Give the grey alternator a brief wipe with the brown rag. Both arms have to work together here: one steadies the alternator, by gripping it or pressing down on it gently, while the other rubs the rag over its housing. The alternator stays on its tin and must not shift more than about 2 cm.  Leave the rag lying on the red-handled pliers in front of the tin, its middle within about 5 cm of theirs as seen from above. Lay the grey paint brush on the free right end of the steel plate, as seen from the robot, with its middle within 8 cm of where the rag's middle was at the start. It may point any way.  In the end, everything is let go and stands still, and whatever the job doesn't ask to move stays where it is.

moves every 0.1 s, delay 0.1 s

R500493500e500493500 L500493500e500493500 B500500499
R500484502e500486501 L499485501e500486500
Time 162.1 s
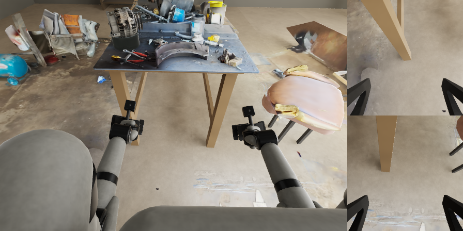C547 R581662384512567574598480502089e571606267 L445658389488564576598522496089e452606270

R500477502e500480501 L499480501e500480500
R500476501e500478501 L500477501e500478500
R500476502e500477501 L500476501e500478500
R500476502e500477501 L500477501e500478500
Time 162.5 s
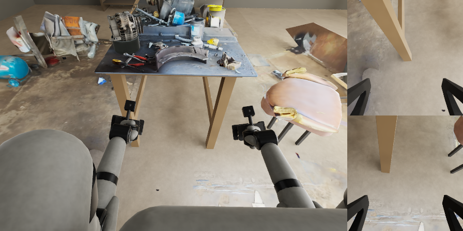C547 R587661383512567574598480502089e577606266 L450657388488564576598522497089e458605270

R500476502e500477501 L500477500e500478500
R500476501e500477501 L500476501e500478500
R500476501e500477501 L499477501e500478500
R500476501e500477501 L500477501e500478500
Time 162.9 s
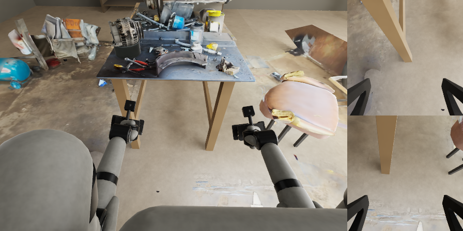C547 R585658381512567574598480502089e574603264 L448654385488564576598522497089e456602267

R500476502e500477501 L500477501e500478500
R500476502e500477501 L500476501e500478500
R500477501e500478501 L500476501e500478500
R500477500e500478500 L500477501e500478500
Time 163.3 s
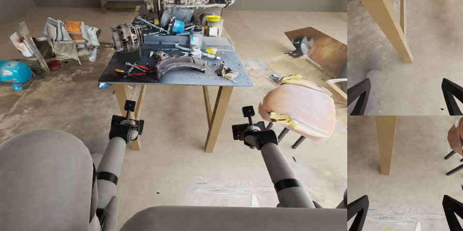C547 R585663376511567574598480503089e575608260 L448659380488564576598522497089e456607262

R500477501e500477500 L500477501e500478500
R500477501e500477501 L500477501e500478500
R500477501e500477500 L500476501e500478500
R500477500e500477500 L500476501e500478500
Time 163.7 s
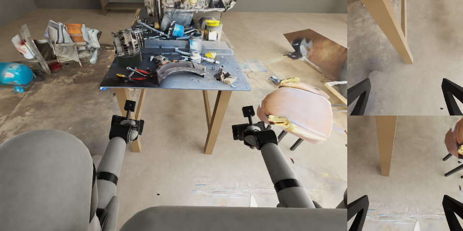C546 R586659381512567574598480502089e576604264 L449655385488564576598522497089e457603267

R500477500e500478500 L500477500e500478500
R499477501e500478500 L500477501e500478500
R500478501e500477501 L500477501e500478500
R500478500e500477500 L500477500e500477500
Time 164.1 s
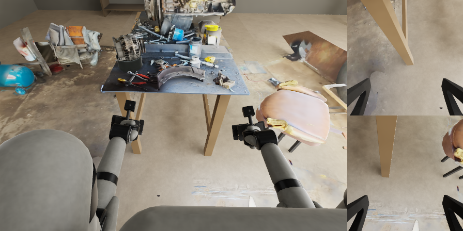C547 R584660379512567574598480502089e574606262 L448657384489564576598522496089e455605266

R499477500e500477500 L500477500e500477500
R500478500e500478500 L500477501e500478500
R500477501e500478500 L499477501e500478500
R499477501e500478500 L500477501e500478500
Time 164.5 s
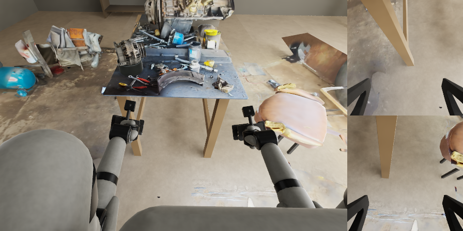C547 R588659381512567574598480502089e577604264 L451655386489564576598522496089e458603268

R500477500e500477500 L500477501e500478500
R500478500e500477500 L500477501e500478500
R499478500e500477500 L500476500e500478500
R499477501e500477500 L500477500e500478500
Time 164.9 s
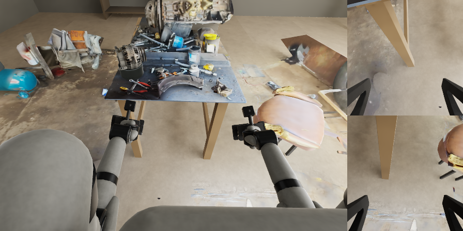C547 R586661378512567574598480502089e576606262 L450657383488564576598522496089e457605265

R500477501e500478500 L500477501e500478500
R500477500e500478500 L500477501e500478500
R499477500e500478500 L500477501e500478500
R499477500e500477501 L500477500e500477500
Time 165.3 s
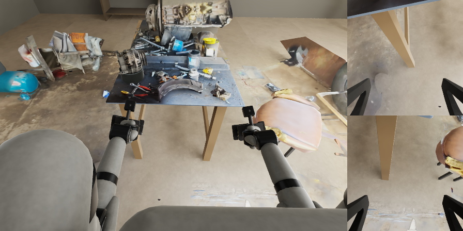C547 R584659381512567574598480502089e574604264 L448655385488564576598522496089e455603267

R500477501e500477501 L500477500e500477500
R500477501e500477501 L500477500e500478500
R499477501e500478500 L500477501e500478500
R499478500e500478500 L500477501e500478500
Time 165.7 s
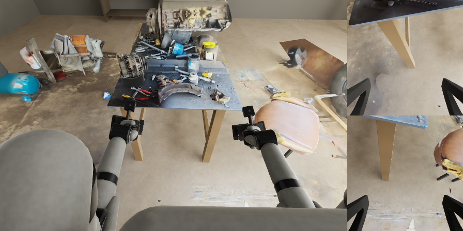C546 R587658381511567574598480503089e577603264 L450654385488564576598522497089e458602267

R500481500e500481500 L500481500e500481500
R500487501e500488500 L500488500e500488500
R500494501e499493501 L499494500e501493500
R500498500e499495501 L500498500e502495500
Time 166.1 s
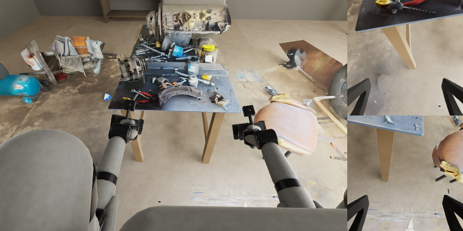C546 R586656379512566574598480501089e575602262 L449653385489564576597522496089e456602266

Re499495501 L500498500e502495501
Re499495501 L501498500e502495501
L501498500
L501497501
L501497501
R499498500
R499498500
R499498500
R500498500
R500498501
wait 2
R507496491499497500500 L499493497499501497500
R513494482497494501500 L498487493497503495500
R523490471496489501500 L495478490497505493500
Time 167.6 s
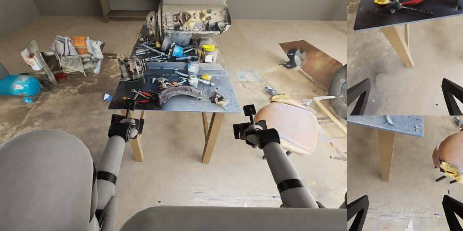C546 R588653377509567574598481506089e580602258 L451650384493566575598518493089e454601265

R530493460494487501500 L491476486495506491500
R534492454493485500500 L491472483494507488500
R533491453493485501500 L492467482493508487500
R531490454493484501500 L492465481493508487500
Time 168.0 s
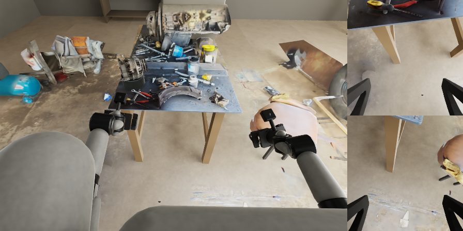C546 R599649363495571570596484523089e593598246 L448640379509571570599502485089e447599262

R530491454493484501500 L493465482494508487500
R528490454493483501500 L492464483494508487500
R528490454493483501500 L493463483494509487500
R527491453493484501500 L492462485494509488500
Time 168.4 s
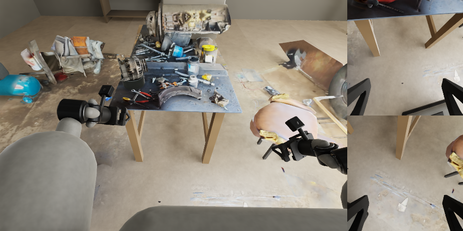C546 R614643343478577559588489547089e606587230 L446625370534574558594477474089e436593261

R527492452492484502500 L493463485494508489500
R525495456492485502500 L493469487495506490500
R525496460493488502500 L493474489496505491500
R518496468495490502500 L495480491496504493500
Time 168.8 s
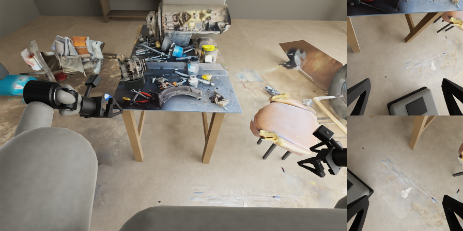C546 R623639328466581548577495563089e610581222 L445614365549572549587463467089e429587262

R516497474496492502500e494502491 L493483493497503494500
R508498486498495501500e494505496 L495489497499502497500
R505500495 L495495499e493491499
R502498500 L498498500
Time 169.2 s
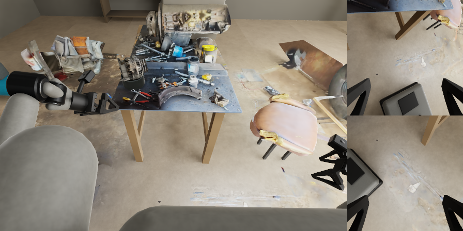C546 R627639319459582540571502570089e608581218 L444609362557570544582455465089e425582262

R503498500 L496500501
R503498500 L496500502
R503498500 L497499502
R502499500 L498499501
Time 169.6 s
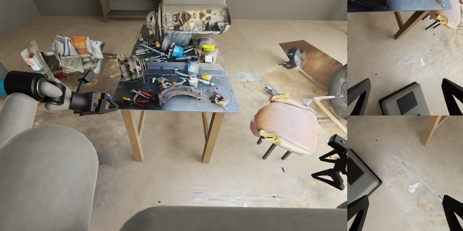C546 R627638319459582541571501570089e608581218 L443609362556570544583456465089e424581262

R502499500 L498499501
L499499501
hold
hold
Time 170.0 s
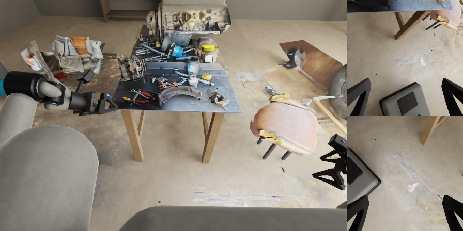C546 R628638319460582541571500570089e608581219 L443609362556570545583456465089e424581262

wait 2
B505502500
B509504500
B514506500
B517508500
B518508500
B518508500
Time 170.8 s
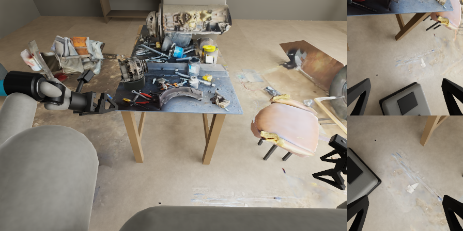C547 R627640323459582540571500571089e608583222 L442610364556570545583456466089e423583264

B518508500
B517508500
B517509500
B517509499
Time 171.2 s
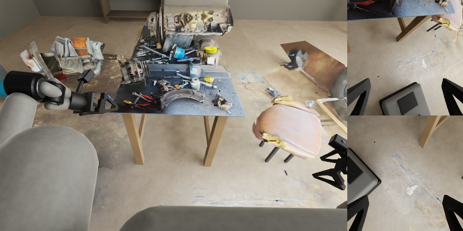C546 R627640324459582540570500571089e609583223 L442610364556570545583456466089e424583264

B518509500
B518508500
B518508500
B518508500
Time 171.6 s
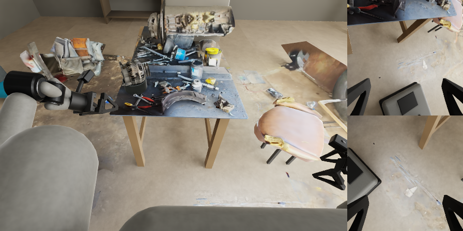C547 R622643320459582541571500570089e603586219 L437614362556570545583456465089e418586262

B518508500
B518508500
B517508500
B517508500
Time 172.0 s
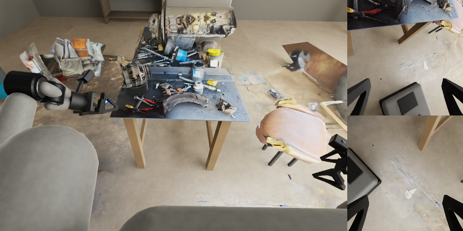C547 R624643327459582540570500572089e606586226 L438613366555570546583456467089e421586266

B517508500
B518508500
B518509500
B518509500
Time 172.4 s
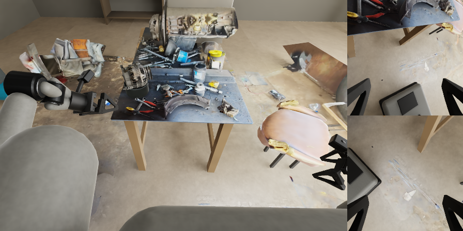C547 R627639323459582540570500571089e608582222 L442610364556570545583456466089e423582264

B518509500
B518508500
B517508500
B517508500
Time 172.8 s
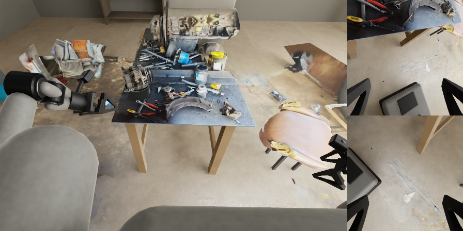C546 R625638323459582540571500571089e606581222 L440609364556570545583456466089e421581264

B517508500
B518508500
B518508500
B518508500
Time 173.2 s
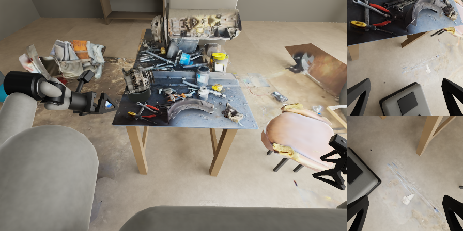C547 R625638319459582540571500570089e606580218 L440608361556570545583456465089e421580261

B518508500
B517508500
B517509500
B517509500
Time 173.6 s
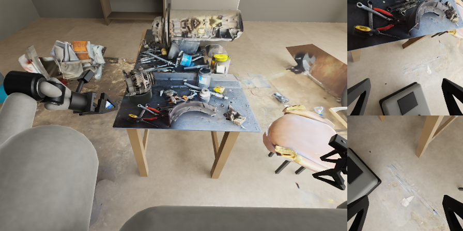C547 R627640320459582540571500571089e608583219 L442611362556570545583456466089e423583261

B518509500
B518508500
B518508500
B518508500
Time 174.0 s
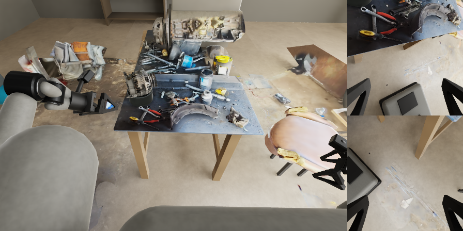C547 R628640321459582540571500570089e608583220 L443611363556570545583456465089e424583263

B518508500
B518508500
B517508500
B517508500
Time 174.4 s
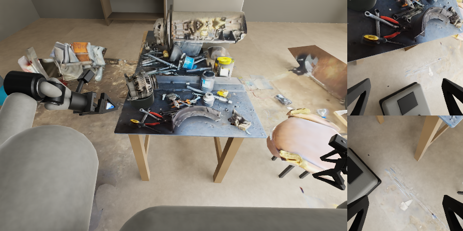C547 R625637318459582540570500571089e606580217 L439607359555570545583456466089e421579259

B517508500
B518508500
B518509500
B518509500
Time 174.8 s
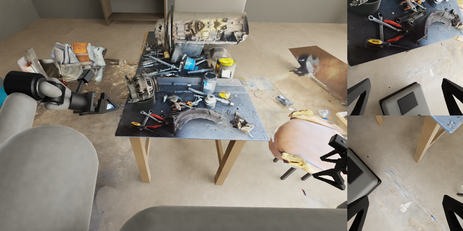C547 R627640322459582540570500571089e609583221 L442610362555570545583456466089e424582262

B518509500
B517508500
B517508500
B517508500
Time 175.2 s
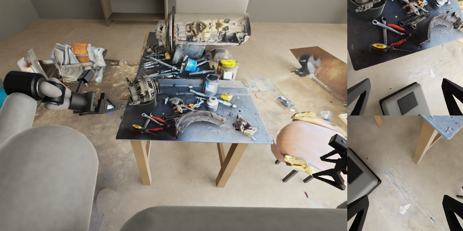C547 R627640324459582540570500571089e609583223 L442610365556570545583456466089e424583264

B518508500
B518508500
B518508500
B518508500
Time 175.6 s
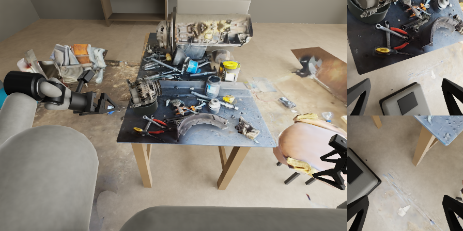C546 R625640321459582540571500571089e606583220 L440610363556570545583456465089e421582263

B518508500
B518508500
B517509500
B517509500
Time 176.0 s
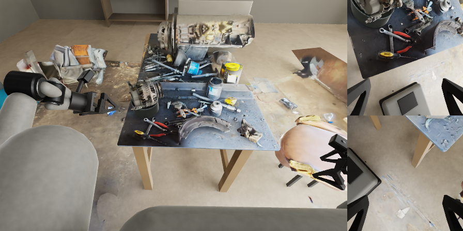C547 R625641319460582541571500570089e605583218 L440611362556570545583456465089e421583262

B517509500
B518508500
B518508500
B518508500
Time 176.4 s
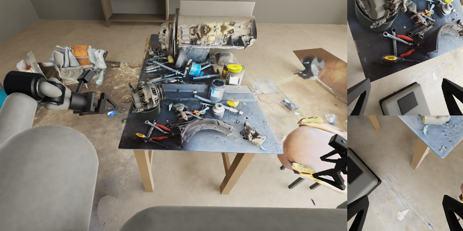C546 R626640322459582540571500571089e607583221 L441611363556570545583456466089e422583263

B518508500
B517508500
B517508500
B517508500
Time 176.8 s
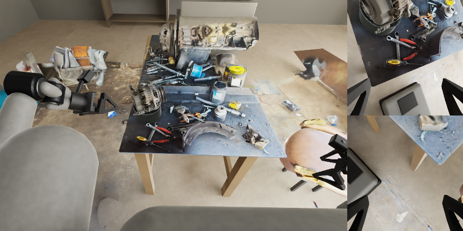C546 R626641321459582540571500571089e606584220 L441612363556570545583456465089e422584263

B518508500
B518508500
B518508500
B518509500
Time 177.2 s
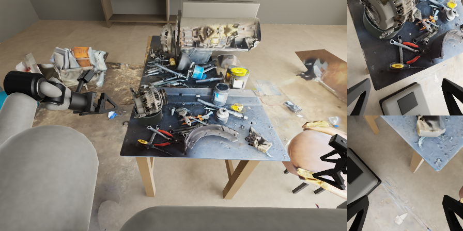C546 R627638322459582541571500570089e608581222 L442609365556570545583456465089e423581265

B518509500
B517509500
B517508500
B517508500
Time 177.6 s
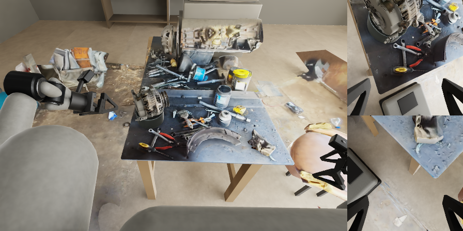C546 R626638323459582540571500571089e608581222 L441609364556570545583456466089e423581264

B518508500
B518508500
B518508500
B518508500
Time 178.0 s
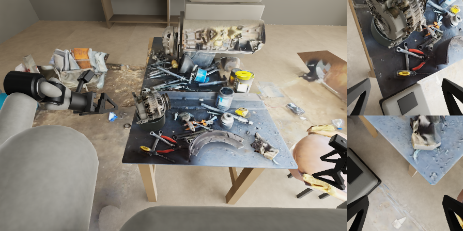C546 R629639325459582540571500571089e610581224 L444609366556570545583456466089e425581266

B517508500
B517508500
B517509500
B518509500
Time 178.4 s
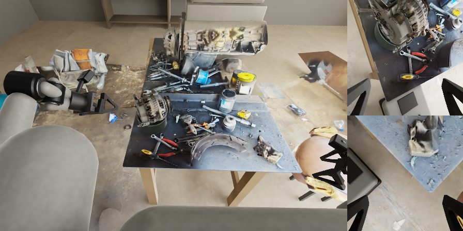C546 R621639324460582541572500570089e601582223 L436609368556570544582456465089e416582268

B518509500
B518508500
B518508500
B518508500
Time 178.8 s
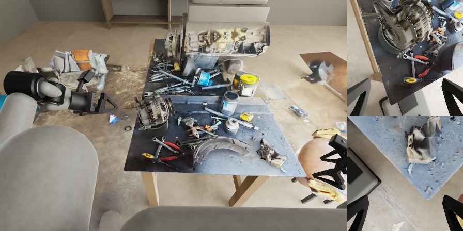C547 R625643324459582540571500571089e607586223 L440614365556570545583456466089e422586265

B518508500
B517508500
B517508500
B517508500
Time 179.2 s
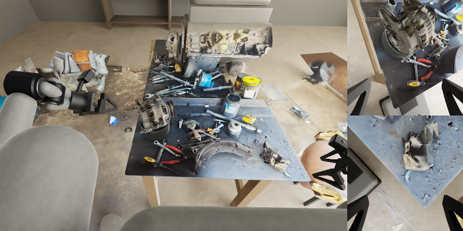C546 R626640324459582540571500570089e607582223 L441610366556570545583456465089e422582266

B517508500
B518508500
B518508500
B518509500
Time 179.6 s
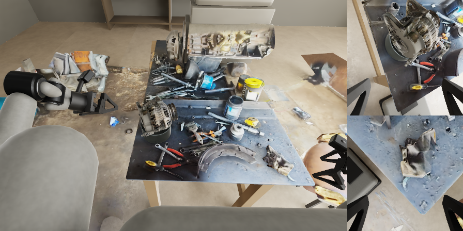C545 R627638325459582540570500571089e609581224 L442609364555570545583456466089e424581264

B518509500
B518509500
B518508500
B517508500
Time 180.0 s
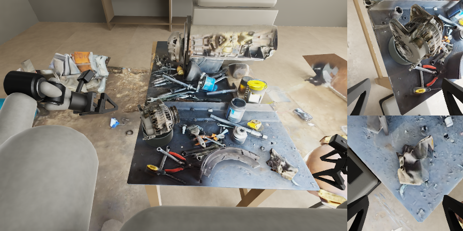C546 R628638322459582540571500570089e609580221 L443608364556570545583456465089e424580264

B517508500
B517508500
B517508500
B518508500
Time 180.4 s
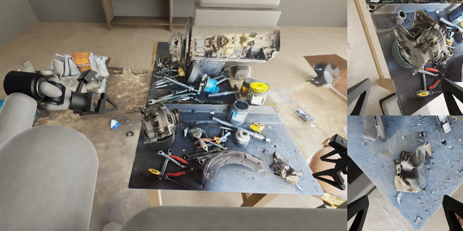C546 R628637324459582540570500572089e610580223 L442607363555570546583456467089e425579263

B518508500
B518508500
B513506500
B509504500
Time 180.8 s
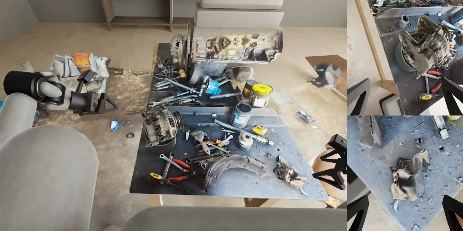C546 R629639327460582541571500570089e609582225 L444609370556570544583456465089e425581269

B504503500
hold
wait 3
R499507500500502500500
R499515499
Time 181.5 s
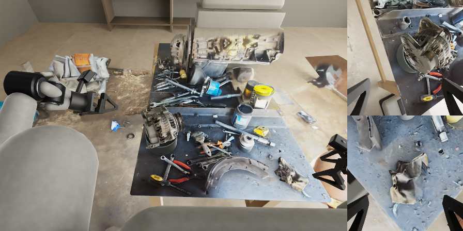C546 R629639326460582541571500570089e609582225 L444609369556570544583456465089e425581269

R500525499501504501500
R503530499502505501500e489514503
R502527499501505500500e488514503
R501521501502505500500
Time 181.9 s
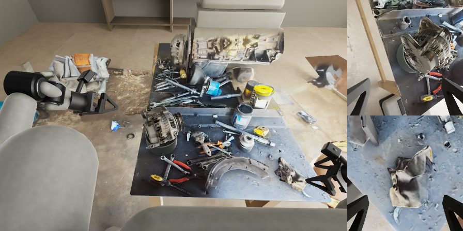C546 R628650325460581543574501567089e607585226 L444609369556570544583456465089e425581269

R503515503502503500500
R503513502501502500500
R503506502
R502501502
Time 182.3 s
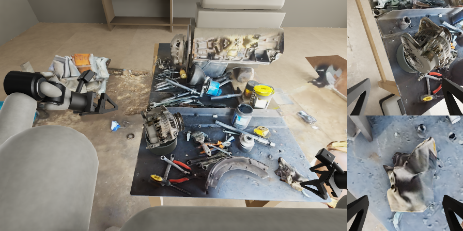C546 R628657325461580545577502564089e605588227 L444609369556570544583456465089e425581269

R503498502
R502499501
R502499500
R502499500
hold
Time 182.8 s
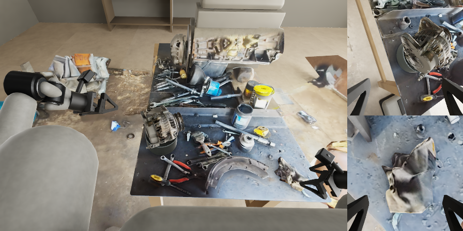C546 R628657325461580545577501564089e605588228 L444609369556570544583456465089e425581269

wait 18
R500508502
R499516505
R497519506501501501500
R499514507
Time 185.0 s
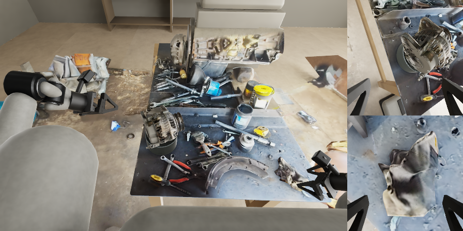C546 R628662326462580545577501564089e605588230 L444609369556570544583456465089e425581269

R500509506
R500507505
R500502504
R500500502
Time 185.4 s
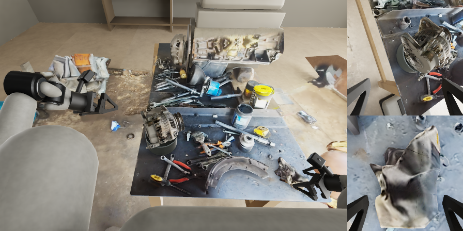C546 R628667328462580546577500563089e605590233 L444609369556570544583456465089e425581269

R500498502
R500498501
hold
hold
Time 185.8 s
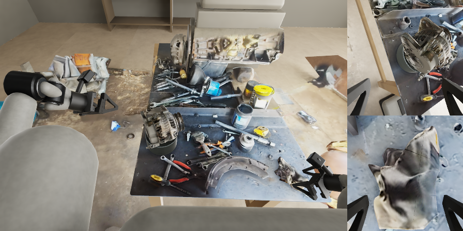C546 R628667328462580547578500563089e605590233 L444609369556570544583456465089e425581269

hold
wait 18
R500499500500500500460 L500498500500500500460
R500499500500499500460 L500498500500500500460
R499499500500499500460 L499498500500500500460
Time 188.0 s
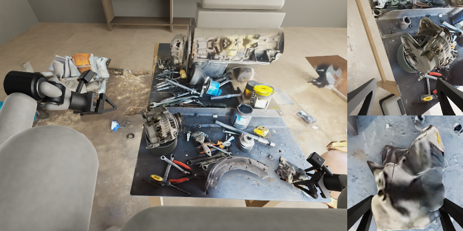C546 R628666329462580547577500563066e605590233 L444609369556570544583456465065e425581269

R500501498499500500464 L499499500500500500460
R500504495499501500480 L500499500500499500462
R499503495499500500490 L500499500500499500478
R498503495499500500492
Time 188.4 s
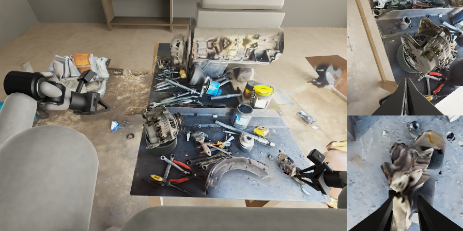C546 R628664330462579548577498564028e605590234 L444609369556570545583456465001e425581269

R499503496499500500492
R499503496499500500492
R499503496
R499500496
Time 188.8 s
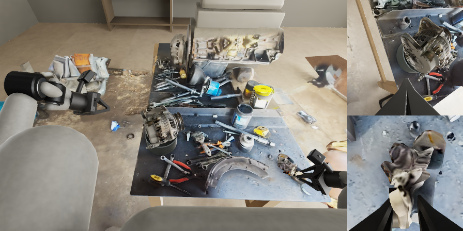C546 R628664330462579548577498564028e605590234 L444609369556570545583456465000e425582269

R499498496
R500495497 L500498500
R500493498 L500498500
R500495499 L500498500e496494499
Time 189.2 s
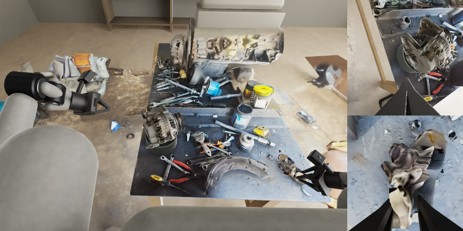C546 R628664329463579548577498564028e605590233 L444609369556570545583456466000e425582269

R500496501 L499498500e496494499
R501496502
R501495502
R500495502
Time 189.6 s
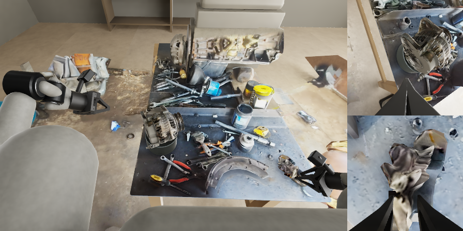C546 R628664329463580547577498564027e605589232 L444609369556570545583456465000e424581269

R500495502
R501496502
R500496502
R501497502
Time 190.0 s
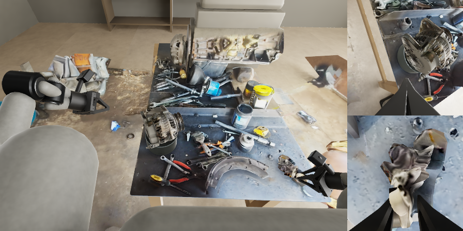C546 R628664328463580547577499564027e605589232 L444609369555570545583457466000e424581269

R500497502 L501498500
R500497502 L501498500
R500497501
R500497501
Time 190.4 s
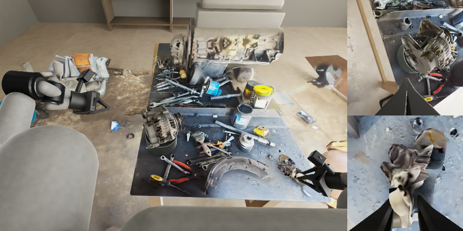C546 R628664328462580547577499564027e605589232 L444609369556570545583456465000e424581269

R500498501
R500498501
hold
R498487501500499500507 L503500500499500500506
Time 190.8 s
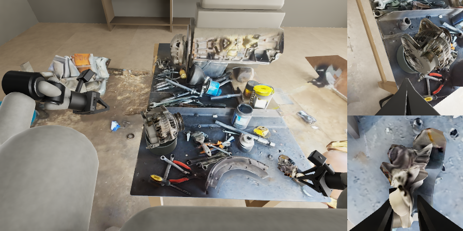C546 R628664329462580547577499564027e605589231 L444609369556570545583456465000e424581269

R496476502500498501500 L505501500
R492459504501497500500 L510503498498500498500
R489452503500496500500 L513502498498499498500
R480449506500495501500 L515502499499499498500
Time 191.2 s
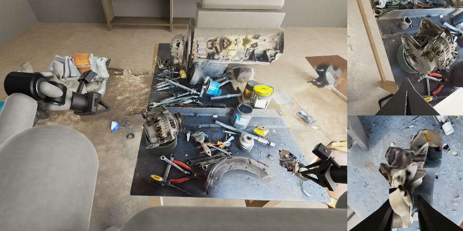C546 R625649331460579546575499566027e606587229 L445610369555570545583455468000e425582269

R475452506499495501500 L518502499499500498500e504503501
R466456509500495501500 L519503498498500497500e504503501
R463460512500496500500e498501503 L518504498498499497500
R456468515e499503508 L518505499498498498500
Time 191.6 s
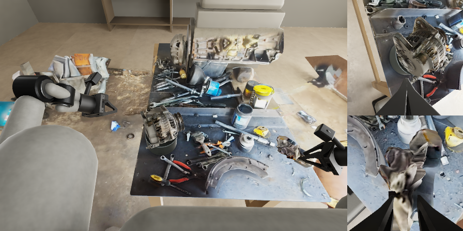C546 R612631334456579542570501571027e607585228 L451612369556569545583452470000e428585270

R455472518 L523504498498499497500
R452478521501499498500 L524503498498499497500
R451482522 L525504497497499497500e512509503
R450484523 L525505497497499496500e511507502
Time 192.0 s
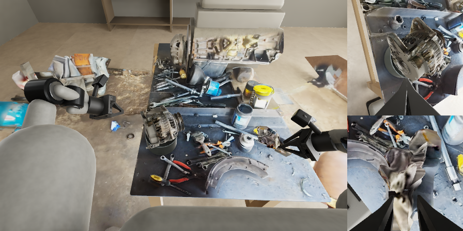C546 R592624341455580541569502572027e608586234 L459613369557569544582449474000e434590272

R451484524 L522506498498499496500
R451483524502499499500 L519508499498498497500
R451482525503499498500e504491542 L524509498497498496500
R452481526503500498500e500492545 L523510498496499496500
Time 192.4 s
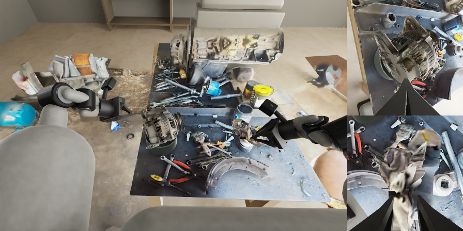C546 R570621350455580540568503573027e609585248 L466616368558568545581445478000e439594272

R450480525503499499500 L521510499497499497500e508504501
R450480527503500499500 L516511500e499499498
R453482529503501498500 L512512501
R452481529503501499500 L508512501
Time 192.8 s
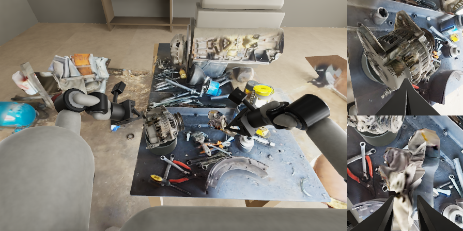C546 R550617356454580538566503575027e606584264 L473619369560567544579442480000e443596273

R451480529503501499500 L508511501
R449484527e467495543 L505511502e492495498
R447486526503500500500e465493540 L505511502e490493498
R446491523500499499500 L504509500
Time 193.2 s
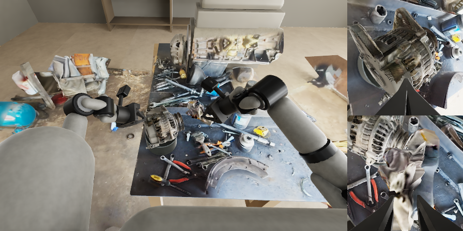C546 R527612367455580539566501575027e591585283 L476625369560567543579442480000e442595272

R445496521499500498500 L504506502
R448499520499502497500 L504506502
R449503518498502497500 L502507502
R459506514498501497500 L502504502e494494501
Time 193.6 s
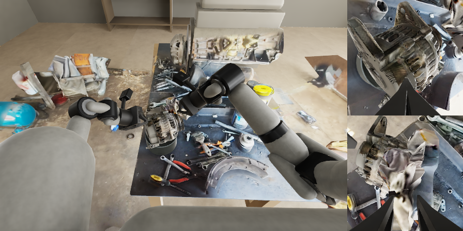C546 R506615374457583535567504574027e575584295 L477628370560568543579442481000e440595272

R467504511499501498500 L503504502e493494501
R479503510500502498500 L502503502
R484504507500501497500 L502502502
R491500505e493491507 L502500501
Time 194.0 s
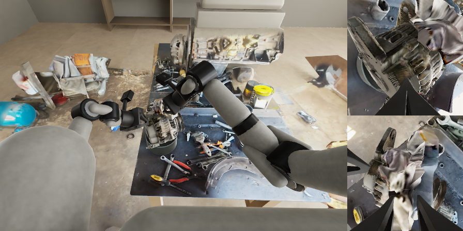C546 R495618376459586531568505574027e564582299 L478630370560568543579442481000e439594272

R497497505e499493505
R501496504
R503500503
R502500503
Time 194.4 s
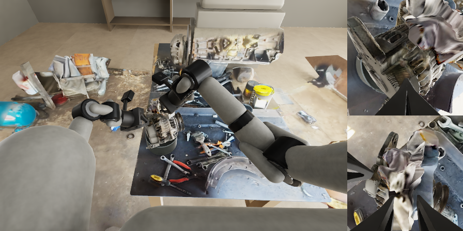C546 R494617376460586533567504574027e562580301 L478630370560568543579442481000e439593272

R501499503
R501499502
R501498502
R500498501
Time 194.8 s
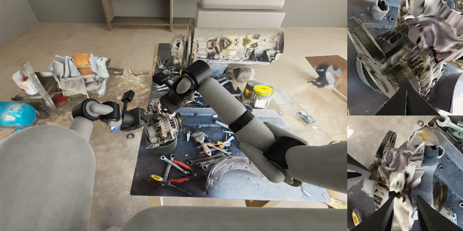C546 R495617377460586533568503573026e563580301 L478630370559568543580443480000e439593272

R500498501
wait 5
L501501499
L501502498
L501503497
L500502497
L501503496
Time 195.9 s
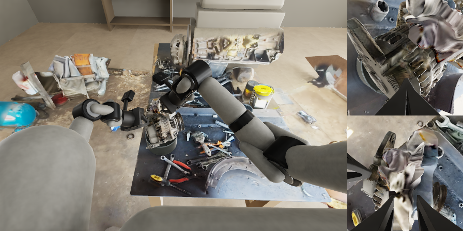C546 R495617377460586533568503573026e563580301 L478630371559568544580443480000e439593272

L501503496
L502502497
L502502497
L502502496
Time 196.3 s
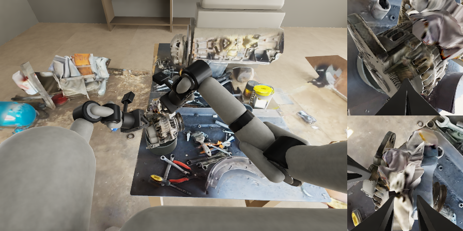C546 R495617377460586533568503573026e563580301 L478631370559568544580443481000e439594271

L502504495
L502505494
L502506494
L502507493e501498502
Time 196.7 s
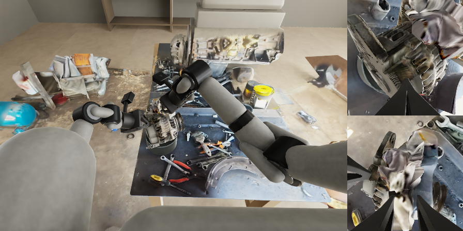C546 R495617377460586533568503573026e563580301 L478631370559567545580443480000e438594271

L503508493e501498503
L503509492e501498503
L503509491e502499504
L503510491e503499504
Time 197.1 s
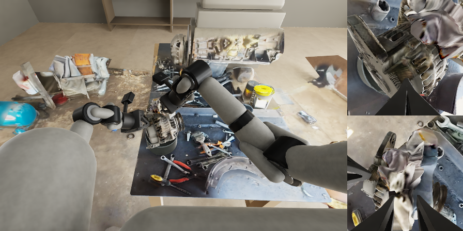C546 R495617377460586533568503573026e563580301 L478631370559567545580443479000e438594270

R500502500 L503511490
R500505500 L503511490
R500507499 L503512489497501500500
R500506498 L503512489497501500500
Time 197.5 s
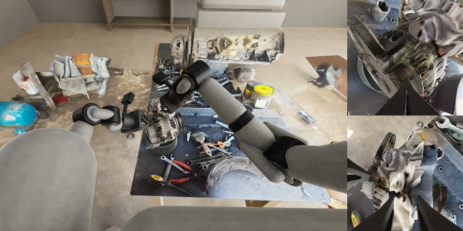C546 R494618378460585534568503574026e563580301 L478631370559566546580443479000e438594270

R500506499 L503513489497501500500
R501507499 L503513489496501500500
R501509499 L503513489496500500500
R501507499e504496501 L503513489496501500500
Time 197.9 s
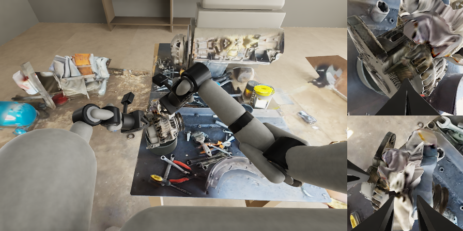C546 R494619378460585534567502574026e563580301 L478631370560566546579443478000e438594270

R502509498e505496501 L503513489496501500500
R500500500500500500500 L503513489496501500500
R500500500 L503513489496500500500
L503513489496500500500
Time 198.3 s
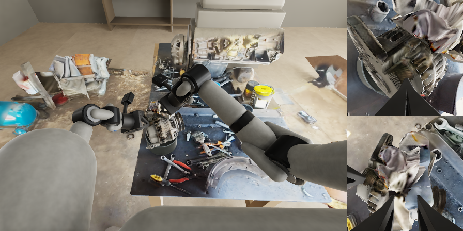C546 R494620379460585536568501573026e564580301 L478631370560566546579443478000e438594270

L504512489496501500500
R502502495 L503512489496501500500
R503504491501500501500 L503513489496501500500
R507505483503500501500 L504513489496501500500
R509507476503500502500 L503513489496501500500
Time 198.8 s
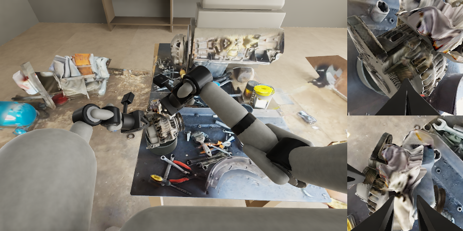C546 R495620377460583539568498573026e566582299 L478631370560566546579443478000e438594270

R508508478501500501500 L503513489496501500500
R507508483500500501500 L503513489496500500500
R501503493e507497499 L503513489496500500500
R498504500497499499500e502490507 L504512489496501500500
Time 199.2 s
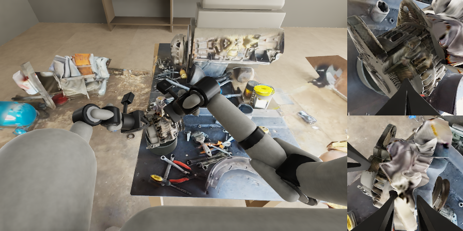C546 R497621372458581542569498573026e569586294 L478631370560566546579443478000e438594270

R494502510495499497500 L503513489496501500500
R491500517494499498500 L503513489496501500500
R489498519494499498507 L503513489496501500500
R489499519495500498500 L503513489496501500500
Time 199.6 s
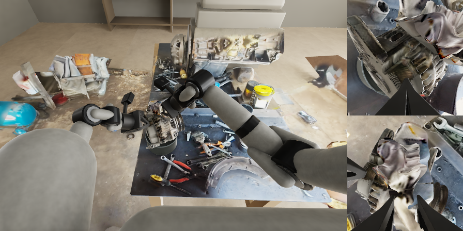C546 R495621377460584537568500573026e566580300 L478631370560566546579443478000e438594270

R492499515496500498500 L503513489496500500500
R494498511 L503513489496500500500
R500499502 L504512489496501500500
R503499495501500501500e509501498 L503513489496501500500
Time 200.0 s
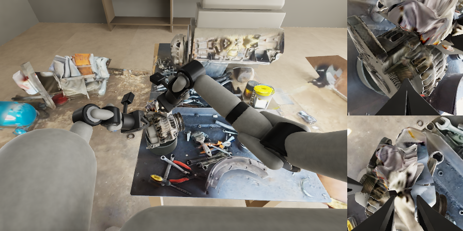C546 R492621382461586532568503574026e562575304 L478631370560566546579443478000e438594270

R508500486503500501500e518511490 L503513489496501500500
R511501479504500502500 L503512489496501500500
R510504475504500502500 L503513489496501500500
R512508474503500501500 L503513489496501500500
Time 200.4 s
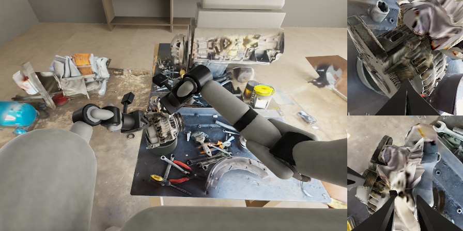C546 R495620378460583539568499573025e567578301 L478631370560566546579443478000e438594270

R508507478501499501500 L503513489496500500500
R506507483500499501500 L503513489496500500500
R501503493 L504512489496501500500
R498503500497500499500 L503513489496501500500
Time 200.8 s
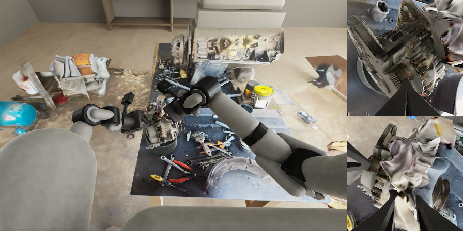C546 R498621372458581542568497573025e571583296 L478631370560566546579443478000e438594270

R493500510495500499500 L503513489496501500500
R490499517494500498500 L503513489496501500500
R490499519494499498500 L503513489496501500500
R489499519494499498500 L503513489496500500500
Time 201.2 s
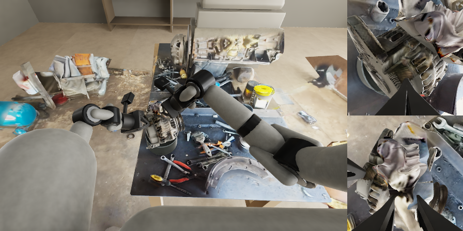C546 R495621377460584538568500573025e567579300 L478631370560566546579443478000e438594270

R491498515496500498500 L503513489496500500500
R494499511 L503512489496501500500
R499499502e502493503 L503513489496501500500
R504499495501500501500e510500498 L504513489496501500500
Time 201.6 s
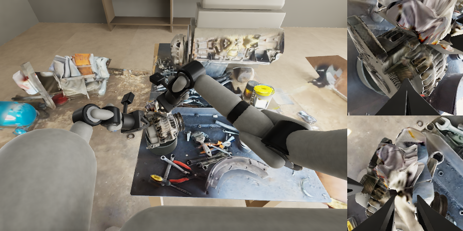C546 R492621382461586533568503573025e562573305 L478631370560566546579443478000e438594270

R509502486502500501500 L503513489496501500500
R511501483504500501500 L503513489496501500500
R508505483 L503513489496500500500
R506505485501500501500 L503513489496500500500
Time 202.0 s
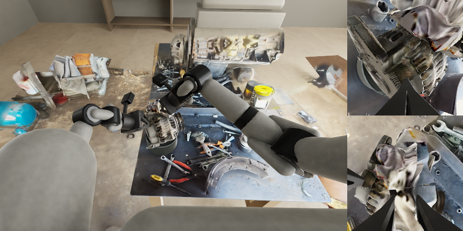C546 R495621378460583538568499573025e567577302 L478631370560566546579443478000e438594270

R504502486 L503513489496501500500
R504504485500499501500 L503513489496501500500
R504503487 L503512489496501500500
R503503489501499500500 L503513489496500500500
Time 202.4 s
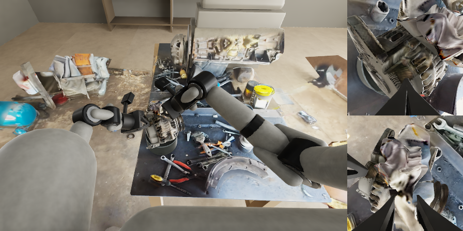C546 R497621375459582540568499573025e571580299 L478631370560566546579443478000e438594270

R501502492 L503513489496501500500
R501503491 L503512489496501500500
R502503490500500501507 L503513489496501500500
R502503490 L503513489496501500500
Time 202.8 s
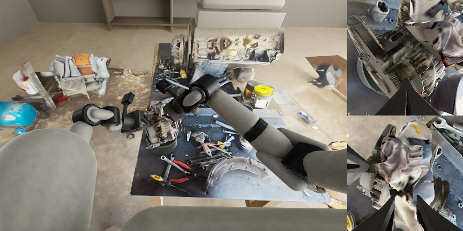C546 R497621373459581541568497573025e572581297 L478631370560566546579443478000e438594270

R502504492 L503513489496500500500
R500503494 L503513489496500500500
R499503495 L503512489496501500500
R499502495 L503513489496501500500
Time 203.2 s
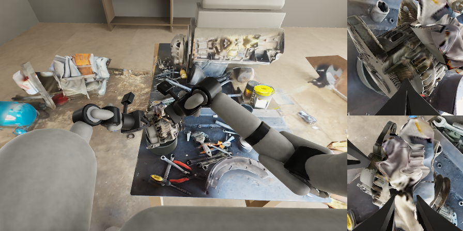C546 R498621372459581542568497573024e573583296 L478631370560566546579443478000e438594270

R499502495 L504513489496501500500
R499502495 L503513489496501500500
R499502496 L503512489496501500500
R499502497 L503513489496500500500
R499501497 L503513489496500500500
R499501497 L503512489496501500500
R499500498 L503513489496501500500
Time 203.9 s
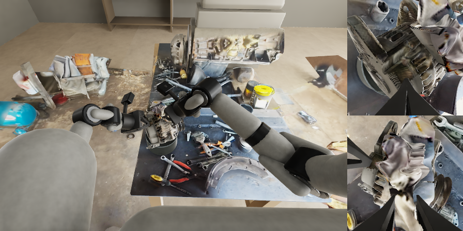C546 R498622371459581542568497573024e574583296 L478631370560566546579443478000e438594270

L503512489496501500500
L503513489496501500500
L503513489496501500500
R505492493501498502500 L501507488496500500500
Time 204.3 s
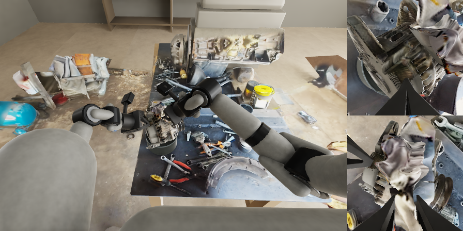C546 R498622371458581541568497573024e575583294 L478631370560566546579443478000e438594269

R510485487502497504500 L499502488496500500500
R521486476503496505500 L495492487496501500500
R527487469505497505500 L491483489
R532500464504499503507 L483474491
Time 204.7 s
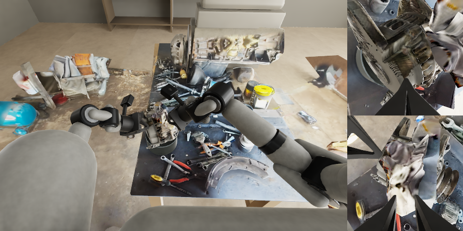C546 R502617359450577540563500578022e585585287 L477630366560568542579442480000e437594268

R532512461 L478473489
R531518461502502500507e532506455 L474479485
R500500500500500500507 L500500500500500500500
R500500500500500500500 L500500500
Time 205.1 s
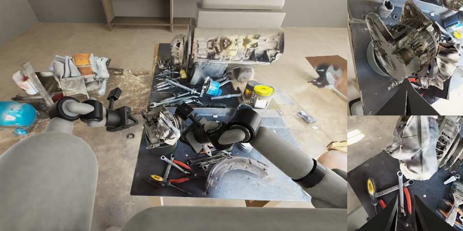C546 R510626343449577537562504578018e596587274 L468623364558568544580444480000e434592267

R499486506505500502507 L502497497
R507495500503501500500 L490492499
R506501505501502498507 L502496498
R504496507 L503496498
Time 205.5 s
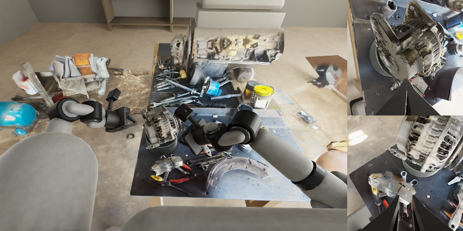C546 R509622344446575539561504579015e595588273 L468623364559568544580443481000e434592266

R504496508502501499507 L503496498
R504496508 L503496498
R503497506502501499506 L502497498
R503497504 L501498499
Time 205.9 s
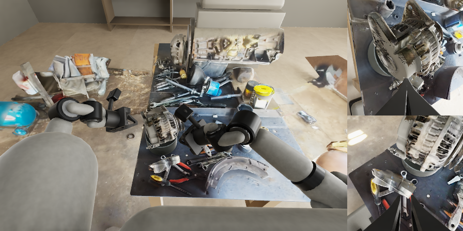C546 R509623344447575539562503579011e595588273 L468623364559568544580443480000e434592266

R502498503501501500506
R501498502
R500498501501500500506
R500498501
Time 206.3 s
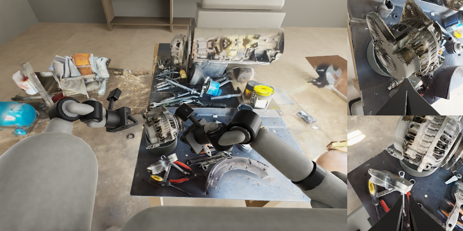C546 R510622345447575540562502578006e595588273 L469623364560568544579443480000e434592266

R500498500500500500506
hold
R499499499500500500506
hold
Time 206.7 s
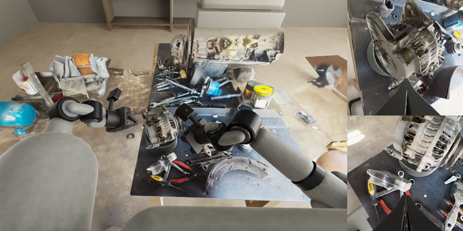C546 R510622345448575540563502578001e596588274 L469623364560568543579443480000e434592266

R500499500500500500506
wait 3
R499505497505491495540 L497496498500500500490
R498511495510483491540 L493494497
R501515495512480488540 L486492496
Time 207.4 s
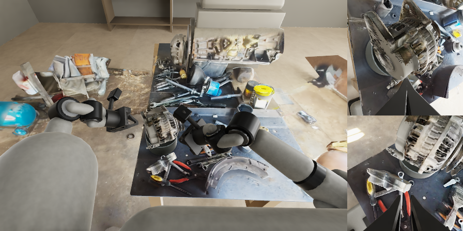C546 R508624343447575540556496583022e597585275 L469622364560567543579442480000e433592266

R504514500514481488522 L483492494e484487492
R502513499514480489510 L480491492e480484490
R502514499513480488500 L476489492
R502515500513481488500 L476489493
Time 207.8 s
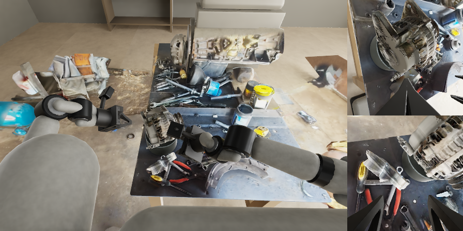C546 R508631341448577538524470592053e602573280 L461617361560567544579442480000e428587263

R499514502513481489500 L482490492
R498520502512480489500 L484493492e483482490
R496524503512480489500 L485492493e481479490
R494526505513480489500 L485494495
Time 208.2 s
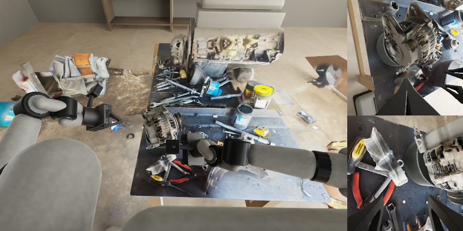C546 R508639342450578538496454589053e601568284 L455614358561567543579442480000e423584261

R493526506512480489500 L486494497
R494522507510483491500 L490495497
R495517507509487493500 L490495497e490486493
R497509503505493496500 L494498497e491487495
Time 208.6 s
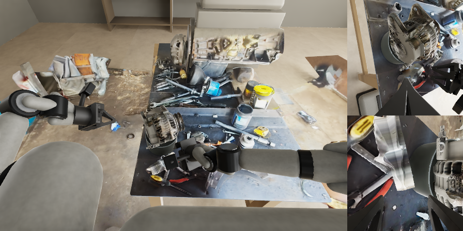C546 R506649344452579539468443576053e597568289 L451612357560567543579442480000e420580259

R498503499501497499500 L495499500
R498499500 L497499502
L498499502
L498499502
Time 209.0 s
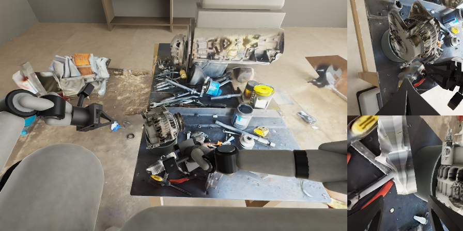C546 R505651344451579538464442573053e595568290 L450612356560568542579442480000e418577258

L498499502
L498499501
L498499501
L498499501
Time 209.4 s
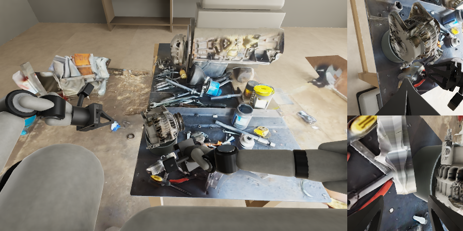C546 R505651344451578539464442573053e594569290 L450611356560567543579442480000e418577258

hold
R494506502501496498500
R488514505502493496500
R484517506502493496500
R482517504502493497500
R485516504501496499500
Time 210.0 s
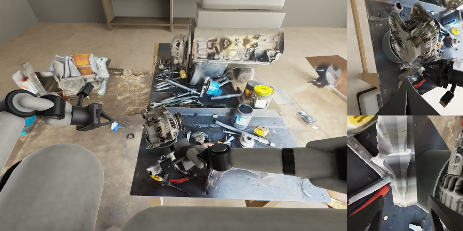C546 R501657348453580537453442566053e589571293 L450611356560567543579443480000e418577258

R488514504
R490512502
R492508503
R495503501
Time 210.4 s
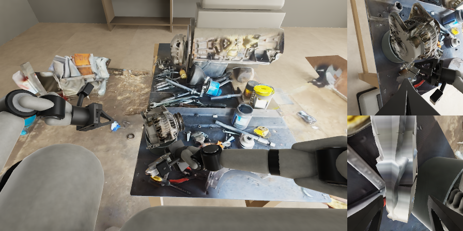C546 R498662349453581536451442566053e584574294 L450611356560567543579443480000e418577258

R497500500
hold
hold
hold
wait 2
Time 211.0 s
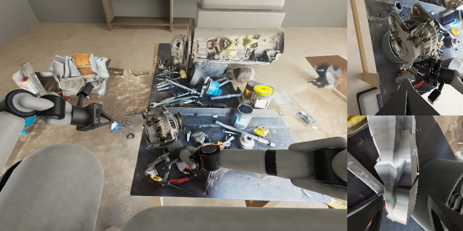C546 R497663350453581536452442566053e583575294 L450611356560567543579443480000e418577258

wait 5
R500500499500500500495
R500501497500500500495
R500501497500500500490
R501501497500500500490
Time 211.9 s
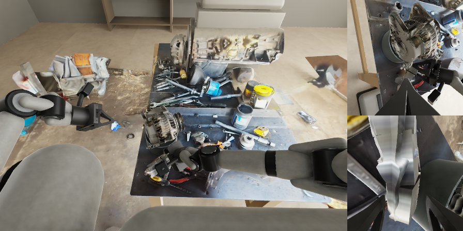C546 R496663349452580536452442566045e583575294 L450611356560567543579442480000e418577258

R501500499500500500490
R501500499500500499490
R501500499500500499490
R501499500500500499490
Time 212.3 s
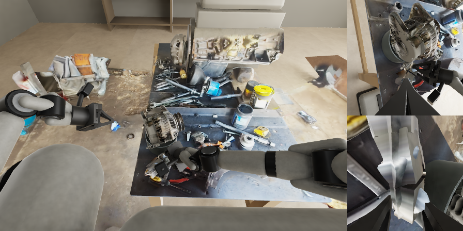C546 R496663349452580536452442566033e583576294 L450611356560567543579442480000e418577258

R500499499499500500490
R500499499499500500495
R500499499500500500495
R500499499500500500495
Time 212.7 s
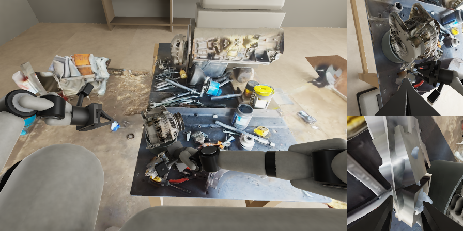C546 R496663349452580536452442566031e583576294 L450611356560567543579442480000e418577258

R500499499500500500505
hold
hold
hold
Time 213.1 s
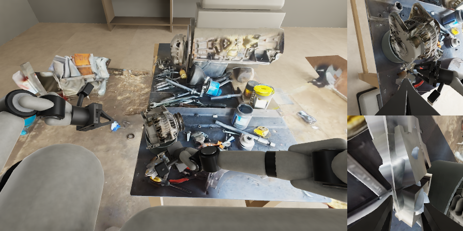C546 R496663349452580536452442566031e583575294 L450611356560567543579442480000e418577258

hold
R502489498
R503478497
R507469493498501499500
R512464493497503499500
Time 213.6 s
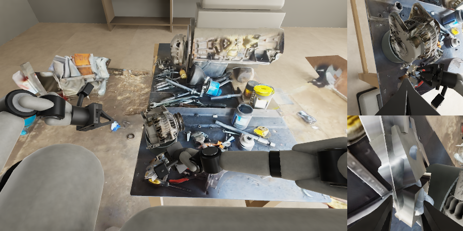C546 R496657346452580535452443566031e586572293 L450611356560567543579442480000e418577258

R515472492491508498500
R516484489483513496500
R516488487480516496500
R515486486481516497500
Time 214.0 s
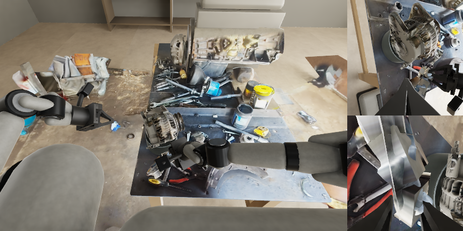C546 R502650341459587527460456581031e592567293 L450611356560567543579442480000e418577258

R516488487481515497500
R517491488481515497500
R515493488481515498500
R513495487480515499500
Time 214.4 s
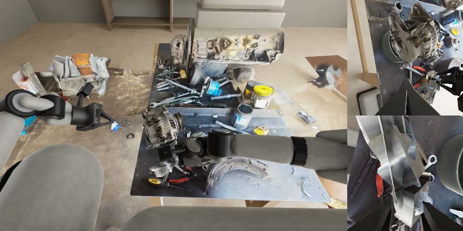C546 R509646335467594508481485597031e594566292 L450611356560567543579442480000e418577258

R513497489480515501500
R512500487479514502500
R513502486479514501500
R512503488479515501500
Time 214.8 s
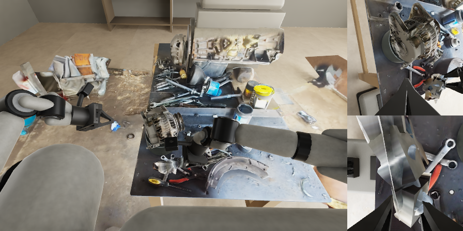C546 R513645331465593488501513599031e596567291 L450611356560567543579442480000e418577258

R513504490480515501500
R513505490480514501500
R507503492488508500500
R503501498496503500500
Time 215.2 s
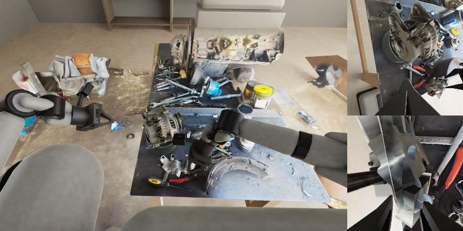C546 R518647328460588474517535592031e596569290 L450611356560567543579442480000e418577258

R499498500
R499498499
R499498499
R498498499
hold
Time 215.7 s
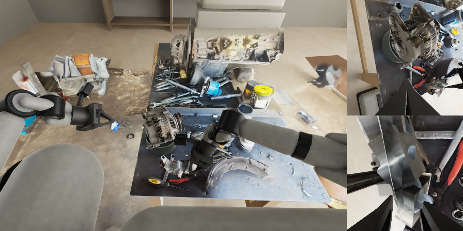C546 R518647327460588473519537591031e596570290 L450611356560567543579442480000e418577258

hold
hold
hold
hold
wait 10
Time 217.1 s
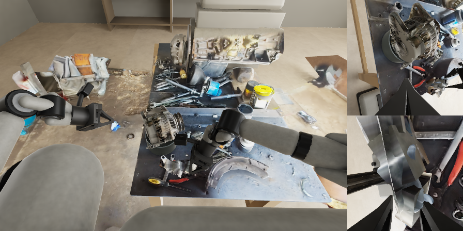C546 R518647327460588473519537591031e596570290 L450611356560567543579442480000e418577258

hold
hold
hold
hold
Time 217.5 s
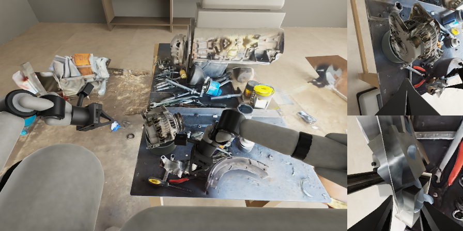C546 R518647327460588473519537591031e596570290 L450611356560567543579442480000e418577258

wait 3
R502504502506506495500
R504508505512512490500
R503511502514514489500
R502511501513514489500
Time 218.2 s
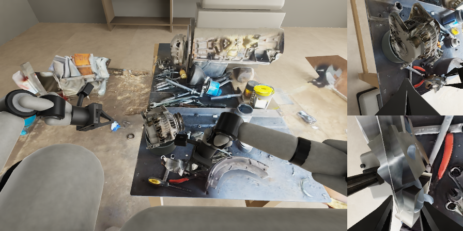C546 R520649329468594490535521591031e594577286 L450611356560567543579442480000e418577258

R502511502514515489500
R501510504515515489500
R501512502513514489500
R501513502511513490500
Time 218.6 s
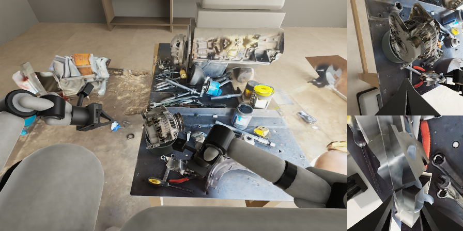C546 R521654330484598513555498584031e587590277 L450611356560567543579442480000e418577258

R501513503508510492500e478520483
R502514503506508493500
R503514501503506494500
R502509502503505495500
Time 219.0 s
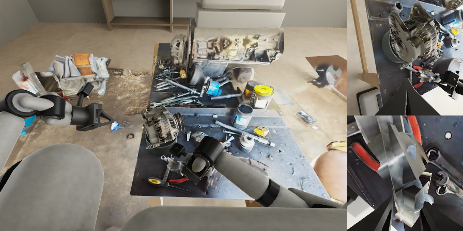C546 R521659331494597523564486576031e579598271 L450611356560567543579442480000e418577258

R503505501502503496500
R504501501
R505499503
R505499504
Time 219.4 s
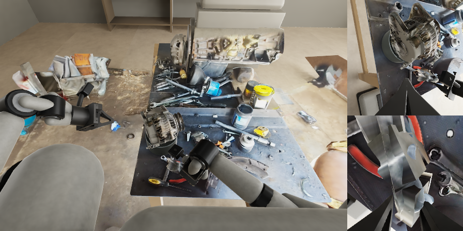C546 R521661330496597523565485574030e577600270 L450611356560567543579442480000e418577258

R505499504
R505499503
R503500502
R502499501
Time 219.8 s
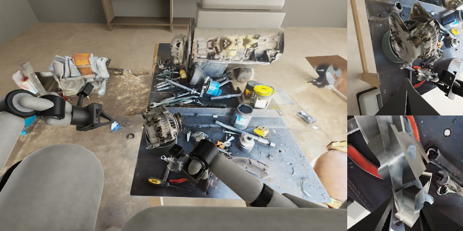C546 R521661331498597524565484574030e577600270 L450611356560567543579442480000e418577258

hold
hold
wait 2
R500499500500500500540 L500499500500500500540
R500499500500500500540 L500499500500500500540
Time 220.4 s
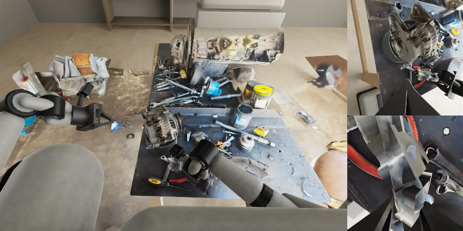C546 R522661331498597524565483574037e577600270 L450611356560567543579442480004e418577258

R500499500500500500529 L500499500500500500540
R500499500500500500509 L500499500500500500540
L500499500500500500533
L500499500500500500519
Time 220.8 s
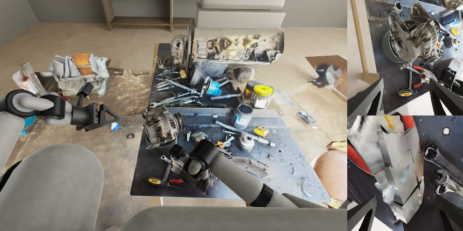C546 R522661331498597524565483574071e577600270 L450611356560567543579442480064e418577258

L500499500500500500505
hold
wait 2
R500489500501500503500
R500479498501501505500
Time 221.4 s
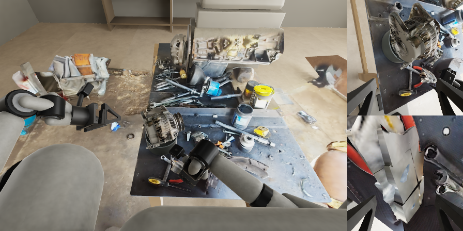C546 R522660331498597524565483574071e577600269 L450611356560567543579442480075e418577258

R502466501502502509500
R503460503502502512500
R511473520502507511500 Le495491498
R517489536502512510500 Le494490498
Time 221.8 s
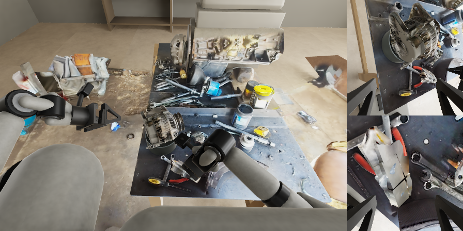C546 R525646336487594530572488569071e582599268 L450611357560567544580443480075e418577258

R517500544502513510500
R511505542502511510500
R511507543502511510500 L502500499
R510506546502512511500
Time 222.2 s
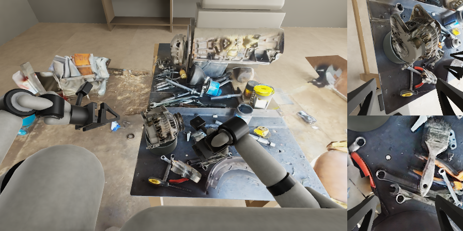C546 R534648354484591537585494553071e581599271 L450611357559568544580443480075e417575258

R503510546501509508500
R494514543500506505500
R487514535500504503500 Le496493499
R487511530500503502500 Le496493499
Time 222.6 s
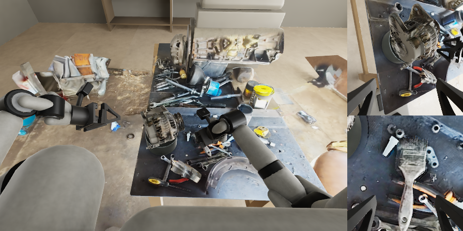C546 R536655371483590540591499542071e575597279 L450611357560567544579442480075e416575257

R488508522500502501500
R490506518
R493502510
R496498504
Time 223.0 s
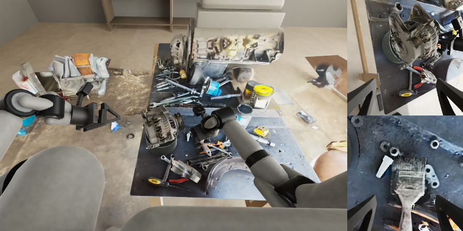C546 R534659377484590540591499540071e569595285 L450611356560567543579443480075e416574257

R497497501
R498498501
R498498501
R498498501
R498498501
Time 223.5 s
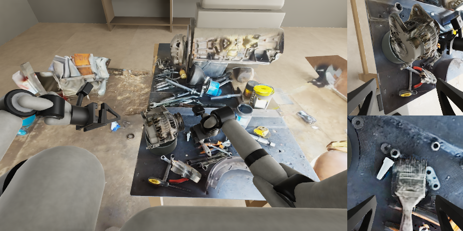C546 R533659377483590540591499541071e569595286 L450611356560567544579443480075e416573257

R499498501
hold
hold
R500506503499503501500
R501513506499505501500
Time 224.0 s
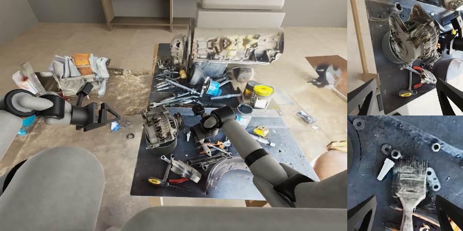C546 R533659378483590540592500540071e568595286 L450611356560567544579443480075e416573257

R500518504499504500500
R499518503500503500500
R501515502
R501512501
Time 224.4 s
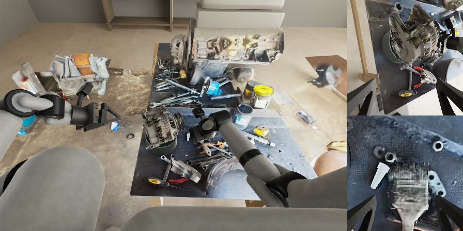C546 R533666380483590540593502535071e565594287 L450611356560567544579443480075e416573257

R501510499
R500507500
R500503500
hold
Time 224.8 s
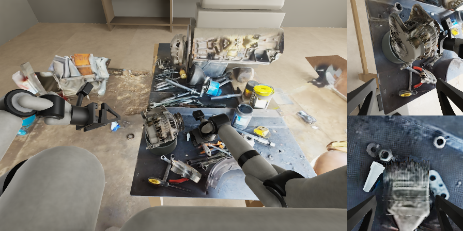C546 R533670380484590541594501535071e564594288 L450611356560567544579443480075e416573257

hold
hold
R500500500500500500460
R500500500500500500460
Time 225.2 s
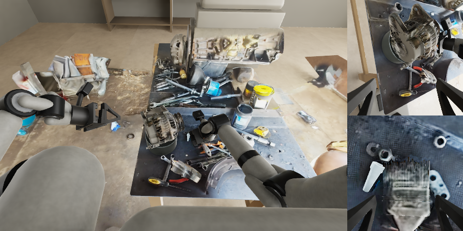C546 R533670380484590541594501535064e564594288 L450611356560567544579442480075e416573257

R500500500499500500460
R500500499499500500460
R500500499500500499460
R500500499500500500460
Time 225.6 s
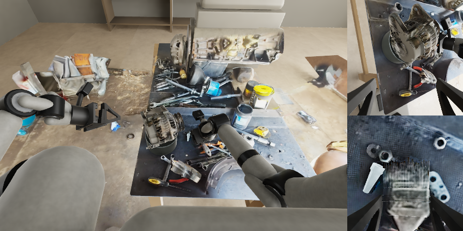C546 R533670380484590541594501535056e564594288 L450611356560567544579442480075e416573257

R500487501
R500476503
R501459506
R503448508
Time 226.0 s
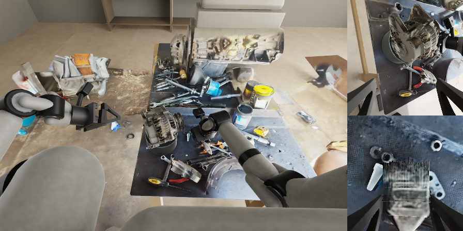C546 R533664380484590540594501535056e565594288 L450611356560567544579442480075e416573257

R518449502
R533457493501502500490
R549481481500505498490
R553498473500505499490
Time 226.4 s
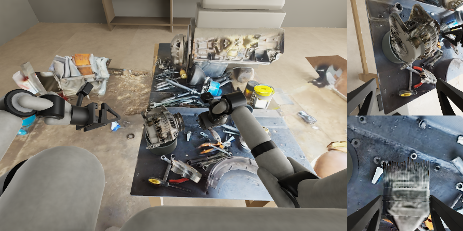C546 R542644381484589543594500533056e572594285 L450611356560567544579442480075e416573257

R552509466498504500490
R553507467498504500490
R550503471499503500490
R549502471499503500490
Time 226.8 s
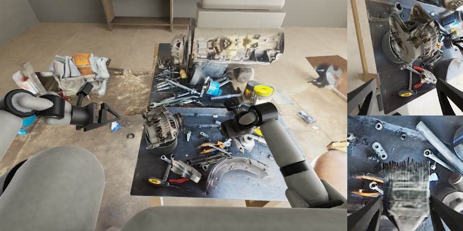C546 R566646368489589544597500526056e585597270 L450611356560567544579442480075e416573257

R550502471500504500490
R549502472500503500490
R546505469499503501490
R547502471500503501490
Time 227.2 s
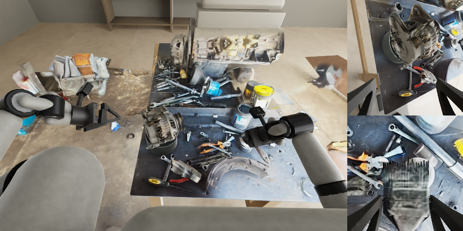C546 R588645357492589545598499519056e596596258 L450611356560567544579442480075e416573257

R547501472500503501490e525486468
R546503471499503501490e523484470
R546507472500503500490
R544512473500504500490
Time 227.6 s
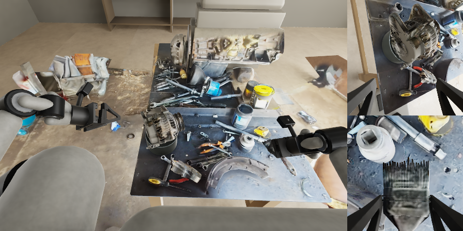C546 R607645348495588547599498514056e603593247 L450611356560567544579442480075e416573257

R529531476500502502490
R518545481501501502490
R504545487501500502490
R498537493
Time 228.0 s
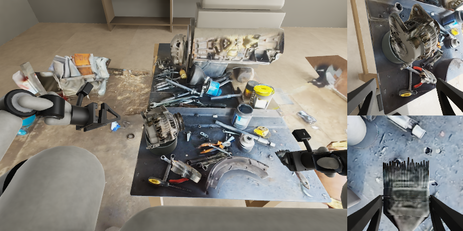C546 R618660339495587549599499511056e604592239 L450611356560567544579442480075e416573257

R496525499501499501490
R499515503503500500490
R501509503
R500509501
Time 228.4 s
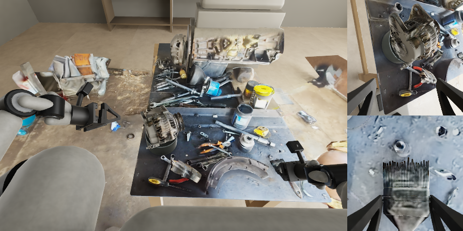C546 R617669339494586550599500511056e602594238 L450611356560567544579442480075e416573257

R499505501
hold
hold
hold
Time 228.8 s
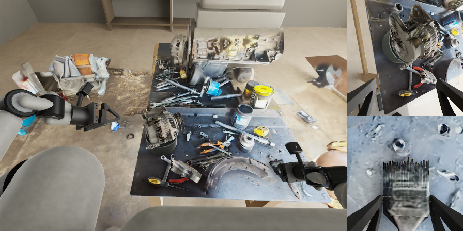C546 R617670339494586550599500511056e601594239 L450611356560567544579442480075e416573257

R499500500500500500522
R499500500500500500522
R499500499500500500520
hold
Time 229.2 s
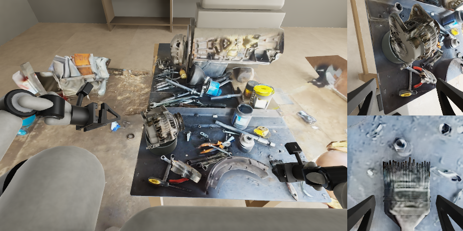C546 R617670339494586550599500512074e601594239 L450611356560567544579442480075e416573257

hold
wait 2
R501487500
R500476498
R501460495
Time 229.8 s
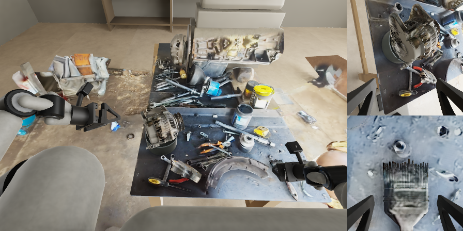C546 R617667339495586551599499511076e601594238 L450611356560567544579442480075e416573257

R499453489
R500456483
R498463479
R497473480498499502500
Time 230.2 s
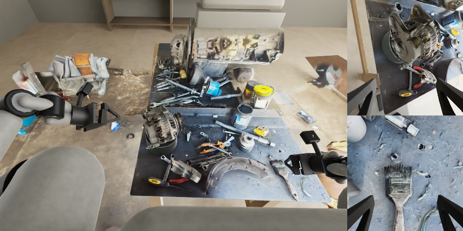C546 R620648336497585553599497510076e603591232 L450611356560567544579442480075e416573257

R496479483498498502500
R495490489498498502500
R495498495
R494501498
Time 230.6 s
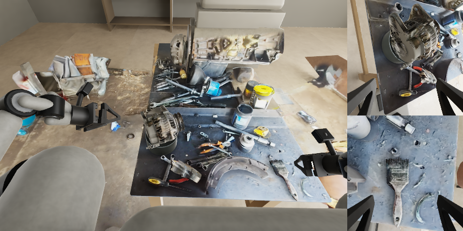C546 R622640331497585552599497511076e603589227 L450611356560567544579442480075e416573257

R494501498
R495500498
R495500498
R495500499
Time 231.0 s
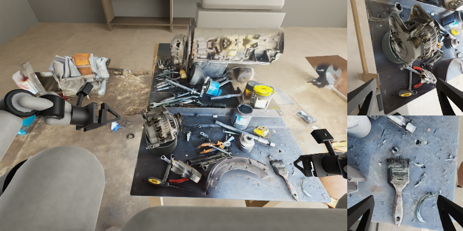C546 R621640331497586552599497511076e604589227 L450611356560567544579442480075e416573257

R497500499
R498499499
hold
hold
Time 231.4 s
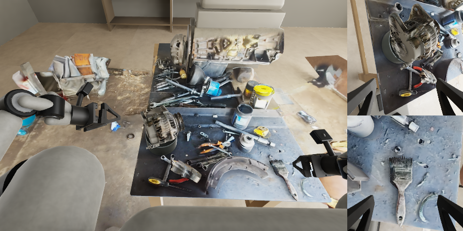C546 R620641331495586551599499512076e604589227 L450611356560567544579442480075e416573257

hold
hold
hold
hold
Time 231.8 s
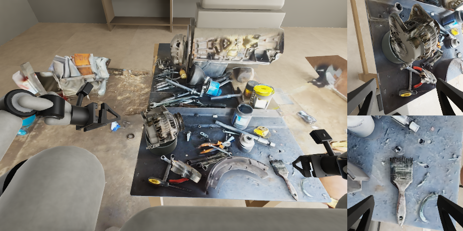C546 R620641331495586551599499512076e604589227 L450611356560567544579442480075e416573257

hold
hold
hold
hold
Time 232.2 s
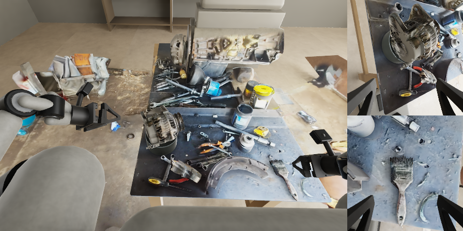C546 R620641331495586551599499512076e604589227 L450611356560567544579442480075e416573257

hold
hold
hold
hold
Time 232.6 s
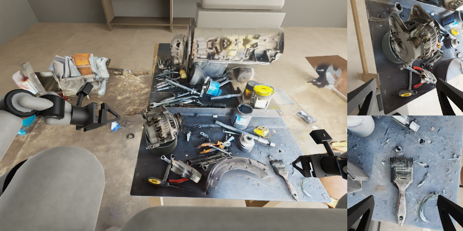C546 R620641331495586551599499512076e604589227 L450611356560567544579442480075e416573257

done
